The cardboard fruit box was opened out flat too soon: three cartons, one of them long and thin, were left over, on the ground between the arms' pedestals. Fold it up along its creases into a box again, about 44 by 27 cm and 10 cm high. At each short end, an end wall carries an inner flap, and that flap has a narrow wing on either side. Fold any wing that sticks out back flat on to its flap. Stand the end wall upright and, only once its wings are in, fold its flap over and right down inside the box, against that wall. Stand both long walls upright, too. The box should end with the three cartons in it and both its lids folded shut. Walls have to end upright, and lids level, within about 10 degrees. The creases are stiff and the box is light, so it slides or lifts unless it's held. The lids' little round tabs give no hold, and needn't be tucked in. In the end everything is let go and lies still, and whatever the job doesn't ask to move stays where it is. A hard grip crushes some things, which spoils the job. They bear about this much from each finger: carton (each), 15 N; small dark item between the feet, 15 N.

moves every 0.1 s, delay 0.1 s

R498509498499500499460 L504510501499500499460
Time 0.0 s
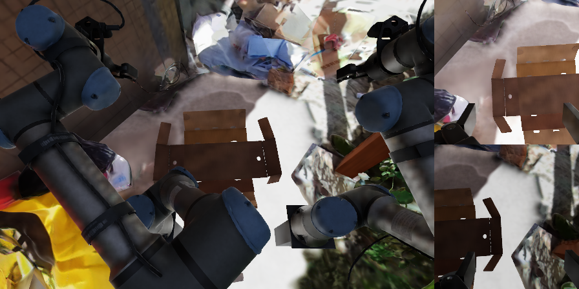C561 R607631384501589547600499500088 L427630385501589546600499499088

R495519496497500497460 L508520502498500498460
R490541492493501494460 L516542505497501495460
R487555489491501492460 L521557507496501493460
R483568487489501491460 L527571509494502491460
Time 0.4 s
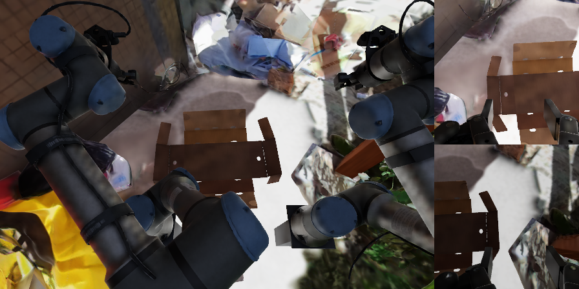C561 R604643382507591540600493499047 L432643386506590544600494499048

R482570486489500491460 L528573509494502491460
R482573486488501490467 L529574509494502491469
R482574485488501490483 L529575508494501491486
R482574486488501490500 L529574508494501491495
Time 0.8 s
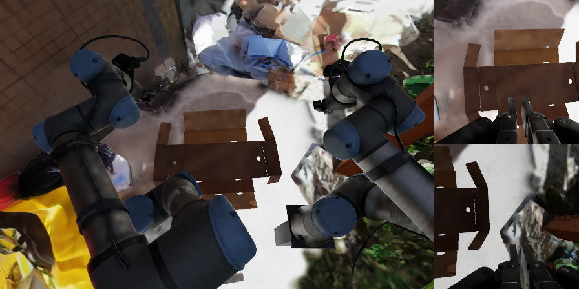C561 R598669376519594527598480500004 L442669390517591537598482497004

R482573485488501490500 L529575508494502491500
R482573486488501490500 L529574509494502491500
R482573485488501490500 L529575509493502491500
R482574486488501490497 L529575508493501491497
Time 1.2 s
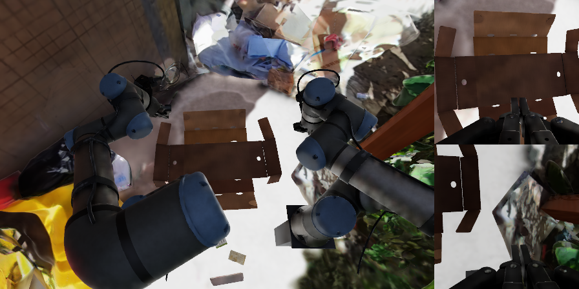C561 R592696371531594513595468503004 L452697393529591530596471497003

R482574485489501490497 L529575508494501491497
R483574485489501490497 L529574508494501491497
R485573483490500491500 L529574508494502490500
R487574482491500492500 L530575508493502490500
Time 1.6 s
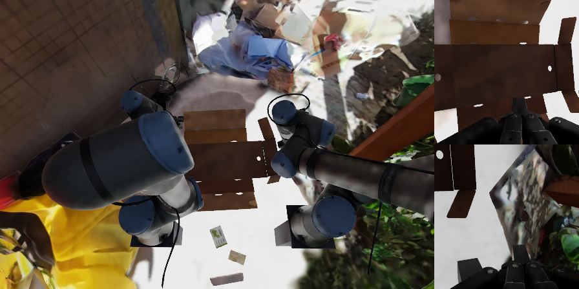C561 R586723365543590500590457507001 L462724397540589522592460498000

R489574481492500494500 L529575508494502491500
R492574480494501495499 L529574508494501491500
R494574479495501496499 L529575509494501491500
R497573478498500497499 L529574509494501491500
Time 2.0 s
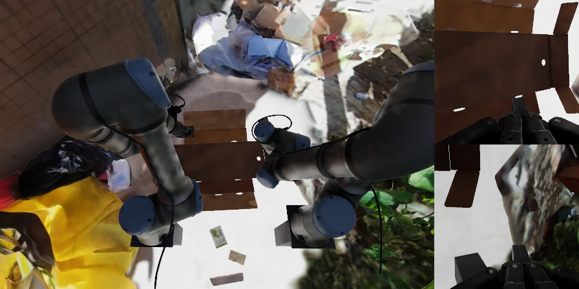C561 R582749358549587493587451510001 L473751400551585515586449500000

R499573477 L529574509494502491500
R501573477 L527573508494502491500
R501574477 L526573508494502492500
R501575481 L523572507495501493500
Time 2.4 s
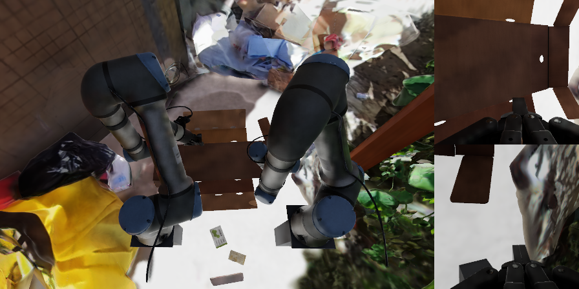C561 R582776350550586493586451511001 L482777404560580508580440502000

R501575486 L521570506496501494500
R501574494 L516568505497501495500
R501571498 L514566504497501496500
R501554501 L508564503498500497500
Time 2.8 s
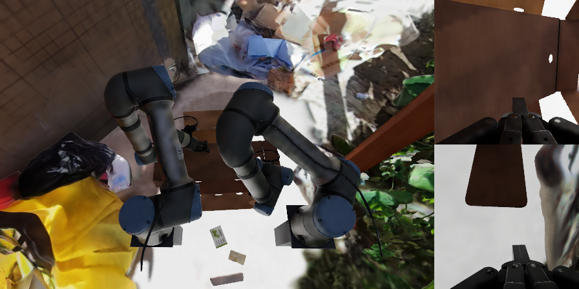C561 R582803347550586493586450511001 L488802406565576504575434503000

R501538501 L506563501
R500518501 L502562500
R500508500 L501561500
L500549500
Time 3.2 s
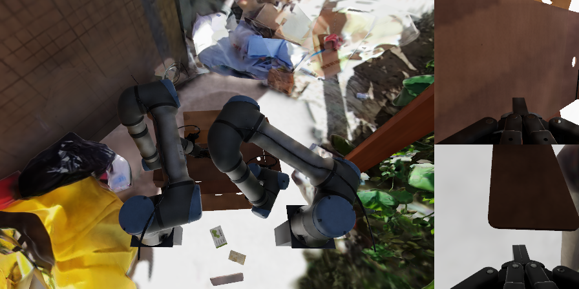C561 R582812347551586493586450511001 L490825406567575504574433504000

L500538500
L500518500
L500508500
hold
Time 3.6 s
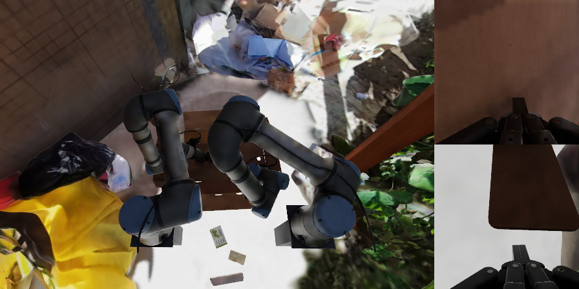C561 R582812347551586493586450511001 L490834406567575503574433504000

hold
L500503502
L500506504
L500508504
L501507502
L501505500
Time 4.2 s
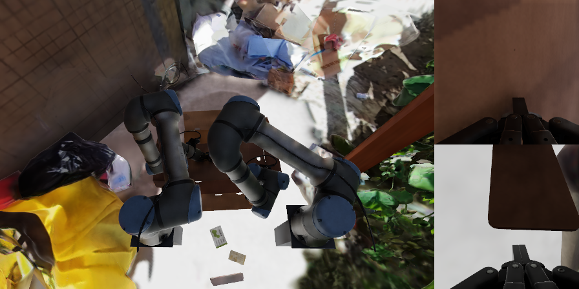C561 R582813347551586493586450511001 L490836407567575504574433504000

L501503500
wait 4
L500501499
L500502499
hold
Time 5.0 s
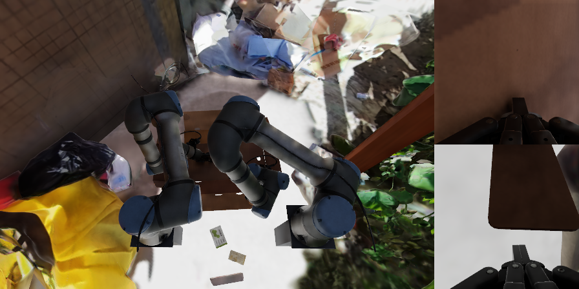C561 R582813347551586493586450511001 L490837407567574503574433504000

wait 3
R500498508
R500497516
R498492530501500502499
R496488536502500503499
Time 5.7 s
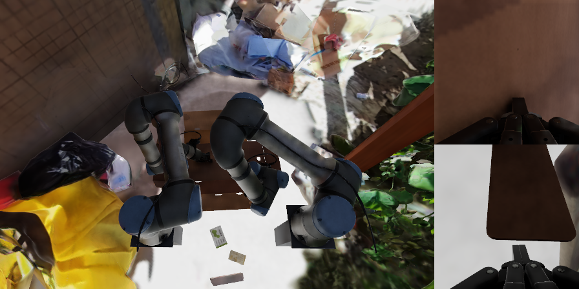C561 R582812352551586493586450511001 L490837407567574504574433505000

R493484544504501506499
R492483546506501507499
R493487549507501509499
R495491549507500509499 L500501503
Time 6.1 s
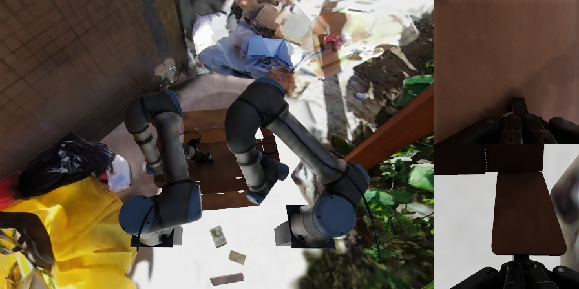C561 R579806367543590498590457507001 L490837407567574503574433505000

R498499551507500510499 L499501503
R500504551508500510499 L499501502
R504513549508500511499
R507519545507500511499
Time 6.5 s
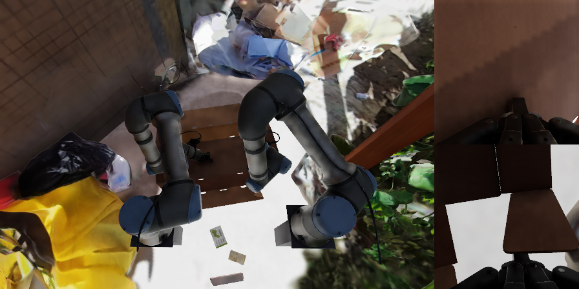C561 R578807386531595506595469504001 L490837407567574504574433504000

R510527540504499512499
R511531536502499512499
R500500500500500500500
R500500500500500500500
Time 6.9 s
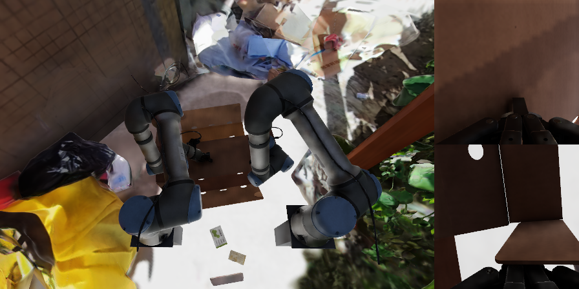C561 R581816397519598509598481504001 L490837407567574504574433504000

R490478481500500494500
R499501505
hold
hold
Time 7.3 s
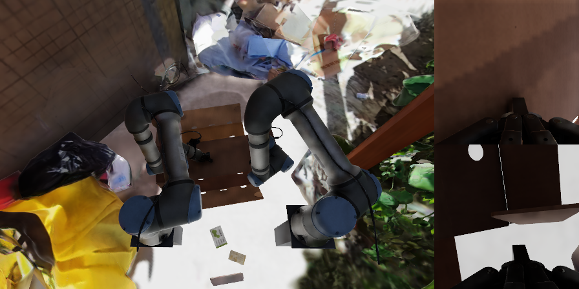C561 R578811393524597510597476504001 L490837407567574504574433504000

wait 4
R502496506503497503500
R505491511507494506499
R508487520511491509500
R509486524513490510500
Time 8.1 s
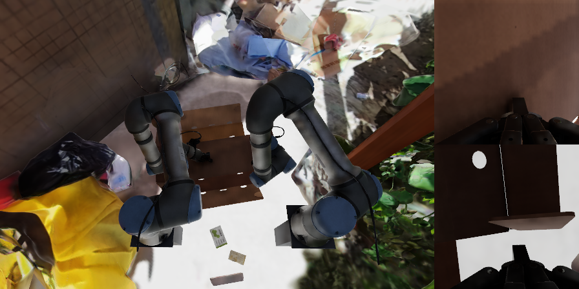C561 R579808396517597518598481508001 L490837407567574504574433504000

R507499533510492510500
R504512539505495509500
R505527541497498506500
R509531538493499504500
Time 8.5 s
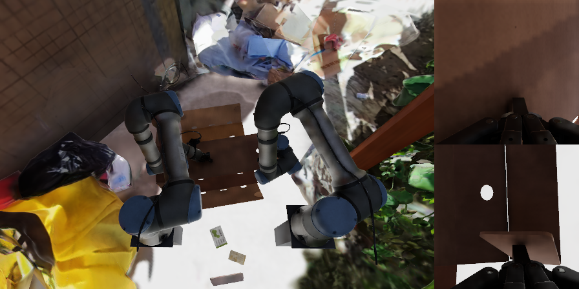C561 R581811409504597525599492515001 L490837407567574504574433504000

R514534529491500503500
R516535524492500503500
R515532518494500501500
R514530517495500500500
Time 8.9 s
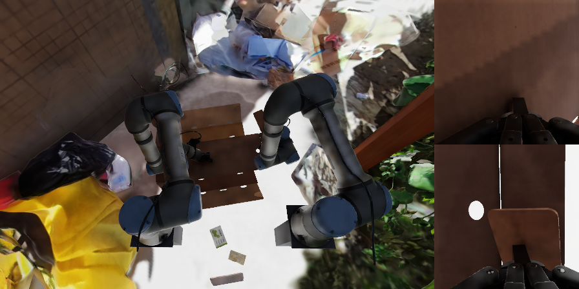C561 R585823419501599515599497516001 L490837407567574504574433504000

R512524513496500500500
R511521511496500500500
R507512506
R503505503
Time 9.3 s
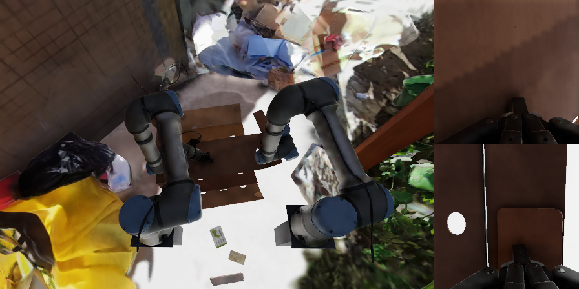C561 R589831423502599510599497516001 L490837407567574504574433504000

hold
hold
R501490501
R501480502
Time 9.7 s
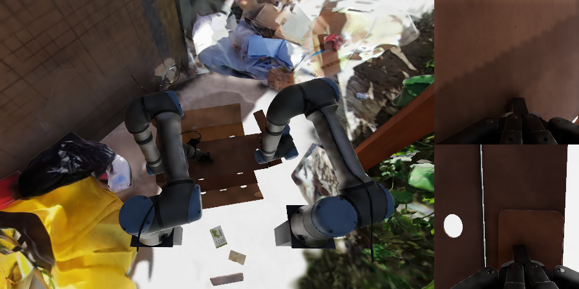C561 R589830423502599510599497516001 L490837407567574504574433504000

R497465521498500500500
R492458541496500500500
R487455561494500500500
R486458565493500501500
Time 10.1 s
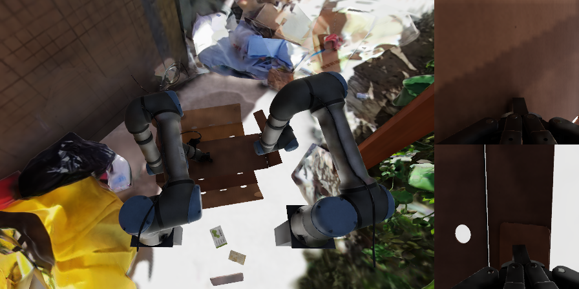C561 R586817434502600505599497517001 L490837407567574504574433504000

R485459569492500501500
R485459569492500501500
R485459570493500500500
R486461570493500500500
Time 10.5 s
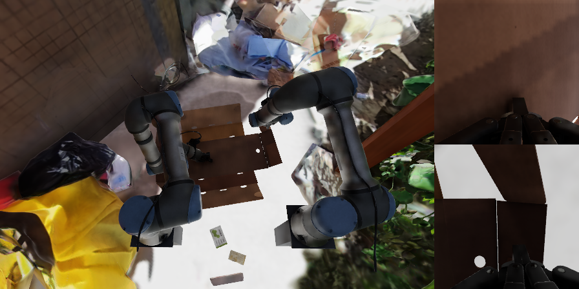C561 R579803458502600494599499517001 L490837407567574504574433504000

R487470572493500500500
R487481574493500500500
R489498573495500500500
R491510570496500500500
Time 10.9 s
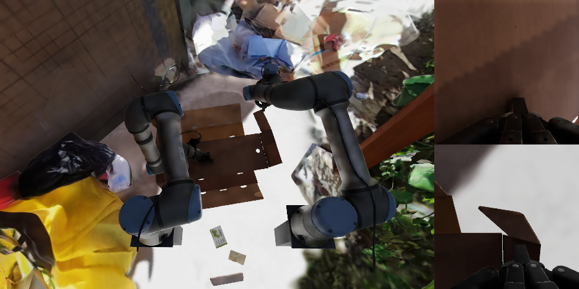C561 R573795484503599486598500517001 L490837407567574504574433504000

R495529546
R498540524
R501548503
R501547500
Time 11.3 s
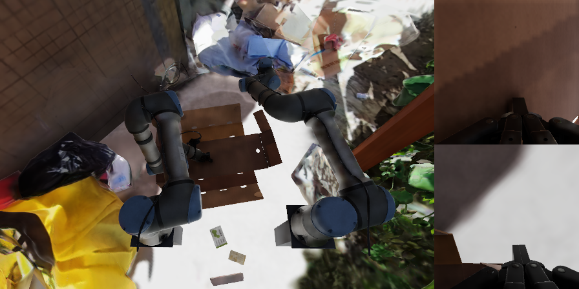C561 R571808496503599484598500517001 L490837407567574504574433504000

R503531489
R503515482
R503495473499501500500
R501485474499501500500
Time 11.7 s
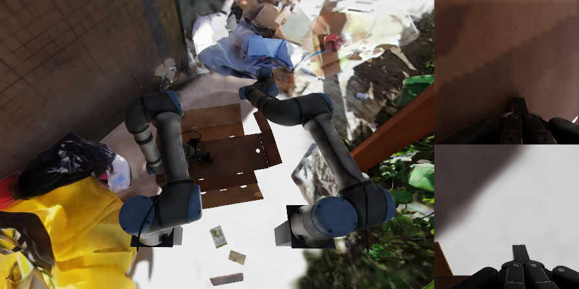C561 R573817490503599483599500517001 L490837407567574504574433504000

R497478470496500500500
R494478469494500499500
R492479465492500499500
R491480463492500499500
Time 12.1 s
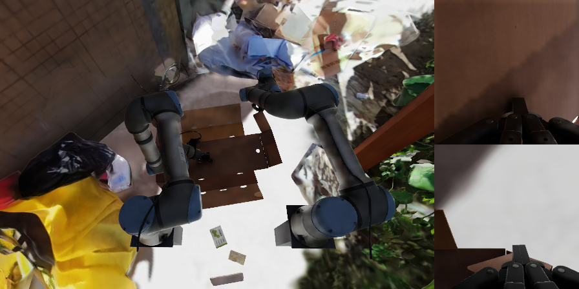C561 R572810478504597477599500517001 L490837407567574504574433504000

R492483460494500500499
R494486457495500499500
R498492455499500500500
R500498453502500500500
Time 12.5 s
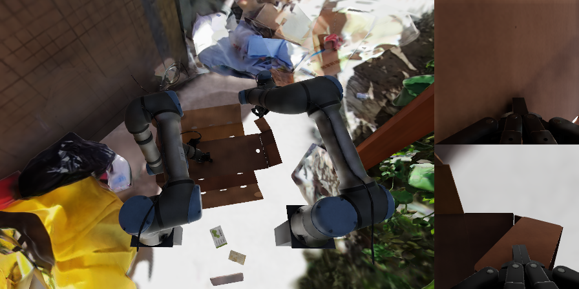C561 R571805462505595470599500517001 L490837407567574504574433504000

R506509454505500501500
R509516456505500501500
R515525461506500501499
R519529466506500501499
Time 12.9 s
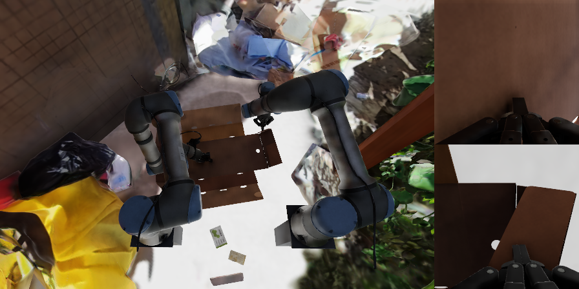C561 R574811446504597476599500517001 L490837407567574504574433504000

R522533475507500501500
R523537479506500501500
R521534484506500500500
R520531486505500500499
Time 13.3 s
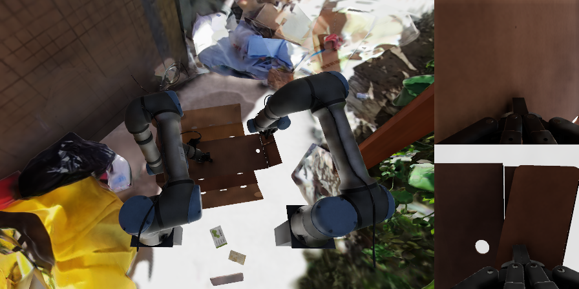C561 R582823438502599484599501517001 L490837407567574504574433504000

R517525489504500500500
R515523491503500501500
R509513495
R505506497
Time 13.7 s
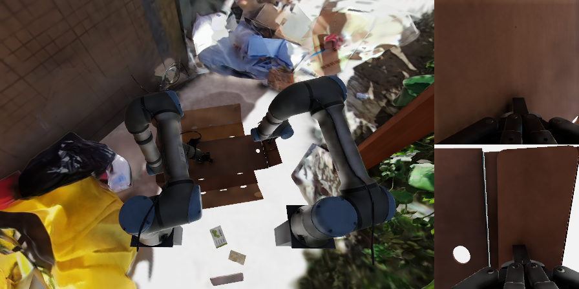C561 R587831436501599489598501517001 L490837407567574504574433504000

hold
hold
hold
L499501500
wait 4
R502492499500501502540
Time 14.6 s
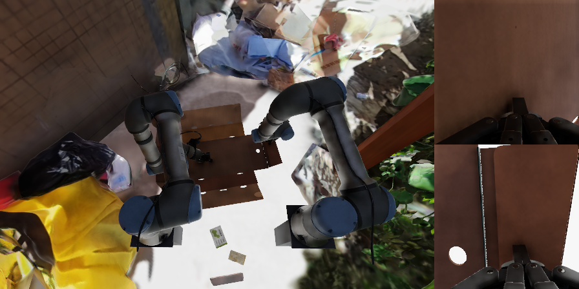C561 R587831435501599489598501517001 L490837407567574504574433504000

R502483499500501504540
R504473500499501513540
R504468502499500520540
R507472502499500524540
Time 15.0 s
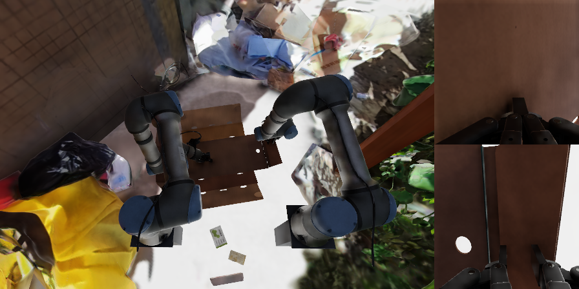C561 R588824435488598487598514516040 L490837407567574504574433504000

R508476502499500522540
R509495503499501514536
R508508504500501507523
R504526502501500502511
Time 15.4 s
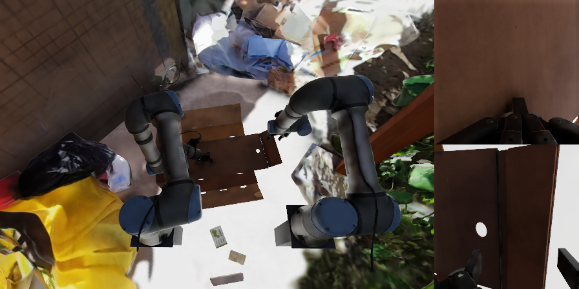C561 R590820435468594485593534515088 L490837407567574504574433504000

R500533500
R494534500
R490530500
R483517499
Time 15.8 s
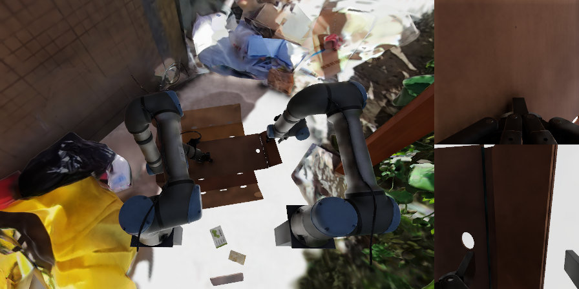C561 R589831435468593485592535516088 L490837407567574504574433504000

R479506498
R480489498
R485479498
R486470501
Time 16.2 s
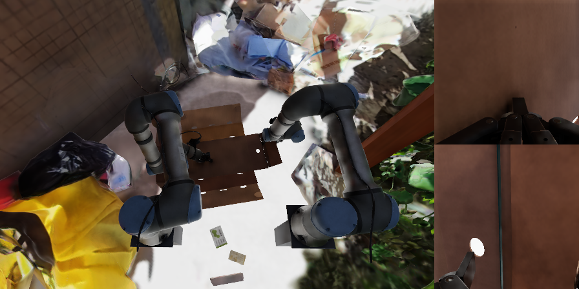C561 R583831433468593485593534516088 L490837407567574504574433504000

R483468500
R477466499500500499500
R473465498
R468465497500500497500
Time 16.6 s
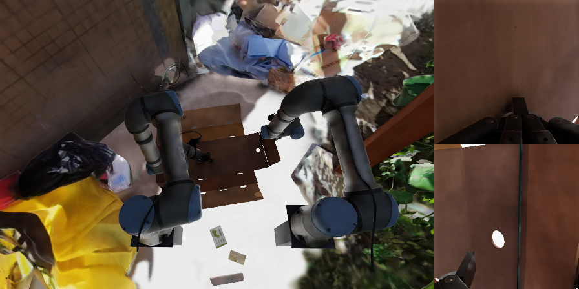C561 R576819432469594485593533515088 L490837407567574504574433504000

R466465497501500497500
R462467496501500495500
R459469496501500495500
R455474495501500495500
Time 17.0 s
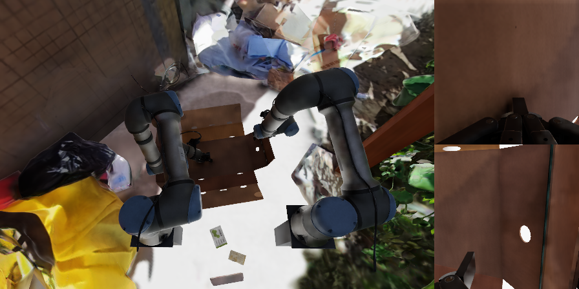C561 R564808429474596486595528515088 L490837407567574504574433504000

R453477495501500496500
R451484494501500496500
R450489494501500496500
R449496494501500496500
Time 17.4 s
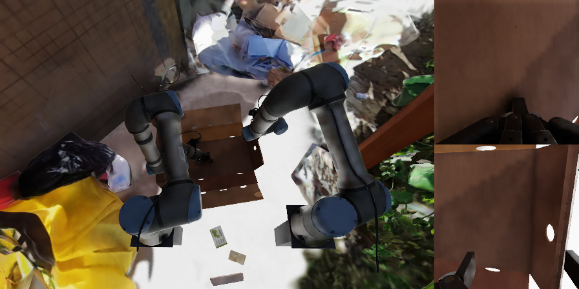C561 R547802426479597487596523516088 L490837407567574504574433504000

R449501494501500497500
R450509494501500497500
R452515494501500496500
R463529495501500490500
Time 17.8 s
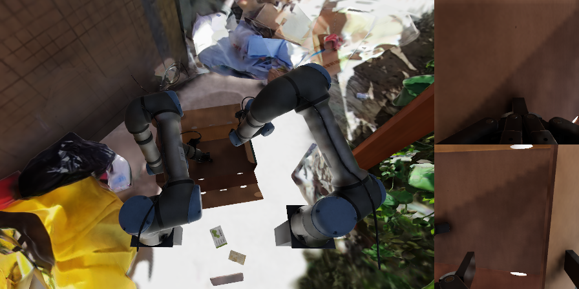C561 R529804423484598488597518516088 L490837407567574504574433504000

R471538496502499485500
R483539498502499486500
R489531499502500490500
R500507501501500496500
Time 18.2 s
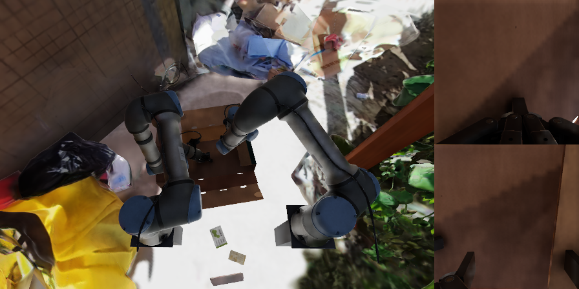C561 R522817422500600491599502517088 L490837407567574504574433504000

R506488503
R524474506
R536473510
R551485510
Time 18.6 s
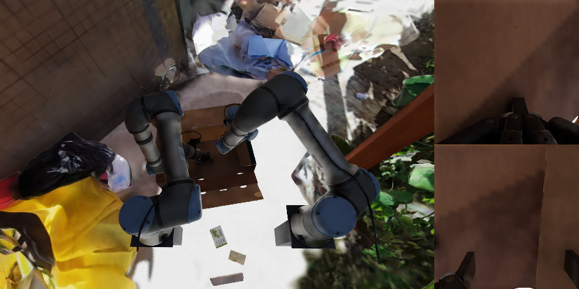C561 R528812423501600491599500517088 L490837407567574504574433504000

R555495510
R548503509
R537502507
R519501504
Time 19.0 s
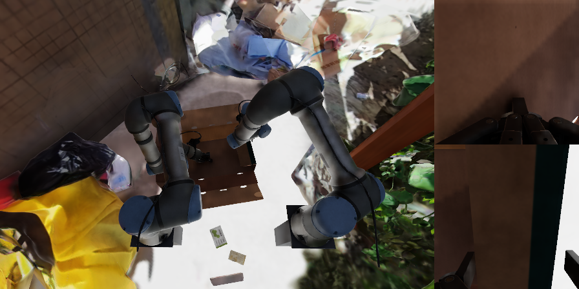C561 R545811427501600491599500517088 L490837407567574504574433504000

R509501501
hold
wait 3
R501507500
R502514500
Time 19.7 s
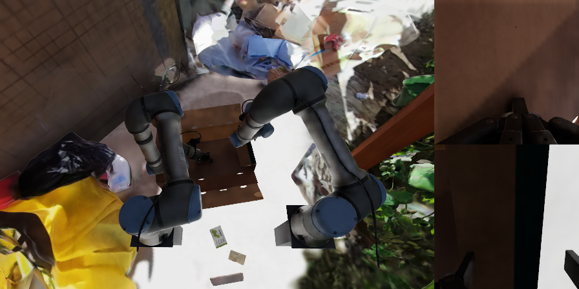C561 R547812427501600491599500517088 L490837407567574504574433504000

R503521501
R504522502
R507521502
R509520502
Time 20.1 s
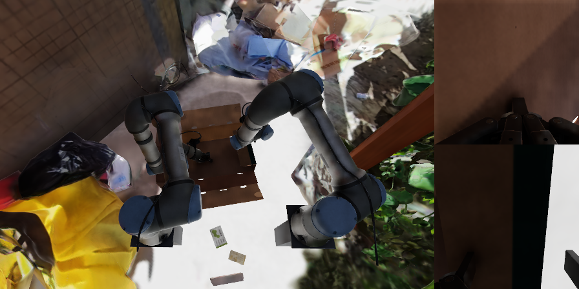C561 R549819427501600491599500517088 L490837407567574504574433504000

R511518502
R511517501
R507510501499501499460
R504504500499501499460
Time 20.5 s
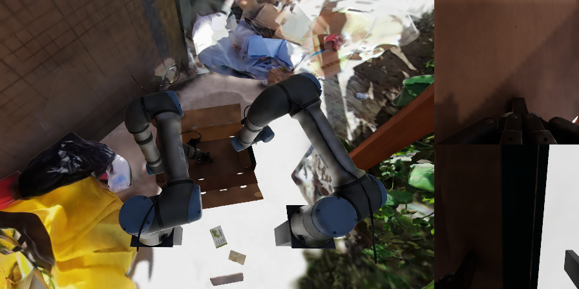C561 R551825428501600491599501517088 L490837407567574504574433504000

R502500500500500500460
R502500500500500500460
R502500500500500500462
R502500499499500499470
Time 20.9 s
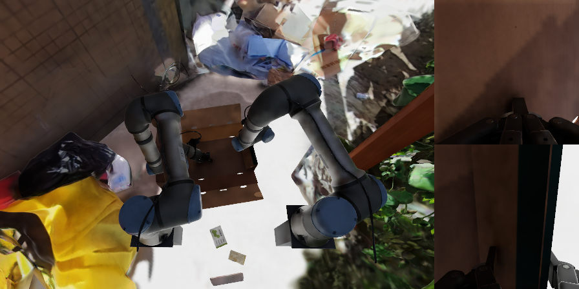C561 R552825428501600491599500517036 L490837407567574504574433504000

R501500500500500500481
R501500499
R500499500
hold
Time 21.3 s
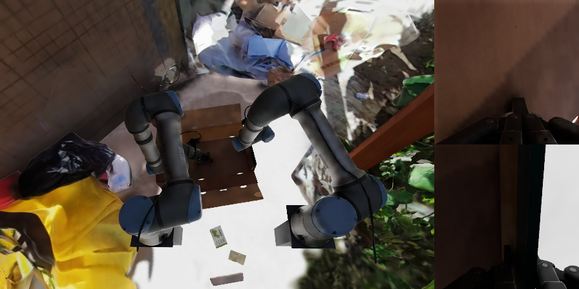C561 R552825428501600491599500517018 L490837407567574504574433504000

hold
hold
R500500500500500500528
R500499500500500500528
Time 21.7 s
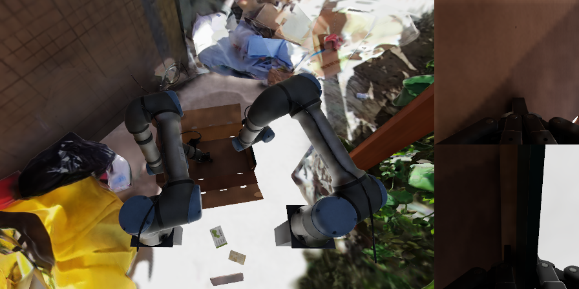C561 R552825428501600491599500517018 L490837407567574504574433504000

R500490500500500500527 L499491500
R500480500500500500515 L499480500
R495459501500500502500 L494457505499500501500
R491445501500500504500 L488442510499500502500
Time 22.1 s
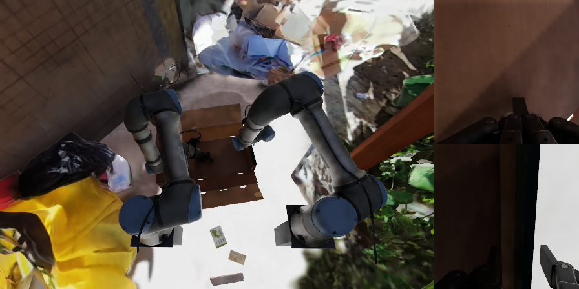C561 R552819428501600490599500517046 L490831407567574503574433505000

R465458497500501515460 L468444526497500506500
R443482493500501524460 L453457538495500509500
R428512487500502531460 L441468548494500511500
R431525483500501530475 L440470548494500511500
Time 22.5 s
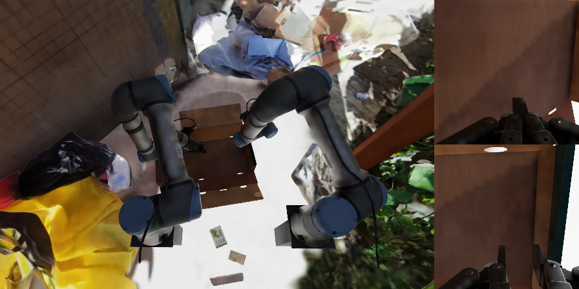C561 R535809425476597490596525515013 L475814418560580498580441509000

R433534482500502530490 L439472548494499511500
R433534482500501530500 L439472549493499511500
R443538484499501527500 L439471549493499511500
R453540487499500522500 L440472549494500511500
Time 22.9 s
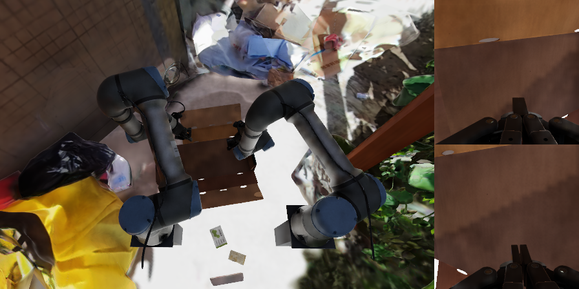C561 R512822418442581489580559513004 L453805434549587490587453515000

R475538492499500512497 L438475549494500511500
R488531496500500505497 L438479550493500511500
R499516500 L438488552493499512500
R499507500 L439498551493499512500
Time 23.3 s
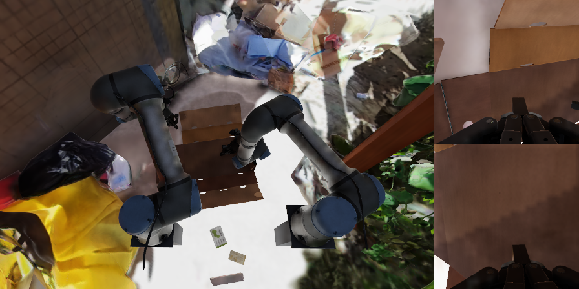C561 R506834415434574488573567512001 L430797451537591482592466518000

L440510551493499512500
L440516551492500511500
L454535528494500508500
L465549508496500506500
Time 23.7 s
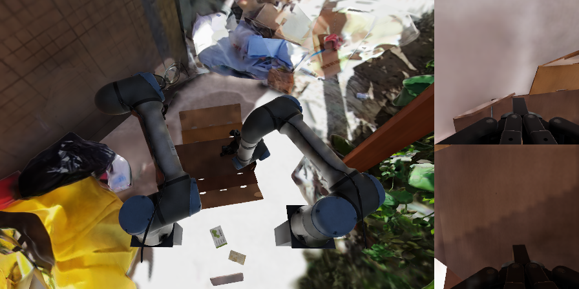C561 R506834415434574488573567512001 L409802468524593474596481521000

L483549488498500503500
L490536490
L497517492
L498508496
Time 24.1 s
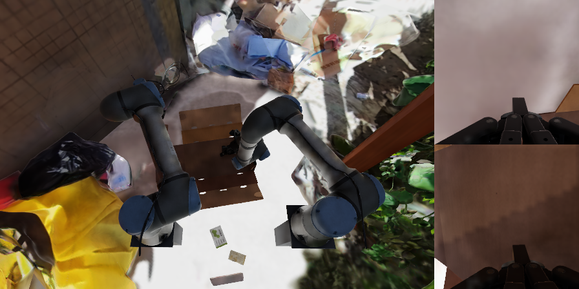C561 R506834415434574488573567512001 L405817464522594472596484522000

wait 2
R499505501
R498510501
R498511501
R499508500
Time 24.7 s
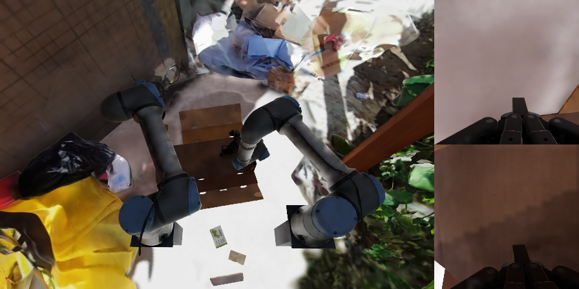C561 R505836415434574488573567512001 L405817464522594472596484522000

R500504500
R500503500
hold
hold
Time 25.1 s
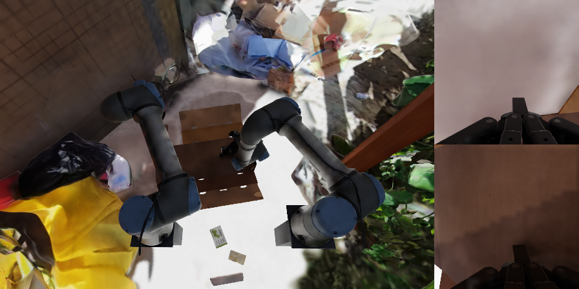C561 R505837416434574488573567512001 L405817464522594472596484522000

hold
hold
hold
R500501500
hold
hold
hold
hold
R500501500
hold
hold
hold
hold
hold
R500501500
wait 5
R500501500
R500502500
hold
hold
R500500500
hold
R502496499
R503495499
R502495499
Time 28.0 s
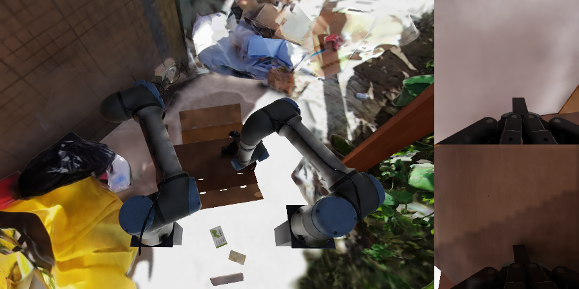C561 R505837415434574488573567512000 L405817464522594472596484522000

R500497502
R500497502
R500498502
R500498502
R500498502
R500499502
R499500502
R498502502
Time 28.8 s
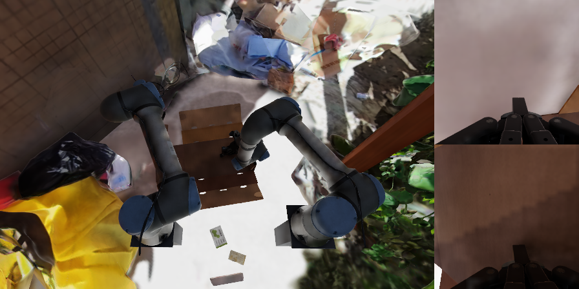C561 R505836416434574488573567512000 L405817464522594472596484522000

R499503501
R500505499
R501504498
R500503498
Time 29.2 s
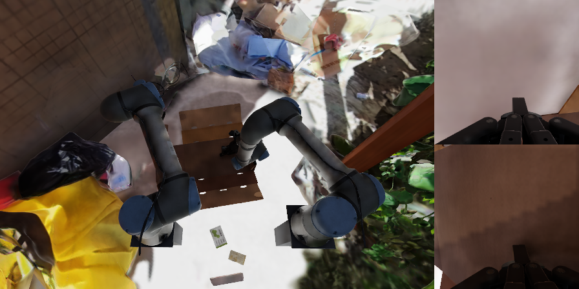C561 R505837416434574489573567512000 L405817464522594472596484522000

R500502498
R500502498
R500502498
R500502498
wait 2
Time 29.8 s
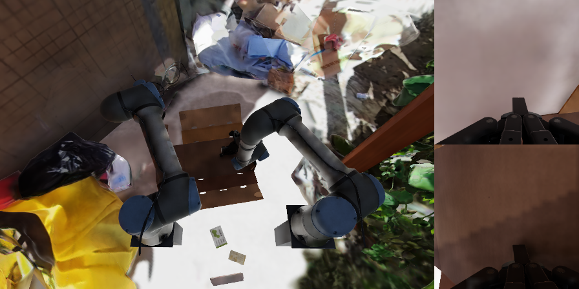C561 R505837416434574488573567512000 L405817464522594472596484522000

hold
hold
hold
R500501500
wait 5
R500501500
hold
hold
hold
hold
L501497492
L501494485
L504486476
L507480475
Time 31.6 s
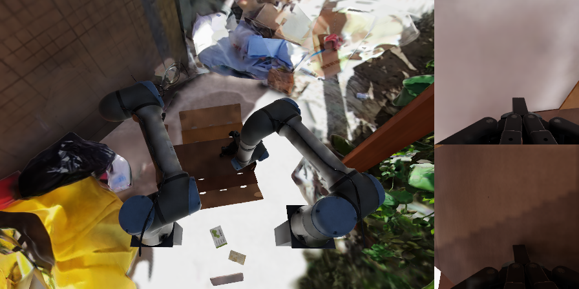C561 R505838416434574488573567512000 L405816459522593472596484522000

L512477472
L514478471
L516479469
L517480467
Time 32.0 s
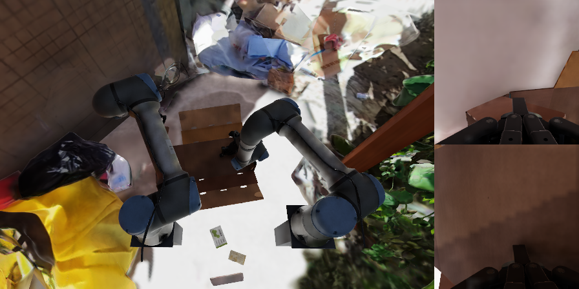C561 R505838416434574488573567512000 L410808448522593472596484522000

L517484464502500500500
L516488461
L513496457504500502500
L510502454504501503500
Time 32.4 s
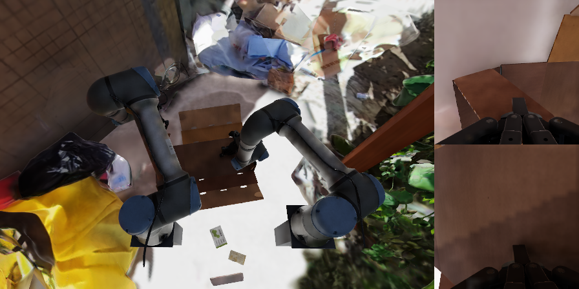C561 R505838416434574488573567512000 L417804435521594474596484521000

L503512454504501505500
L498519457504501505500
L492527461505501505500
L490532463505501505500
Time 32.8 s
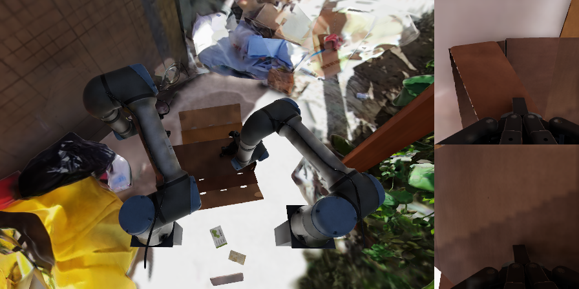C561 R505838416434574488573567512000 L417810419515597480598489519000

L487535470505501505500
L486535476505501505500
L487532480505501504500
L488529482504501503500
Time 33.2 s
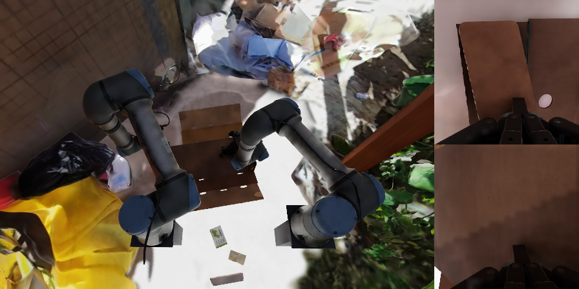C561 R505838416434574488573567512000 L413823410508599486598494518000

L490524485503500502500
L491522488503500501500
L495512493
L498506496
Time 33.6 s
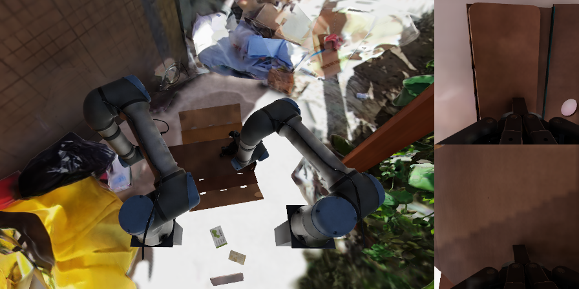C561 R505838416434574488573567512000 L409831406506599490598496517000

hold
hold
hold
L501489499
L501478498
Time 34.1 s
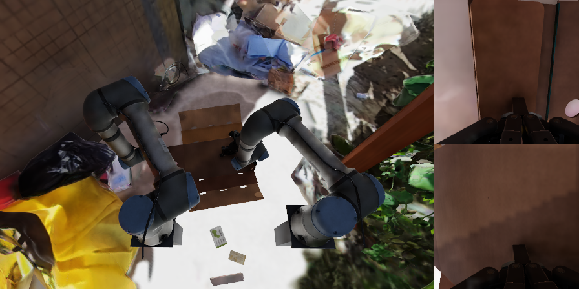C561 R505838416434574488573567512000 L410830405506599490598495517000

L505462481503500493500
L508455465507501486500
L512450446511501479500
L513451442513501478500
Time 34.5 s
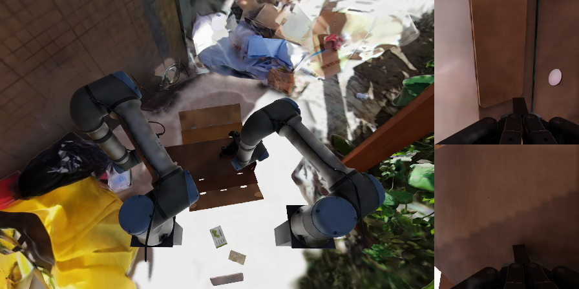C561 R505838416434574488573567512000 L413816394520598497597480516000

L514452438513500477500
L513452439513500477500
L513455436512500477500
L513458434512501477500
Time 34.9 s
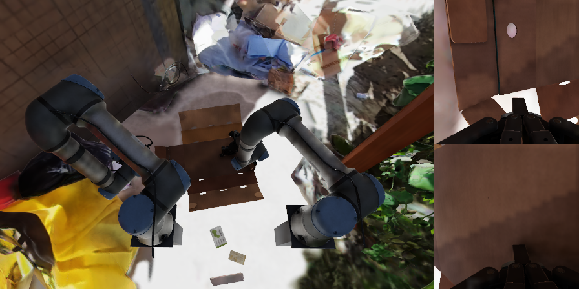C561 R505838416434574488573567512000 L419799371548587513587451510000

L513473429511501481500
L511485426509500485500
L510506430506500489500
L509517438504500491500
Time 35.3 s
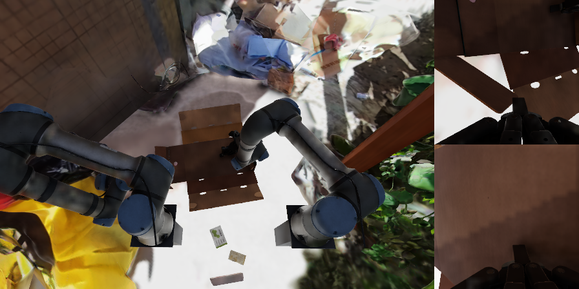C561 R505838416434574488573567512000 L424792345564573523575433502000

L506535465503501495500
L502544485
L499548503
L499544506
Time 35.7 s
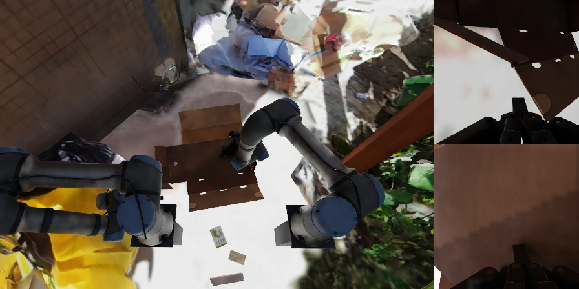C561 R505838416434574488573567512000 L426806337568569524572430500000

L497524516
L497506523
L496490530
L496488531501499501500
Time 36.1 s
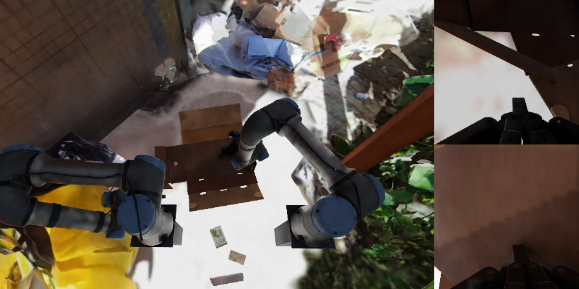C561 R505838416434574488573567512000 L426811344568569524571430500000

L499484535505500501500
L503481537508500502500
L506479540509500502500
L507480542508499502500
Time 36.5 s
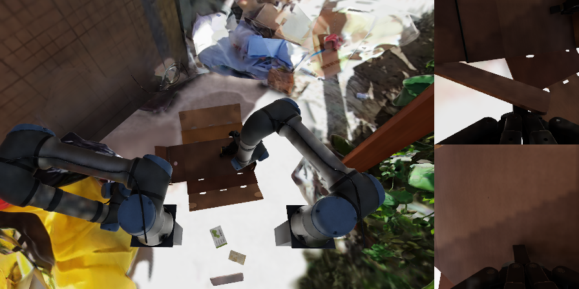C561 R505838416434574488573567512000 L426805356567569529573432494000

L503488547503498506500
L500495550498497510500
L493509550494496515500
L487518548493495518500
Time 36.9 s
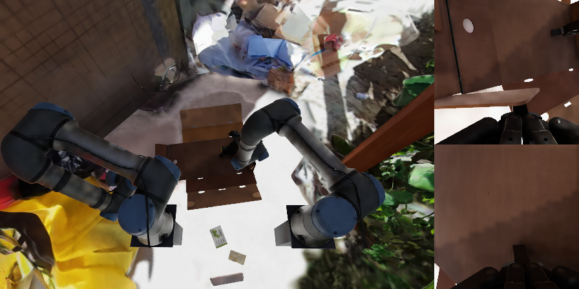C561 R505838416434574488573567512000 L426803373558575531580439497000

L483529542493495520500
L483533537492495520500
L482538528491496519500
L481539523491496519500
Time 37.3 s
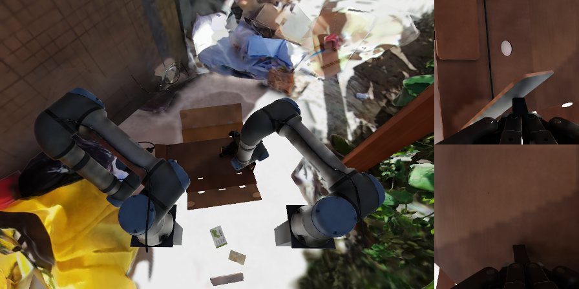C561 R505838416434574488573567512000 L419814387536590524592461508000

L482537517492497517500
L484533515493498514500
L486526511494499509500
L488523509495499505500
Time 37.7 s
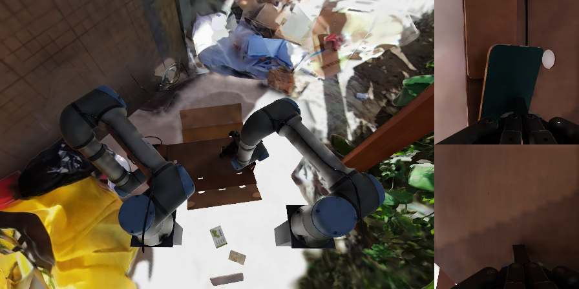C561 R505838416434574488573567512000 L413827392519597515597479514000

L493513505
L497506503
hold
hold
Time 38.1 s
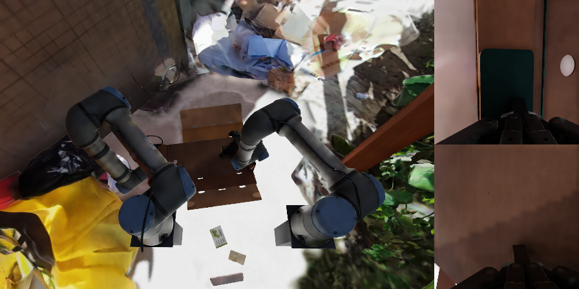C561 R505838416434574488573567512000 L411830393517598513597481515000

L499491501500500499540
L499482502500500498540
L496472506501501493540
L495470509501501490540
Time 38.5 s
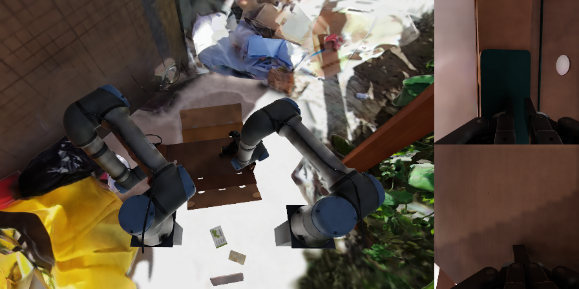C561 R505838416434574488573567512000 L411826394520597513596478515027

L492471512501501487540
L492473511500501488540
L490491508500501492536
L490506505500500496523
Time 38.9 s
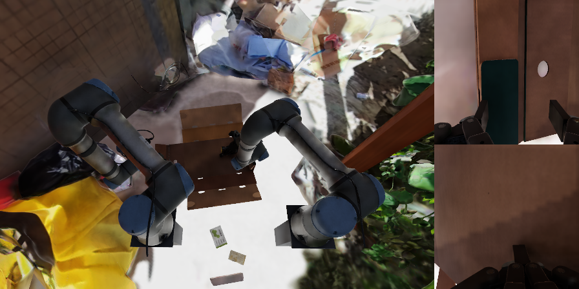C561 R505838416434574488573567512000 L409817397535593513592463513078

L495525502500500499510
L499531500
L506534500
L509533501
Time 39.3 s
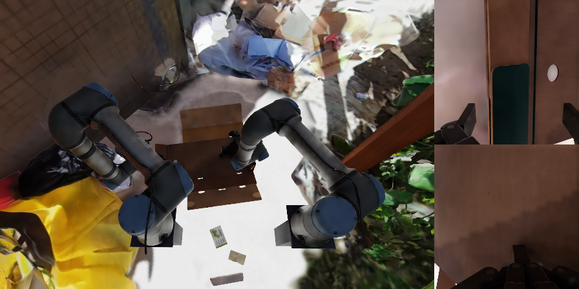C561 R505838416434574488573567512000 L407827397536592513592463513088

L516521502
L520510503
L520491503
L517482502
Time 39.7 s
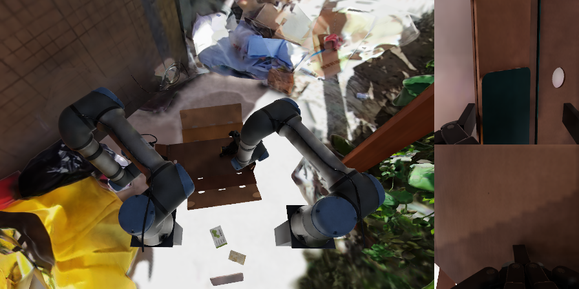C561 R505838416434574488573567512000 L413832398535593513592463513088

L517472501
L518470502
L522468503
L525467504500500501500
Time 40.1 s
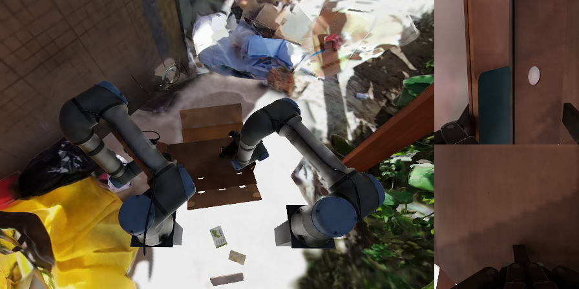C561 R505838416434574488573567512000 L419822399535593513592463513088

L531466505500500503500
L533465505500500504500
L538468506500500505500
L540470506500500506500
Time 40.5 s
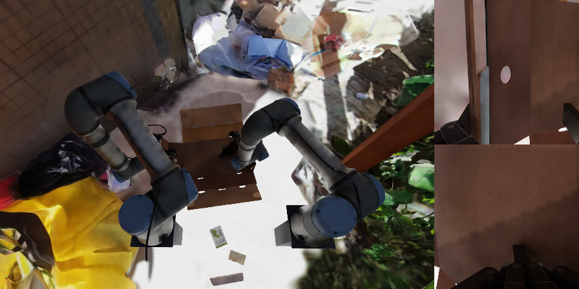C561 R505838416434574488573567512000 L431810401531594512593467514088

L545475507500500506500
L546478506500500506500
L549485507500500505500
L550490506500500505500
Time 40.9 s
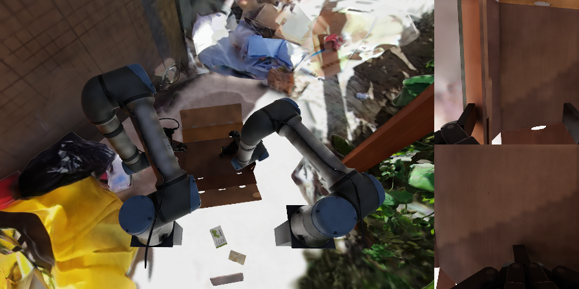C561 R505838416434574488573567512000 L447802404524596512596475514088

L551498507500500505500
L551502507500500505500
L549510507500500505500
L547516506499500504500
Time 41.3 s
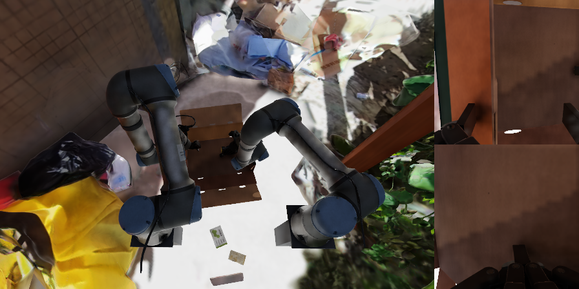C561 R505838416434574488573567512000 L465802407518598511597481514088

L536530504499500510500
L527539503498500515500
L516539501499500515500
L511532500499500510500
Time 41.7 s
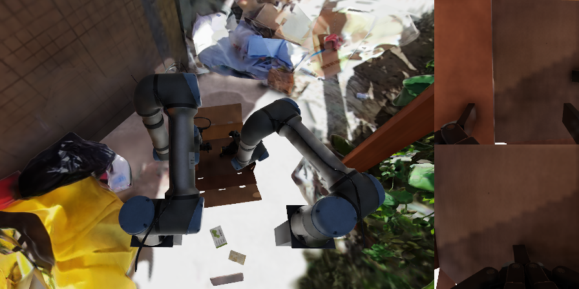C561 R505838416434574488573567512000 L476815409503600509599496514088

L500508498499500504500
L494488497
L476474494
L463473495
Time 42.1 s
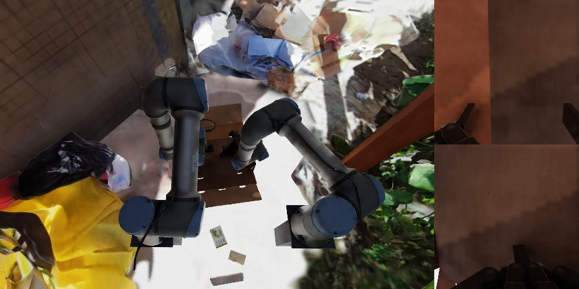C561 R505838416434574488573567512000 L474814407499600508599500514088

L448485494
L444496495
L452503496
L464503495
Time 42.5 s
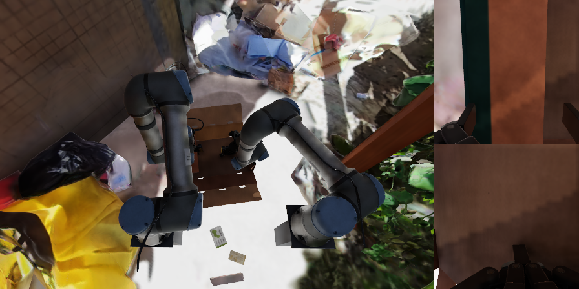C561 R505838416434574488573567512000 L455811405499600508599500514088

L483501497
L492501498
hold
hold
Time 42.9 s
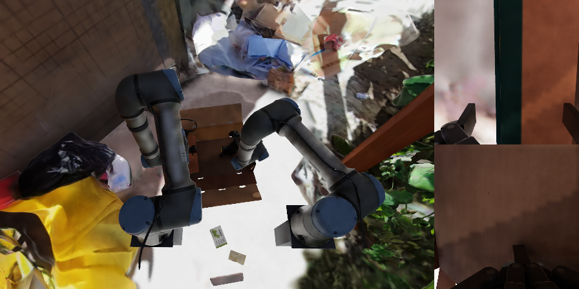C561 R505838416434574488573567512000 L450811404499600508599500514088

L499507499
L499514499
L497521499
L496523499
L493522499
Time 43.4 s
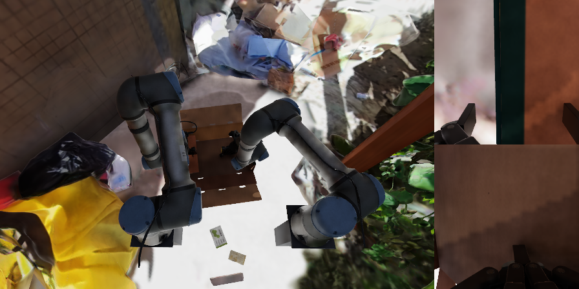C561 R505838416434574488573567512000 L450817403499600508599500514088

L491521499
L490518499
L489517499
L493509499500500501460
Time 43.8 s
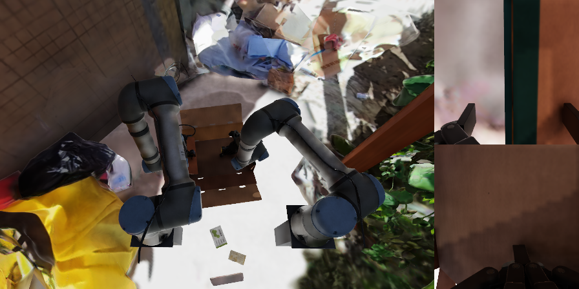C561 R505838416434574488573567512000 L447824403499600508599500514088

L496504500500500501460
L499500500500500501460
L499500500500500500460
L498499500500500500462
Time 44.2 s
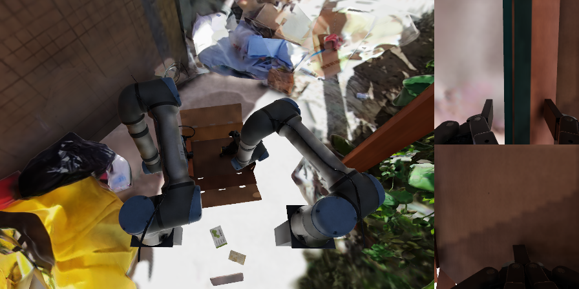C561 R505838416434574488573567512000 L446825403499600508599500514048

L498499501500500500470
L498499500500500500483
hold
hold
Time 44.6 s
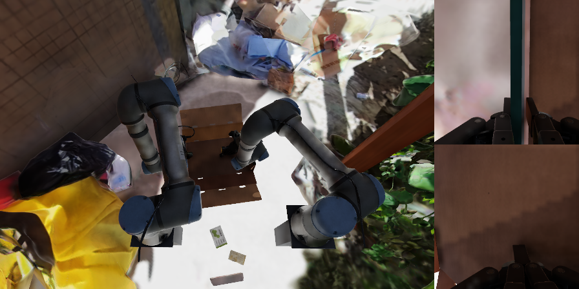C561 R505838416434574488573567512000 L446825403499600508599500514018

hold
hold
hold
L500499501500500500528
L500499501500500500528
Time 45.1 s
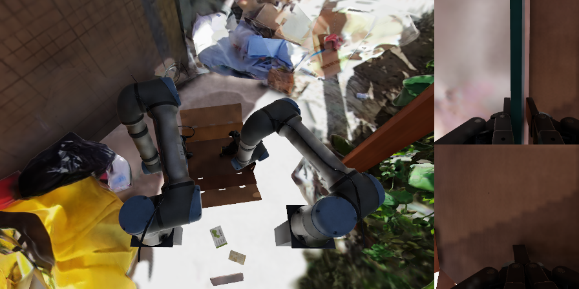C561 R505838416434574488573567512000 L446825403499600508599500514018

R501491500 L500489501500500500527
R501481500 L500480500500500500515
R501458501 L501456498
R500441503 L502440497500502501500
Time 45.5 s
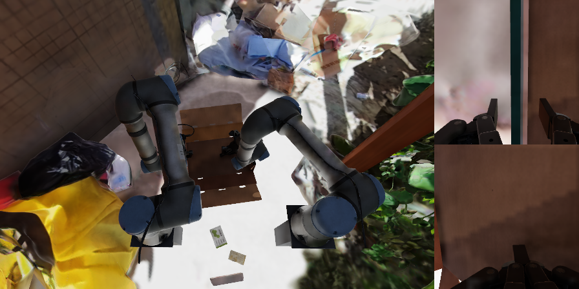C561 R505832415434574488573567512000 L446818403499600508599500514046

R506433518503501498500 L511442480500515503500
R512437532504501496500 L519458462499527505500
R521451553506502493500 L526481446498537506500
R525462562506501492500 L527491444499539506500
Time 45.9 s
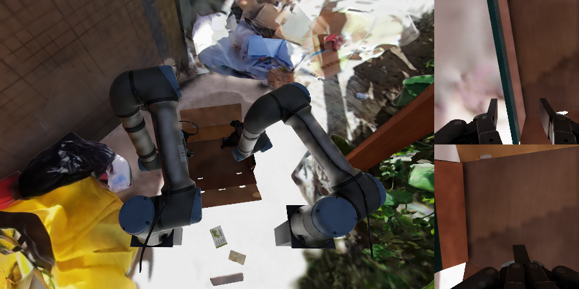C561 R508810425437577491576563514000 L452801392496600507599505487046

R527471569507502491500 L530499443499540507500
R527471570508502491500 L532500441498540507500
R527472569508502491500 L537500445498540507540
R528472569507502491500 L541501447497540507540
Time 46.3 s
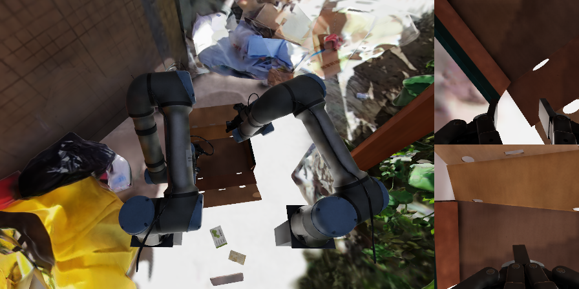C561 R517801449446584500583553517000 L464800372492599509579512441046

R527472569507502491500 L550501451498540507540
R526472570507502491500 L556501453498540507529
R519477573507501492500 L560500452498540506516
R512482575507501492500 L559501450498540507500
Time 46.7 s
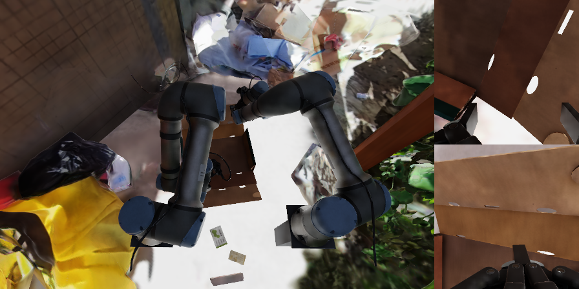C561 R525792475456589509589542520000 L483800355488599511539515409087

R500495576506501493500 L554500448498540507500
R492505574505502493500 L550500445499541507500
R487519564503502495500 L540500439498540507500
R486527554503501495500 L533500436498540507500
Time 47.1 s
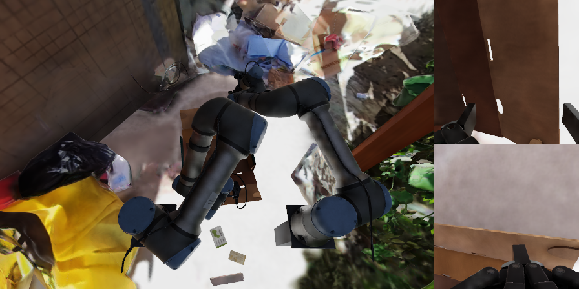C561 R522792502464592516592533520000 L503800336486598516488514402088

R491541528502500497500 L519501432498540507500
R496547511 L511501431499540506500
R500543498 L500512429498540507500
R500532500 L494521430498540507500
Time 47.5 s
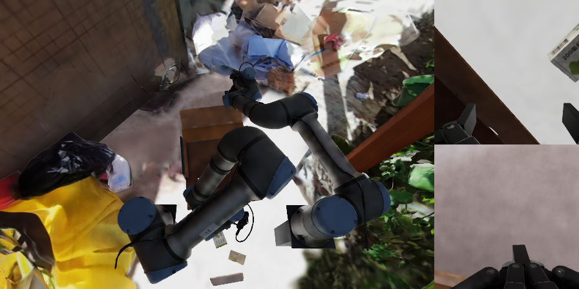C561 R520808508466592518593530521000 L509801312487597520442509419088

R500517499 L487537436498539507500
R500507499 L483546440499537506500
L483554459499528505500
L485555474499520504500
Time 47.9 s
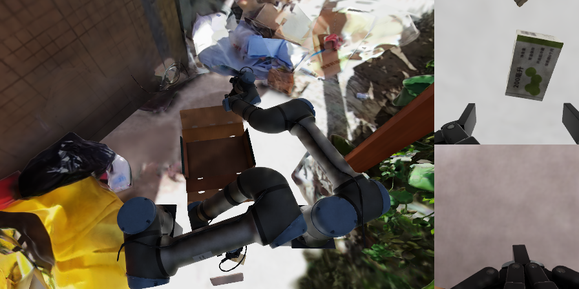C561 R520813508466593518593530521000 L505816290489597524411502454088

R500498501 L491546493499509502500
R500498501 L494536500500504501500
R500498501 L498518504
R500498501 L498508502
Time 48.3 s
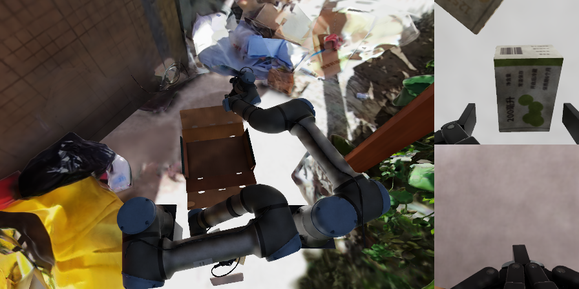C561 R520813508466593518593530521000 L502830289490596524408500461088

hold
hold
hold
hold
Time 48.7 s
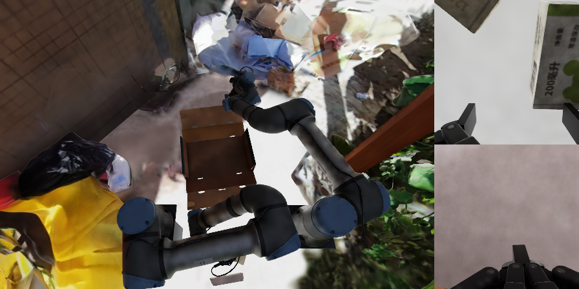C561 R520812508466592518593530521000 L502830289490596524408500461088

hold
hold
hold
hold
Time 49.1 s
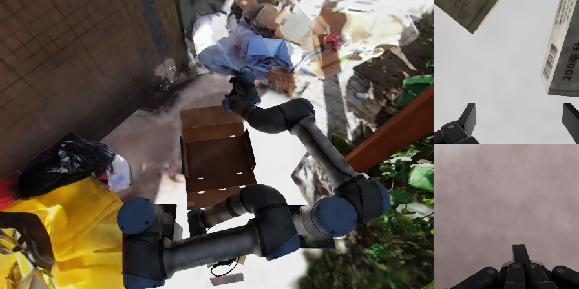C561 R520812508466592518593530521000 L502830289490596524408500461088

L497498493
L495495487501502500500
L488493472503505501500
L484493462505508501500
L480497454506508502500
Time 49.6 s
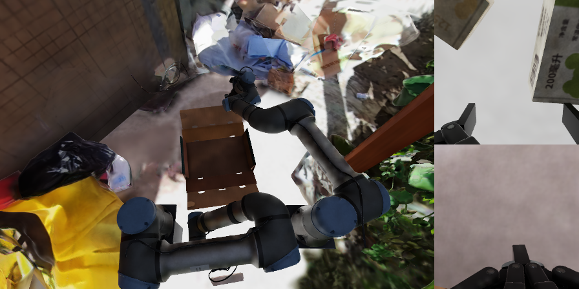C561 R520812508466592518593530521000 L498828280490596527406500466088

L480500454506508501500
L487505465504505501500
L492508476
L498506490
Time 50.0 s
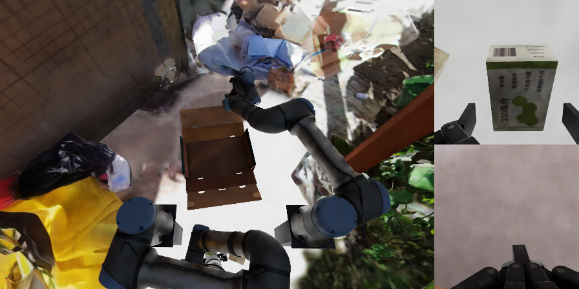C561 R520812508466592518593530521000 L493829267490594533404499473088

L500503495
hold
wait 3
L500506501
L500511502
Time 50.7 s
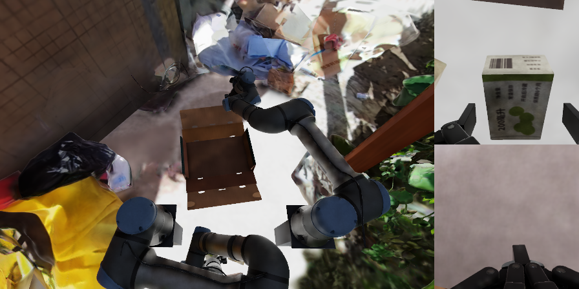C561 R520812508466592518593530521000 L493830266490594533404500473088

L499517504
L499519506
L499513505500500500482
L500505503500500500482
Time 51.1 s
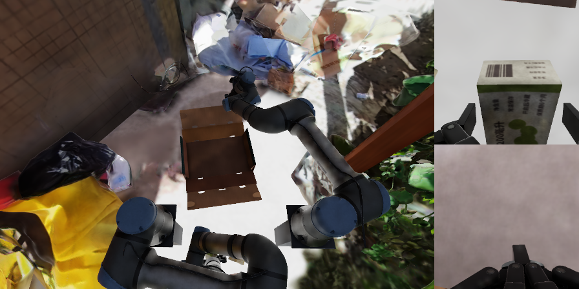C561 R520812508466592518593530521000 L492837267490594533404499473088

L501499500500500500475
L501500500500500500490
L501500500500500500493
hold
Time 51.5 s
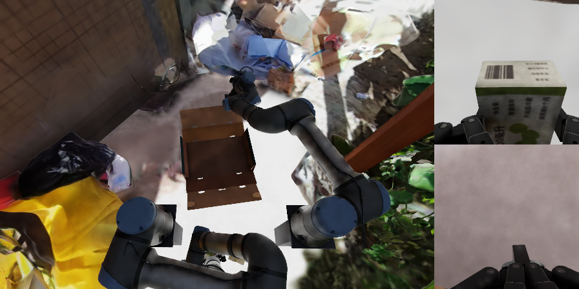C561 R520812508466592518593530521000 L492837267490594533404499473063

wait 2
L501499500500500499506
L501499500500500499506
hold
L498500500500500501494
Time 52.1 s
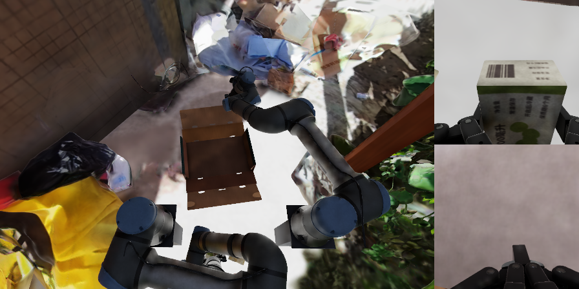C561 R520812508466592518593530521000 L493836267491594533404500473069

L498500500500500501494
L499500500500500500494
hold
hold
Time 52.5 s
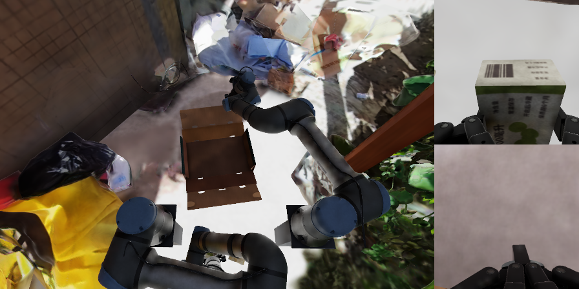C561 R520812508466592518593530521000 L493836267491594533404500473062

hold
hold
L499492500
L499484500
L501467500
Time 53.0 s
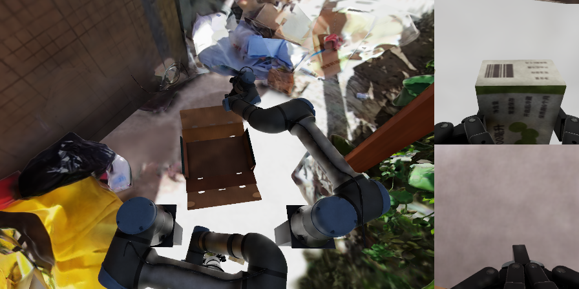C561 R520812508466592518593530521000 L492834267490594533404500473062

L502456500
L503458500
L502469500
L502486500
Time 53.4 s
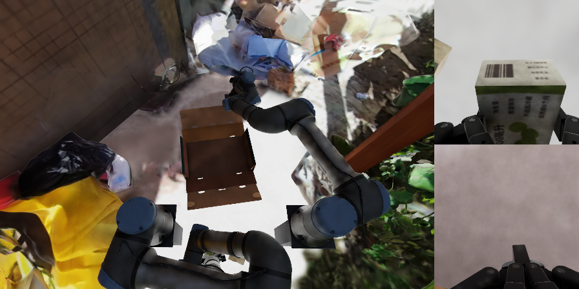C561 R520812508466592518593530521000 L492821268490594533404500473062

L502493500
L502500499
L502500499
L502500499
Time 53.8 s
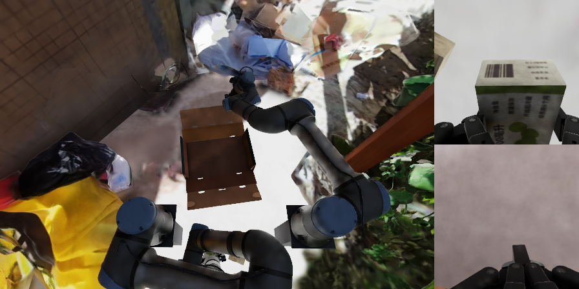C561 R520812508466592518593530521000 L492819267490594533404500473062

L502500500
L502500500
hold
hold
hold
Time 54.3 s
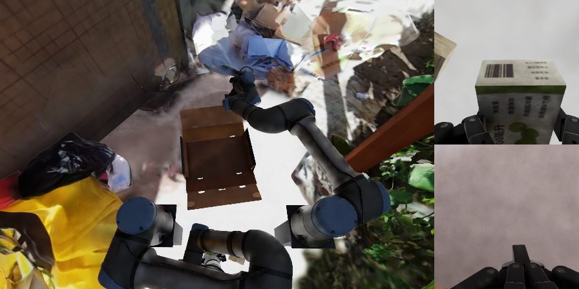C561 R520812508466592518593530521000 L492819267491594533404500473062

hold
L505492504500498500500
L509485509500496500500
L519469520500492500500
L525459528500489500500
L533456542500484500500
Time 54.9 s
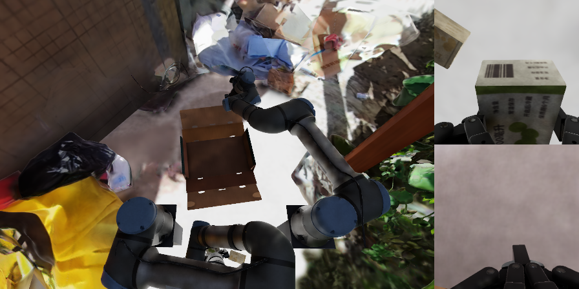C561 R520812508466592518593530521000 L498810274488594532406500465062

L535462550500482500500
L533478562500480501500
L530489566500479500500
L520499572500478500500
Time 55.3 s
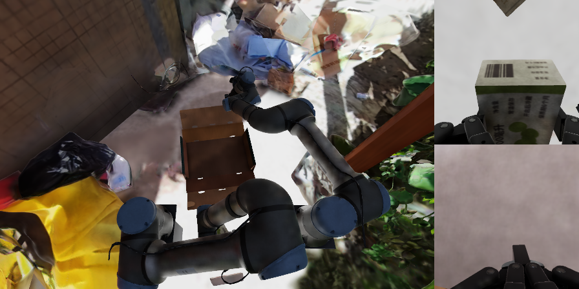C561 R520812508466592518593530521000 L509800295480594528418500443062

L513499573500479500500
L500500575500480500500
L494500575500480500500
L485500574500479500500
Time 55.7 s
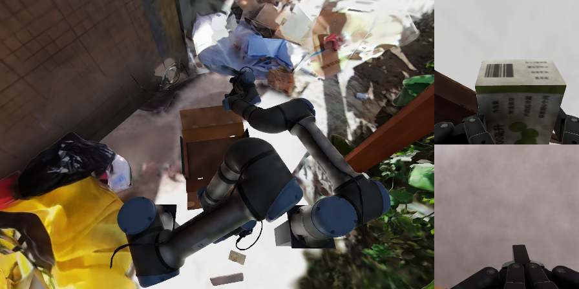C561 R520812508466592518593530521000 L511800321474594522435500424062

L481500573500479501500
L481502574500479500500
L483504574500479500500
L490508574500478500500
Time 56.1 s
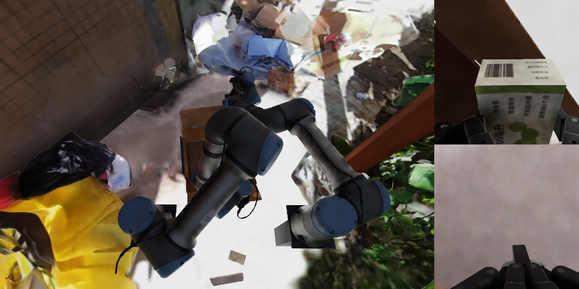C561 R520812508466592518593530521000 L503801348469594514458500409062

L496510574500478500500
L503514574500478500500
L506515573500478499500
L509517572500477500500
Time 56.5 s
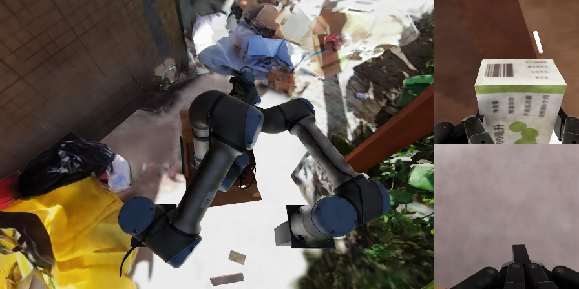C561 R520812508466592518593530521000 L502805375466594506484500401062

L509518571500477500500
L508528563500480500500
L506537553499483500500
L503549530499490500500
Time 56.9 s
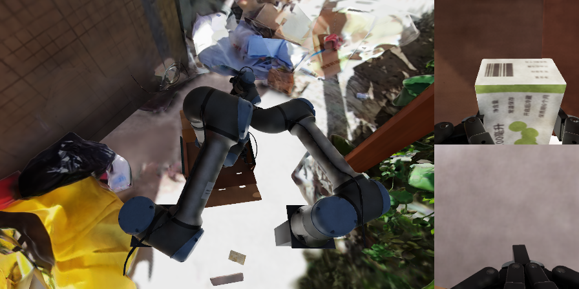C561 R520812508466592518593530521000 L504814399466594497509500400062

L501555514499495500500
L499549499
L499539499
L499525498
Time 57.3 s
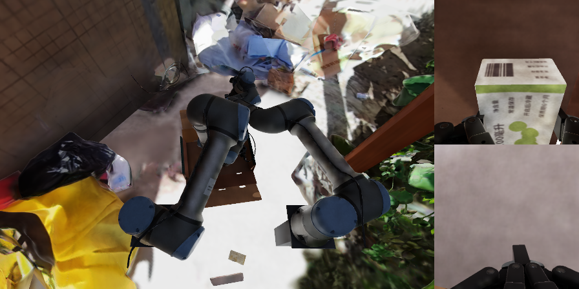C561 R520812508466592518593530521000 L505830403466594495514500401062

L499521498
L500511498
L500506499
L500502499
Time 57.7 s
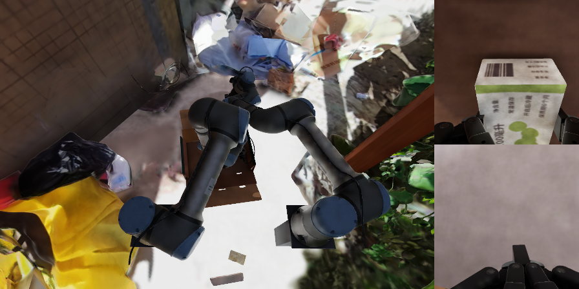C561 R520812508466592518593530521000 L505835403466594495514500401062

L499502499
L499502498
L499502498
L499502498
L499501498
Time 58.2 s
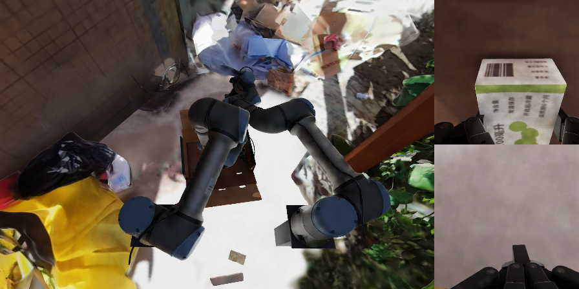C561 R520812508466592518593530521000 L505835403466594495514500401062

hold
hold
hold
hold
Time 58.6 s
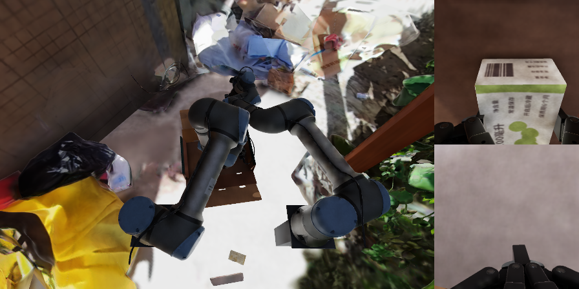C561 R520812508466592518593530521000 L504835403466594495514499401062

L501500501500500500518
L501500500500500500518
L501489500500500500518
L500479500500500500505
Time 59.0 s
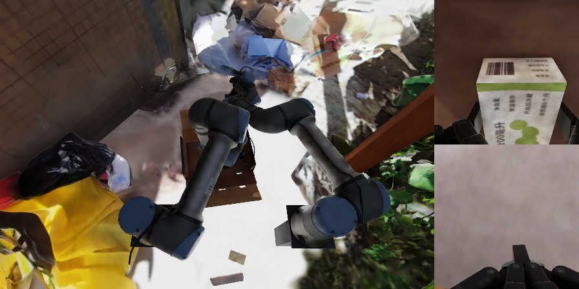C561 R520812508466592518593530521000 L504835403466594495514499401080

L500455500
L501439501
L501432483501500499500
L502436467501500498500
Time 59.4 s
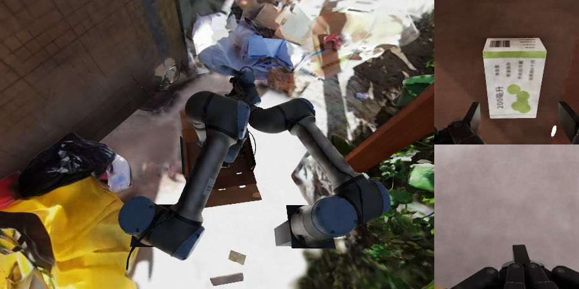C561 R520812508466592518593530521000 L504816402466594495514499401080

L501457442501500496500
L502472433501499496500
L502486423501499495500
L503487424501500495500
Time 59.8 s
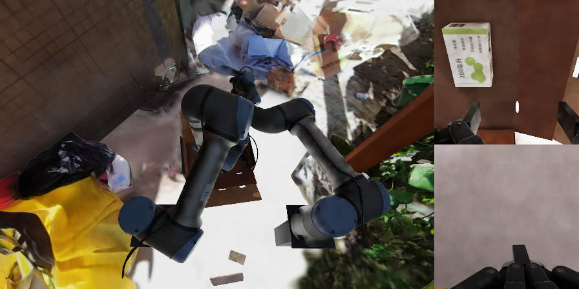C561 R520812508466592518593530521000 L506804378471595495515500401080

L503489423500500495483
L504490424500500495483
L507492424501500495483
L508495423501500495500
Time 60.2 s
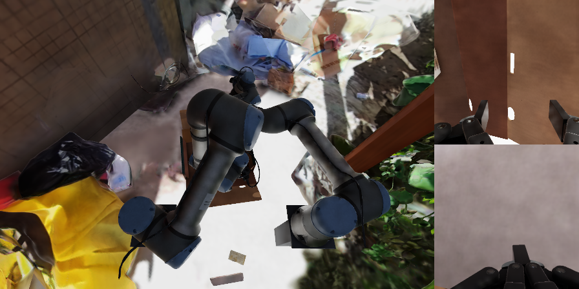C561 R520812508466592518593530521000 L508801350477597496515499401063

L510497422501500496500
L510500421500500496500
L511500422501500496500
L512500422500500495500
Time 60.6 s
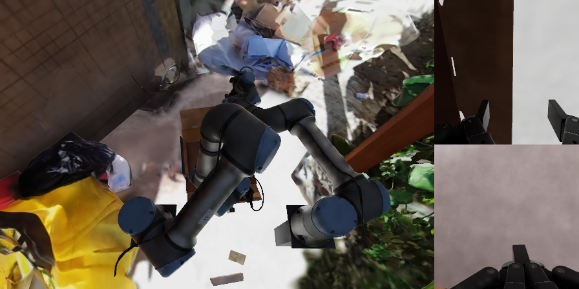C561 R520812508466592518593530521000 L513800322482598497515500401063

L511500422500500495500
L510500421500500495500
L503500421501500496500
L498500421501500496500
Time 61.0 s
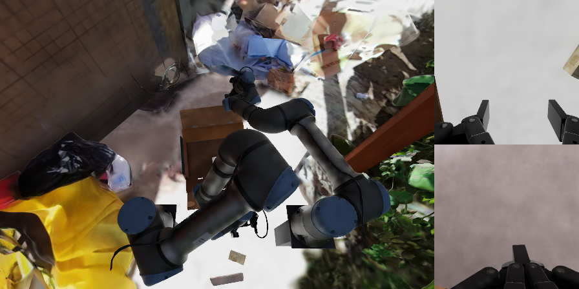C561 R520812508466592518593530521000 L518800294488599498515500401063

L490503422500500496500
L487507423500499495500
L486517426500499496500
L488526428501500496500
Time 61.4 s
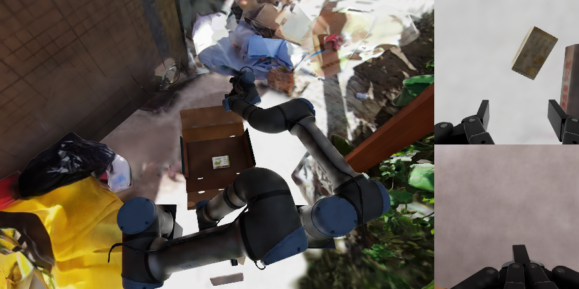C561 R520812508466592518593530521000 L515802266494600499516500401063

L491537432501500496500
L491543435501500496500
L493549451500500497500
L495551465
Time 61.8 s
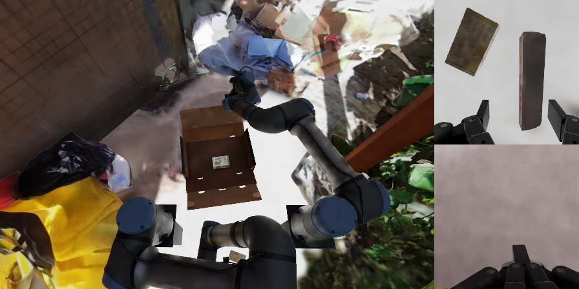C561 R520812508466592518593530521000 L513817242499600500515500401063

L498544484
L499535493
L500518500
L500508500
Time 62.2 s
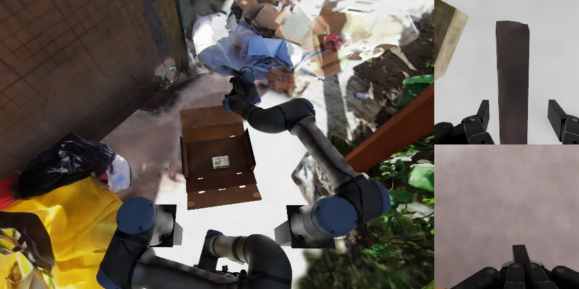C561 R520812508466592518593530521000 L512831238499600500515500401063

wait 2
L503503502
L506507504500499499500
L505510504
L502511502
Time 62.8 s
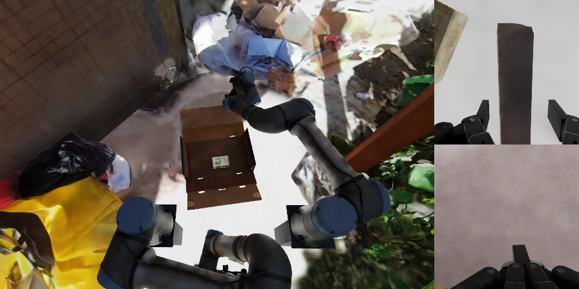C561 R520812508466592518593530521000 L514832239500600499516500401063

L500507501500500500480
L500503500500500500480
L500500500500500500473
L500500500500500500488
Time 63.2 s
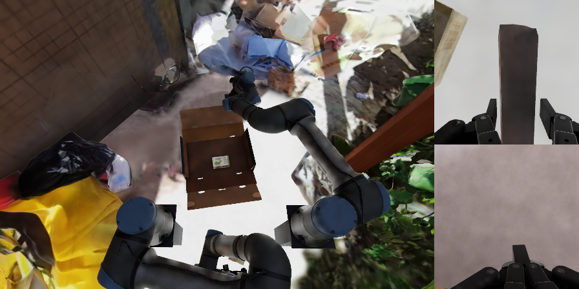C561 R520812508466592518593530521000 L514834239500600500516500401043

L500500500500500500493
hold
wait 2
L500492500
L500483500
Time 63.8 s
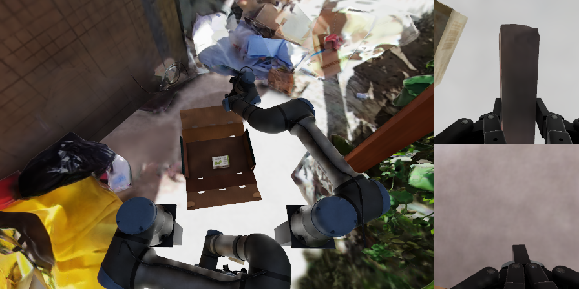C561 R520812508466592518593530521000 L513834240500600500516500401036

L500466500
L501456500
L501459500
L501469500
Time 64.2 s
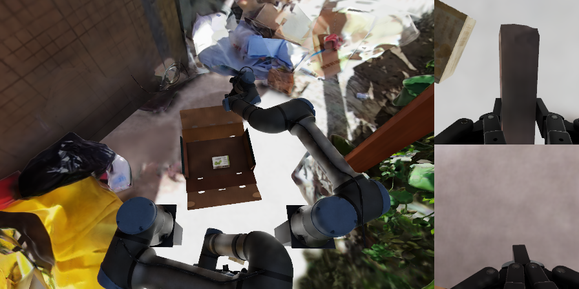C561 R520812508466592518593530521000 L513820240500600500516500401036

L501485500
L501493500
hold
hold
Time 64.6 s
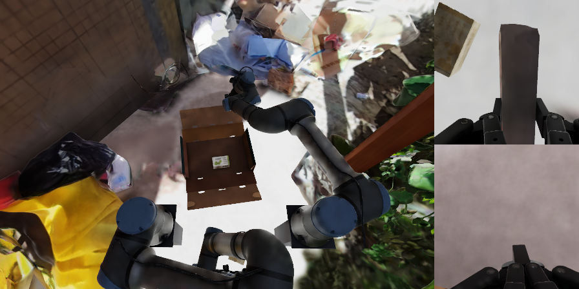C561 R520812508466592518593530521000 L513817240500600500516500401036

L502494509
L503489518
L505476539
L507468553
L508465568
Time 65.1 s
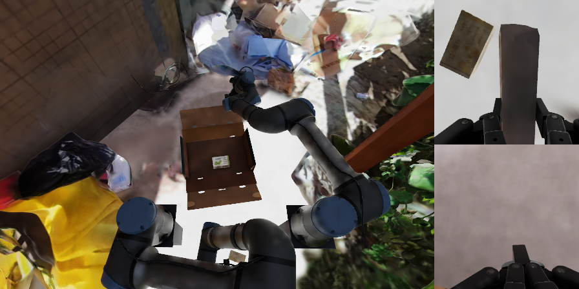C561 R520812508466592518593530521000 L514810251500600500516500401036

L509468572
L510478576
L511484577
L508494579
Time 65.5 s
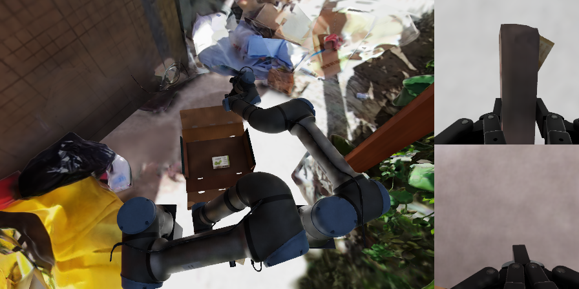C561 R520812508466592518593530521000 L517801278500600499516499401036

L504497580
L497500581500501500500
L490500579
L484500579
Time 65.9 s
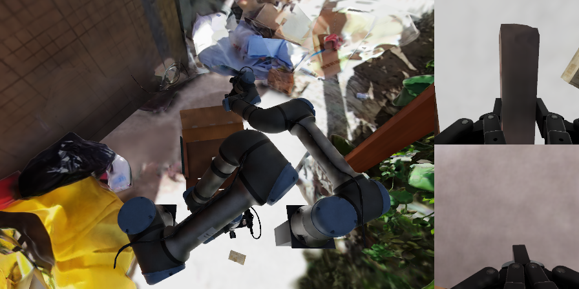C561 R520812508466592518593530521000 L516800308500600499515499401036

L480500578
L478500578
L477499578
L477500577
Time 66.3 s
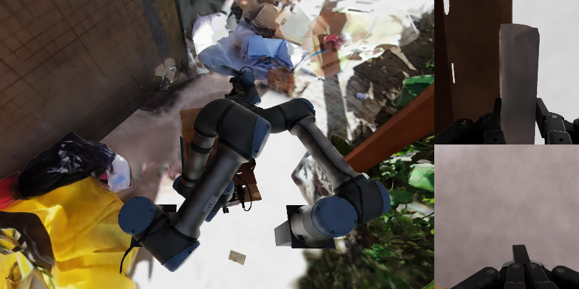C561 R520812508466592518593530521000 L507800335500600499515499401036

L478500578
L480502578
L482503580
L485506580
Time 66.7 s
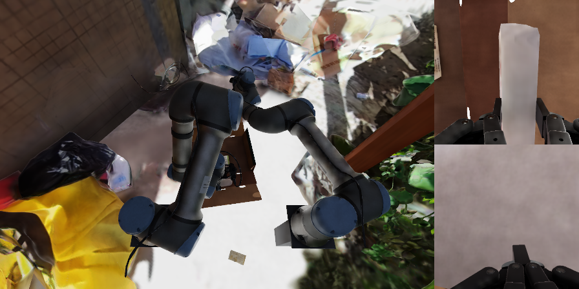C561 R520812508466592518593530521000 L498801363500600499515499401036

L487507580
L490509580
L491510580
L492511580
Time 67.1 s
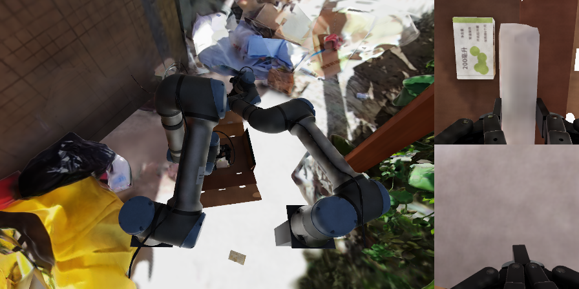C561 R520812508466592518593530521000 L493804392500600499515499401036

L491512578500501500500
L492519574
L493525568
L495542544
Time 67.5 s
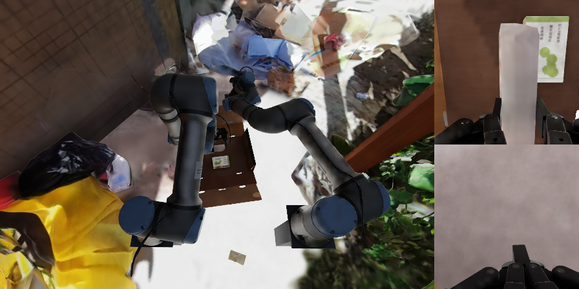C561 R520812508466592518593530521000 L489810420500600500514500401036

L497552525
L498553505
L499543503
L499530498
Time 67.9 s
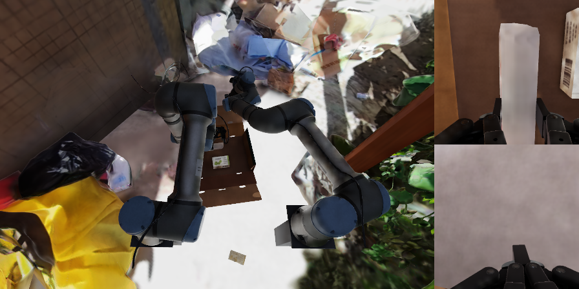C561 R520812508466592518593530521000 L488827426500600499514499401036

L500523500
L500512499
L500506500
hold
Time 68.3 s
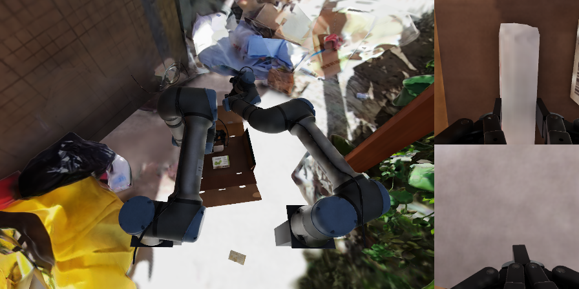C561 R520812508466592518593530521000 L488833426500600500514500401036

hold
L500500499500500500518
L500500499500500500518
L500490499500500500518
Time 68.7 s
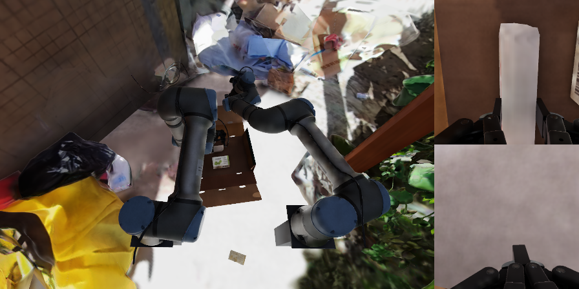C561 R520812508466592518593530521000 L488833426500600500514499401048

L500480500500500500505
L500455500
L500438501
L504432484501502501500
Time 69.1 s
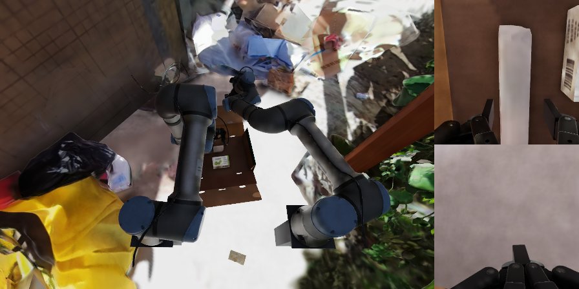C561 R520812508466592518593530521000 L488820425500600499514499401054

L508438467501503502500
L513460443501505502500
L515475434501505502500
L517490425500506503500
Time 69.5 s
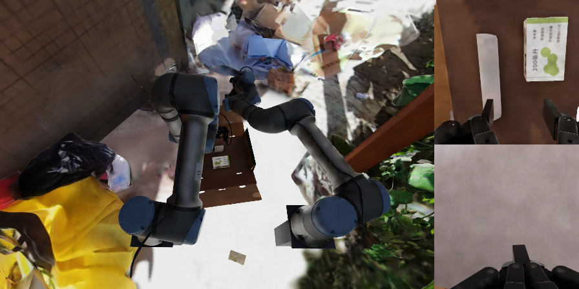C561 R520812508466592518593530521000 L493804408498600500509500400054

L517490425500506503500
L517492425501506503522
L516492424501506502522
L517494425501506503522
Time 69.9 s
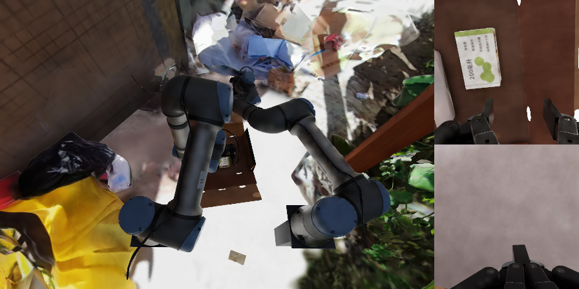C561 R520812508466592518593530521000 L500801380494600501502501400067

L517495425500506503509
L517498425501506503500
L516499423500506503500
L516500423500507503500
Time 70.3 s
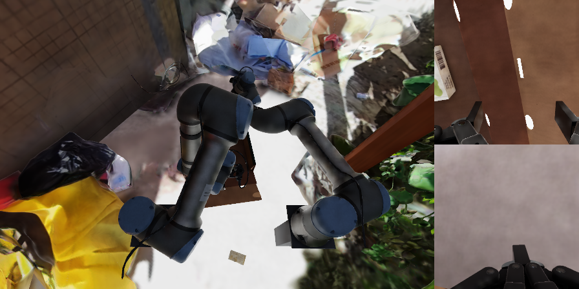C561 R520812508466592518593530521000 L507800353490600502494501400076

L516500423500507503500
L516500423501506502500
L516500423501506502500
L516500423500506503500
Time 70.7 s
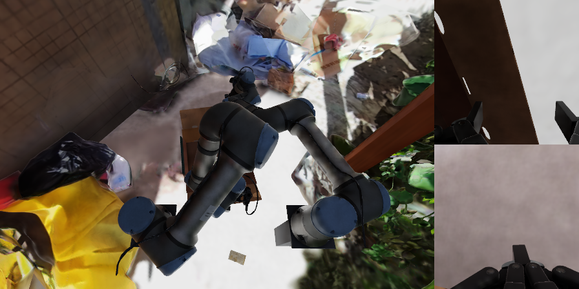C561 R520812508466592518593530521000 L514800326488599503486501401076

L515500423500506503500
L516501424500506503500
L518502424501506502500
L518511426501506502500
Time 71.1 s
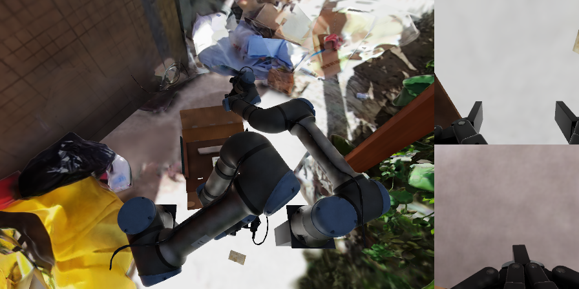C561 R520812508466592518593530521000 L520801298483599504478500402076

L518519427501506502500
L516531431500506503500
L515537433500506503500
L508545449500504502500
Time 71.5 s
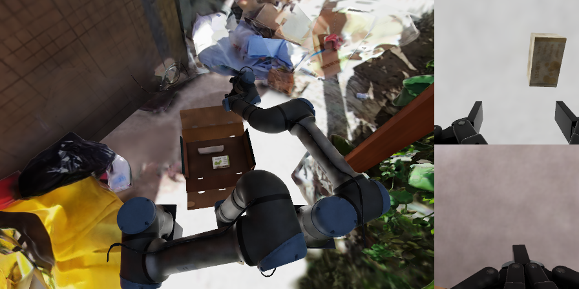C561 R520812508466592518593530521000 L528810273481598506471500404076

L503548463
L496543484
L495534494
L497517501
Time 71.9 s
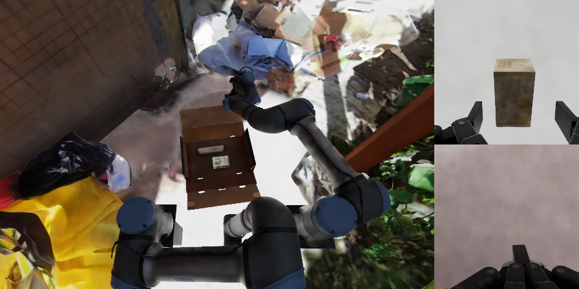C561 R520812508466592518593530521000 L528826264480598507469500405076

L499507501
hold
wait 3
L500507502500501500500
L499514503
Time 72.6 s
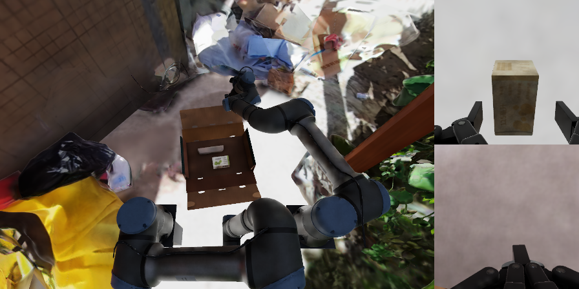C561 R520812508466592518593530521000 L527828264480598506469500405076

L498520503
L497520502
L498513501500500500480
L499506501500500500480
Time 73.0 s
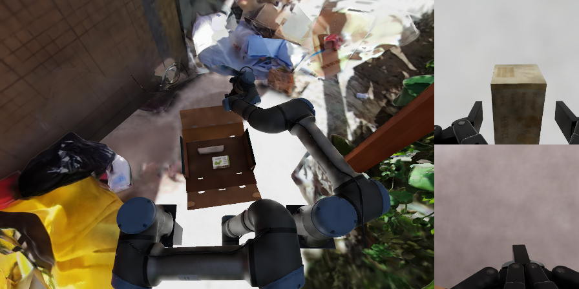C561 R520812508466592518593530521000 L527834265480598507468500405076

L500501500500500500473
L500501500500500500488
L500501500500500500493
hold
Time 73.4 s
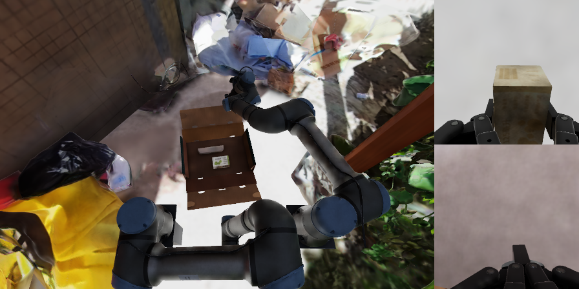C561 R520812508466592518593530521000 L527835265480598507468500405049

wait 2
L500492500
L500483500
L500466500
L501455500
L501458500
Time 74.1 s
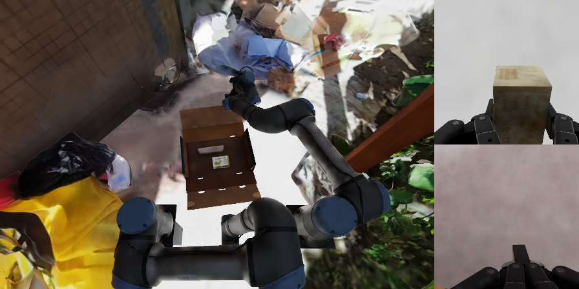C561 R520812508466592518593530521000 L526825265480598507468500405049

L501468500
L500485500
L500493500
hold
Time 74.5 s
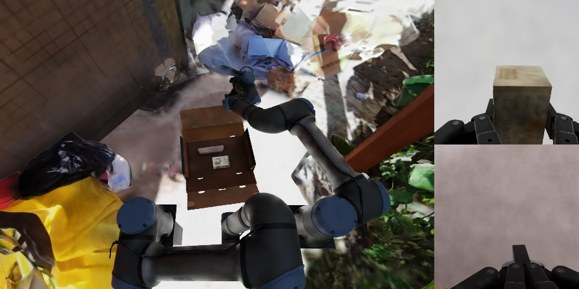C561 R520812508466592518593530521000 L526817265480598507468500405049

hold
L498493509
L495487517500499500500
L490473537500497500500
L487465550500495500500
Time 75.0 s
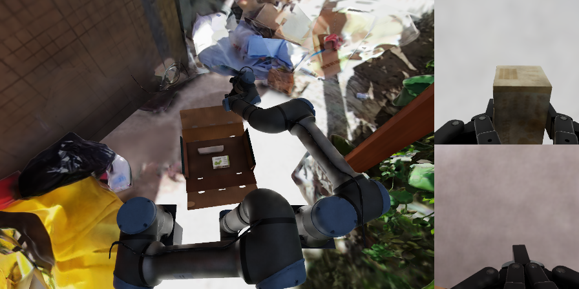C561 R520812508466592518593530521000 L524813270480598506469500405049

L485462565500493500500
L486466569500493500500
L488478576500493500500
L489487578500493500500
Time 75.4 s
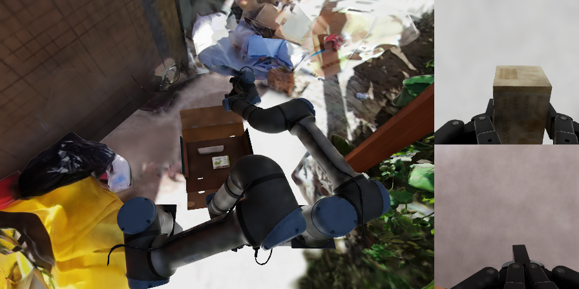C561 R520812508466592518593530521000 L518801295479598504477499403049

L486496580500492500500
L481498578500492500500
L474500577500493500500
L469500574500493500500
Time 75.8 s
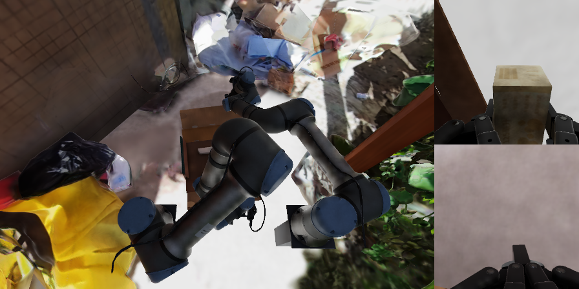C561 R520812508466592518593530521000 L511800323479598502487500401049

L465500572500493500500
L464500572500492500500
L464502572500492500500
L465502573500492500500
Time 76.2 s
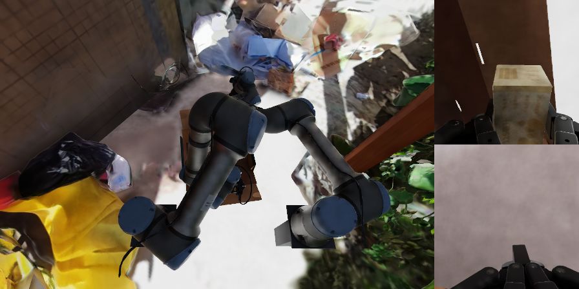C561 R520812508466592518593530521000 L497800349479598500497499400049

L467506573500493500500
L469509575500493500500
L472515576501493500500
L473518574500492500500
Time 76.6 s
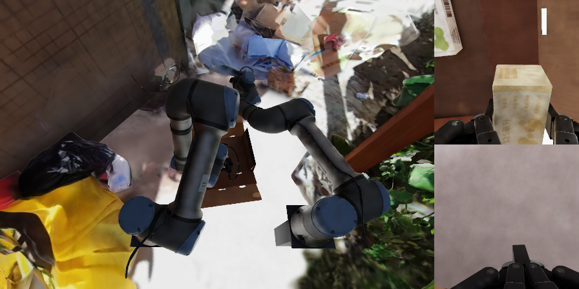C561 R520812508466592518593530521000 L485803375479598498506500400049

L476527567500493500500
L478533561500494500500
L486547538500496500500
L492555522
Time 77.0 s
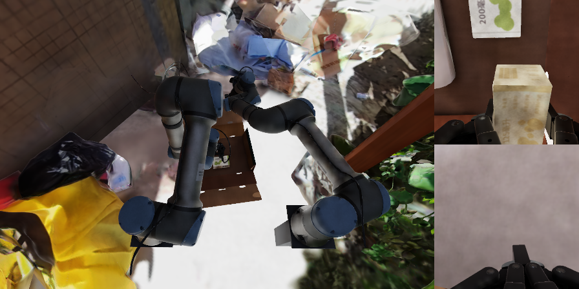C561 R520812508466592518593530521000 L476815398479598497514500401049

L498552505
L499542502
L499527499
L500521500
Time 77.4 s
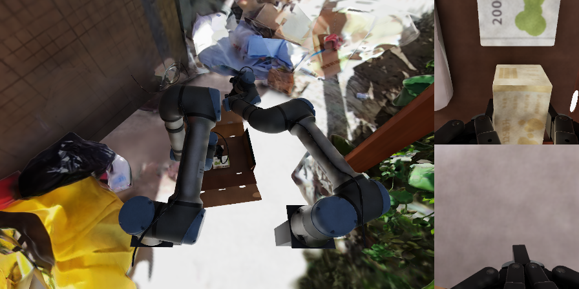C561 R520812508466592518593530521000 L475831399479598497514500401049

L500510500
L500505500
hold
hold
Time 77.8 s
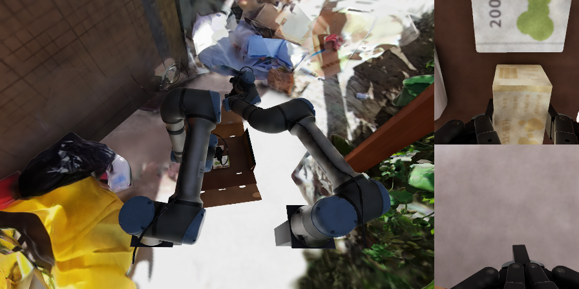C561 R520812508466592518593530521000 L475834399479598497514500401049

L500500499500500500518
L500500499500500500518
L500490500500500500518
L500481500500500500506
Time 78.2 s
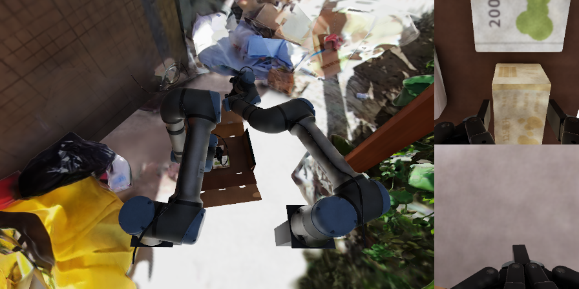C561 R520812508466592518593530521000 L475833398479598497514500401067

L502457500
L503441500500498500500
L521440486502488498460
L537452474503478496460
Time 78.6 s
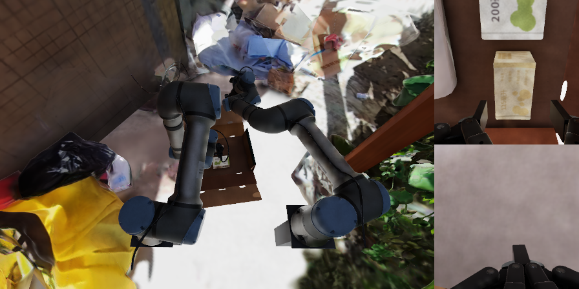C561 R520812508466592518593530521000 L477816397480598496518500402067

L554471459504470494460
L558480457504467494460
L562487454504466494470
L562486455504465494477
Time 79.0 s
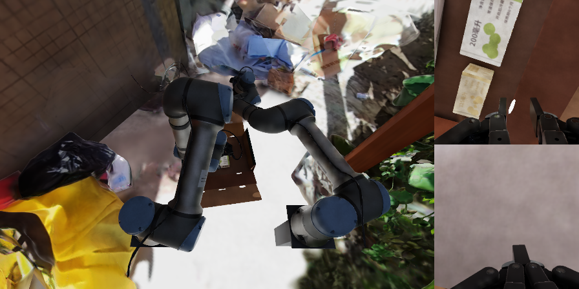C561 R520812508466592518593530521000 L498807382488599495555502417012

L561486455504465493491
L561487454504465493500
L561487454504466493500
L561487454504465494500
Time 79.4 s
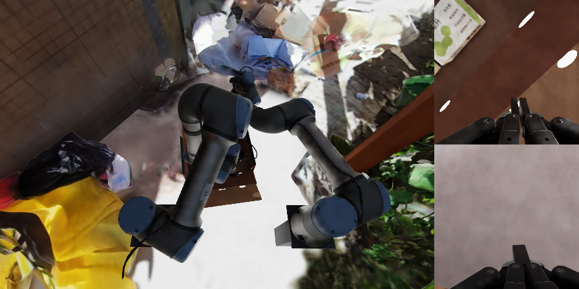C561 R520812508466592518593530521000 L520803366498600497586500448004

L553490448504465494500
L546494441504466494497
L527501431504469494497
L513507427503472494497
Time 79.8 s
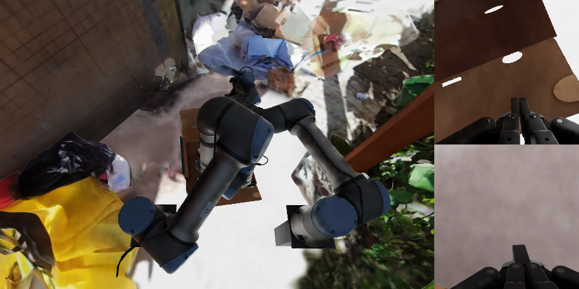C561 R520812508466592518593530521000 L538801346506600503599494488001

L499518433502477496500
L497527442502482497500
L497540468501490498500
L498548486501495499500
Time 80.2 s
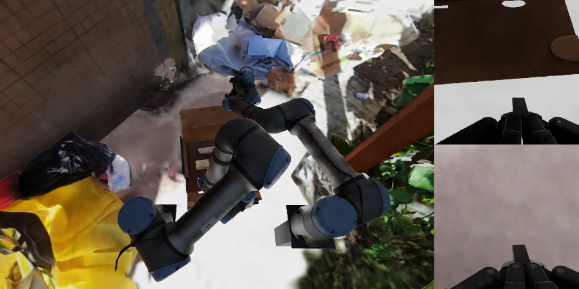C561 R520812508466592518593530521000 L539809324509599508599490513001

L500543502
L500534501
L501517502
L501507502
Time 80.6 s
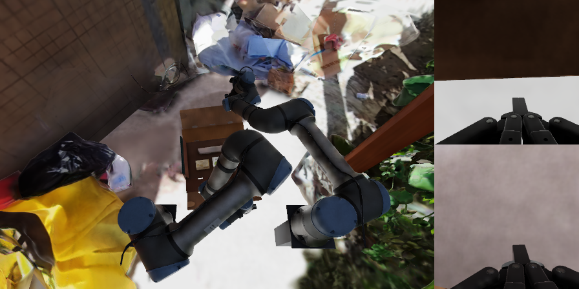C561 R520812508466592518593530521000 L538823325509599508599490514001

hold
hold
R502501491 L499500512
R503502482 L498501523
R503498476497500500500 L498494527
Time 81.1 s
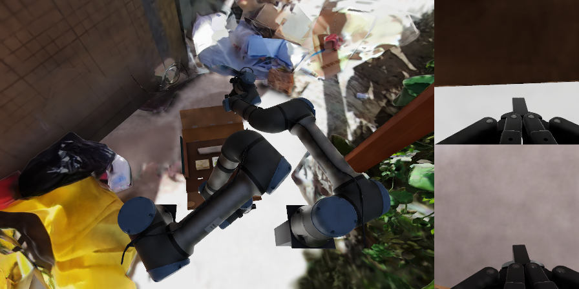C561 R521813505466593518593530521000 L538823328509599508599490514001

R500493479495500500500 L499487522
R499488474490500499500 L499475525
R499487468487500499500 L499470531
R499488460484500498500 L498468541
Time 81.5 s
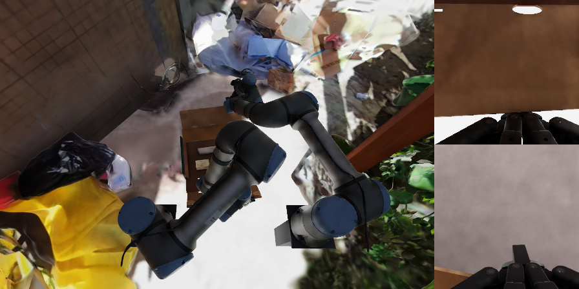C561 R522810496468594508594530517000 L537816337509599508599490514001

R499490457483500499500 L498471545
R497493457484500500500 L494479552501500498500
R496496459486500501500 L490484554503501496500
R494499464489500502500 L487494550505501493500
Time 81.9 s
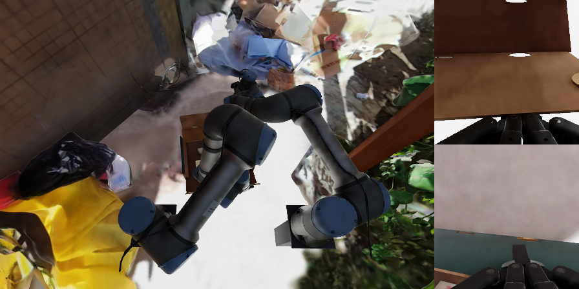C561 R522807481469594489594532511000 L534808354511599509598488513000

R493501467491500503500 L487498546507501492500
R494494466493500503500 L488496539506501493500
R495487462494500503500 L489489538506501495500
R497486453493500502500 L489486542506501495500
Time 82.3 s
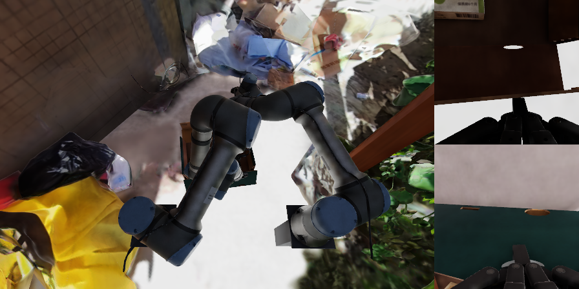C561 R521805468466592480593536507000 L530807366518597515597480511000

R500500500500500500500 L500500500500500500500
R500500500500500500500 L500500500500500500500
R500503507 L511509466496500503500
R501499485
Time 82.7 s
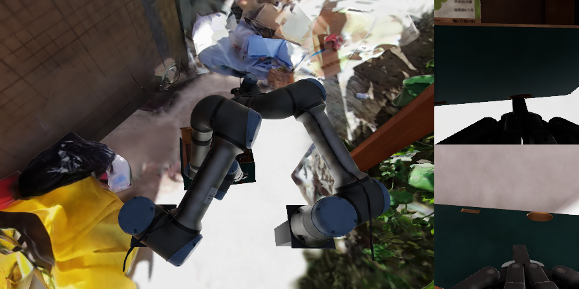C561 R522805464466591478593537506000 L530807367519597516597479511000

R498498501 L501501495
hold
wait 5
R499500498 L495497508501500499500
R499501496 L491493516503501498500
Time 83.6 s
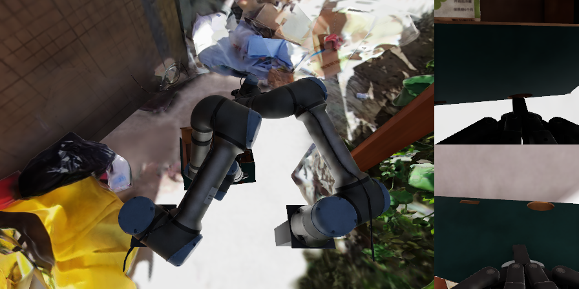C561 R521804464465591478593537507000 L530807366519597516597479511000

R498501494500501499500 L487489525504502497500
R498501494500502499500 L486488527505502496500
R499498480498502500500 L489490528504501496500
R500495467496501502500 L492494527504501496500
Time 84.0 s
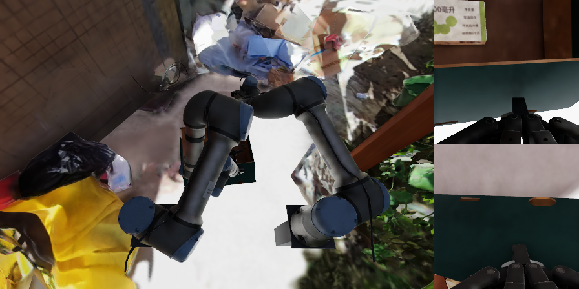C561 R521804462466591479593536505000 L525803375523595521596475508000

R500498449493501503500 L493500531504501496500
R499503443492501503500 L490502539505501495500
R500511434492501503500 L487507546505501495500
R502516431492501503500 L485510550505501495500
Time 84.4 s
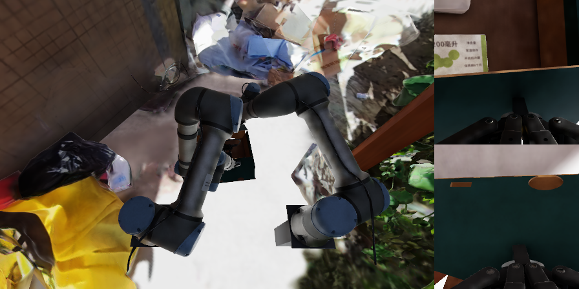C561 R522804442462588471592540500000 L521804387529592526595469505000

R502519440493501503500 L486514549505501495500
R501518451494501502500 L487514546505501495500
R500516468496500502500 L490514537504502496500
R501516476497500501500 L491513532503501497500
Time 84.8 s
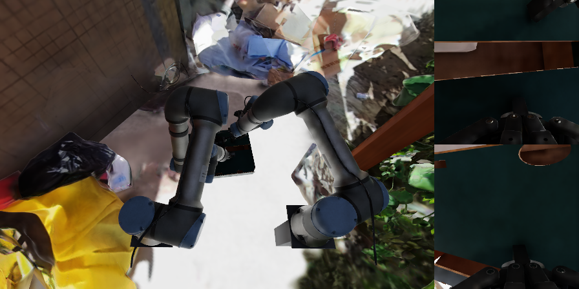C561 R522810424459585465591542496000 L516808404535589531593463501000

R501510489 L494511521502501498500
R501506494 L495510516502500498500
R501503497 L497505507
R501503498 L498503504
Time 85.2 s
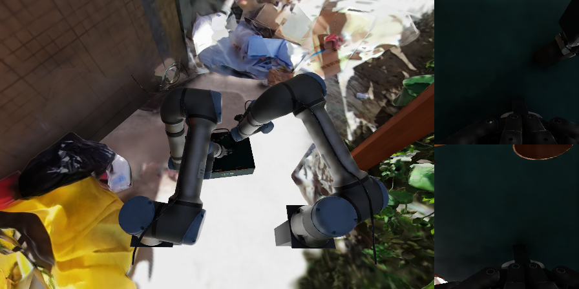C561 R523812421459584465590543496000 L514812410537587533592461500000

R501503498
R501503498
hold
hold
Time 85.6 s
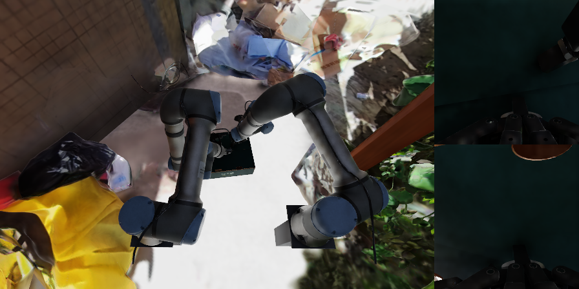C561 R523812421459584464590543496000 L514812410537587533592461500000

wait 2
R500492502 L501491499
R500484504 L501483496
R501465513500500500540 L500464487500500500540
R502451523500500500540 L498452480500500500540
R505441534500500500540 L496441470500500500540
R506440540500500500540 L495441465501500500540
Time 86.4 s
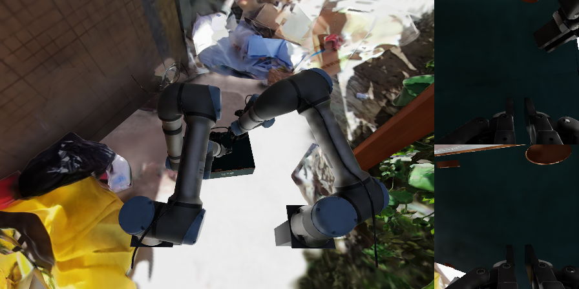C561 R523798427459584463591542496027 L513797403537587532592461500027

R507442541501500501540 L494443463501500500540
R506444538501500500540 L494446465501500500540
R505458529501500500536 L496459475500500500536
R503469522501500500524 L497470482500500500522
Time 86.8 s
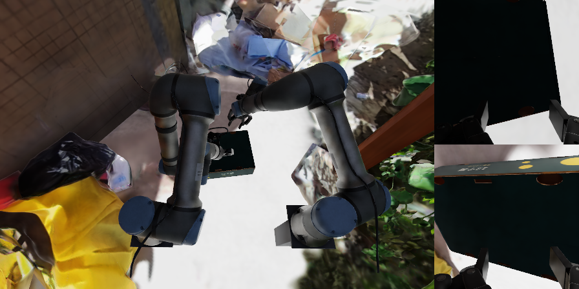C561 R525779440460584463591542496077 L512778390537587533592461499079

R502485511500501501511 L499486493500500500509
R501491506 L500493496
R500497502
R500498502
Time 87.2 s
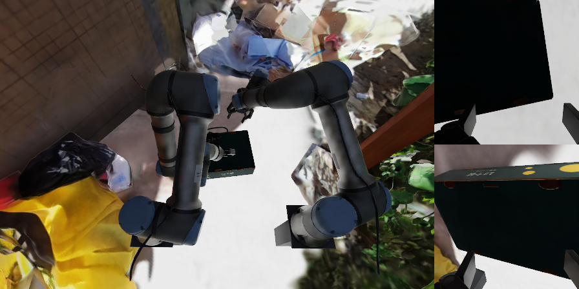C561 R525775442459583463590543495088 L512775388537587533592461499088

R500498502
R500498502
hold
hold
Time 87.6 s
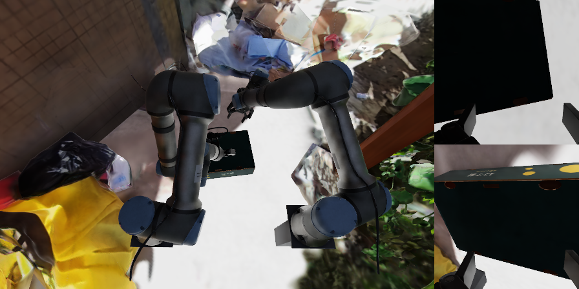C561 R525775443459583464590543495088 L512775388537587533592461499088

hold
hold
hold
hold
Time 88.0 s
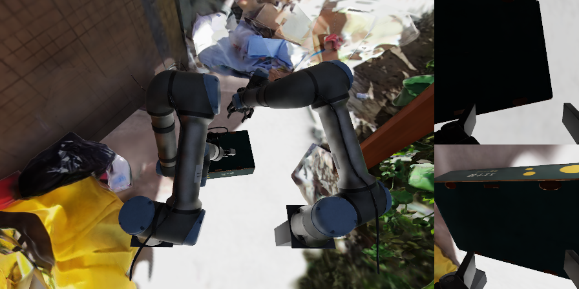C561 R525775443459583464590543495088 L512775388537587533592461499088

hold
hold
hold
hold
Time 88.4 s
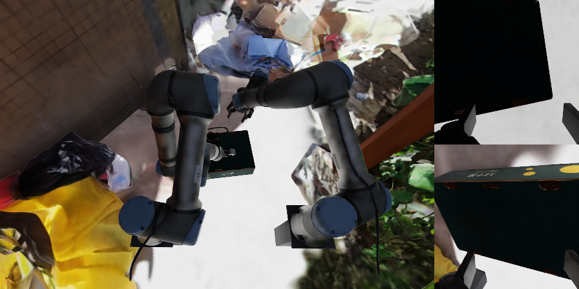C561 R525775443459583464590543495088 L512775388537587533592461499088

done
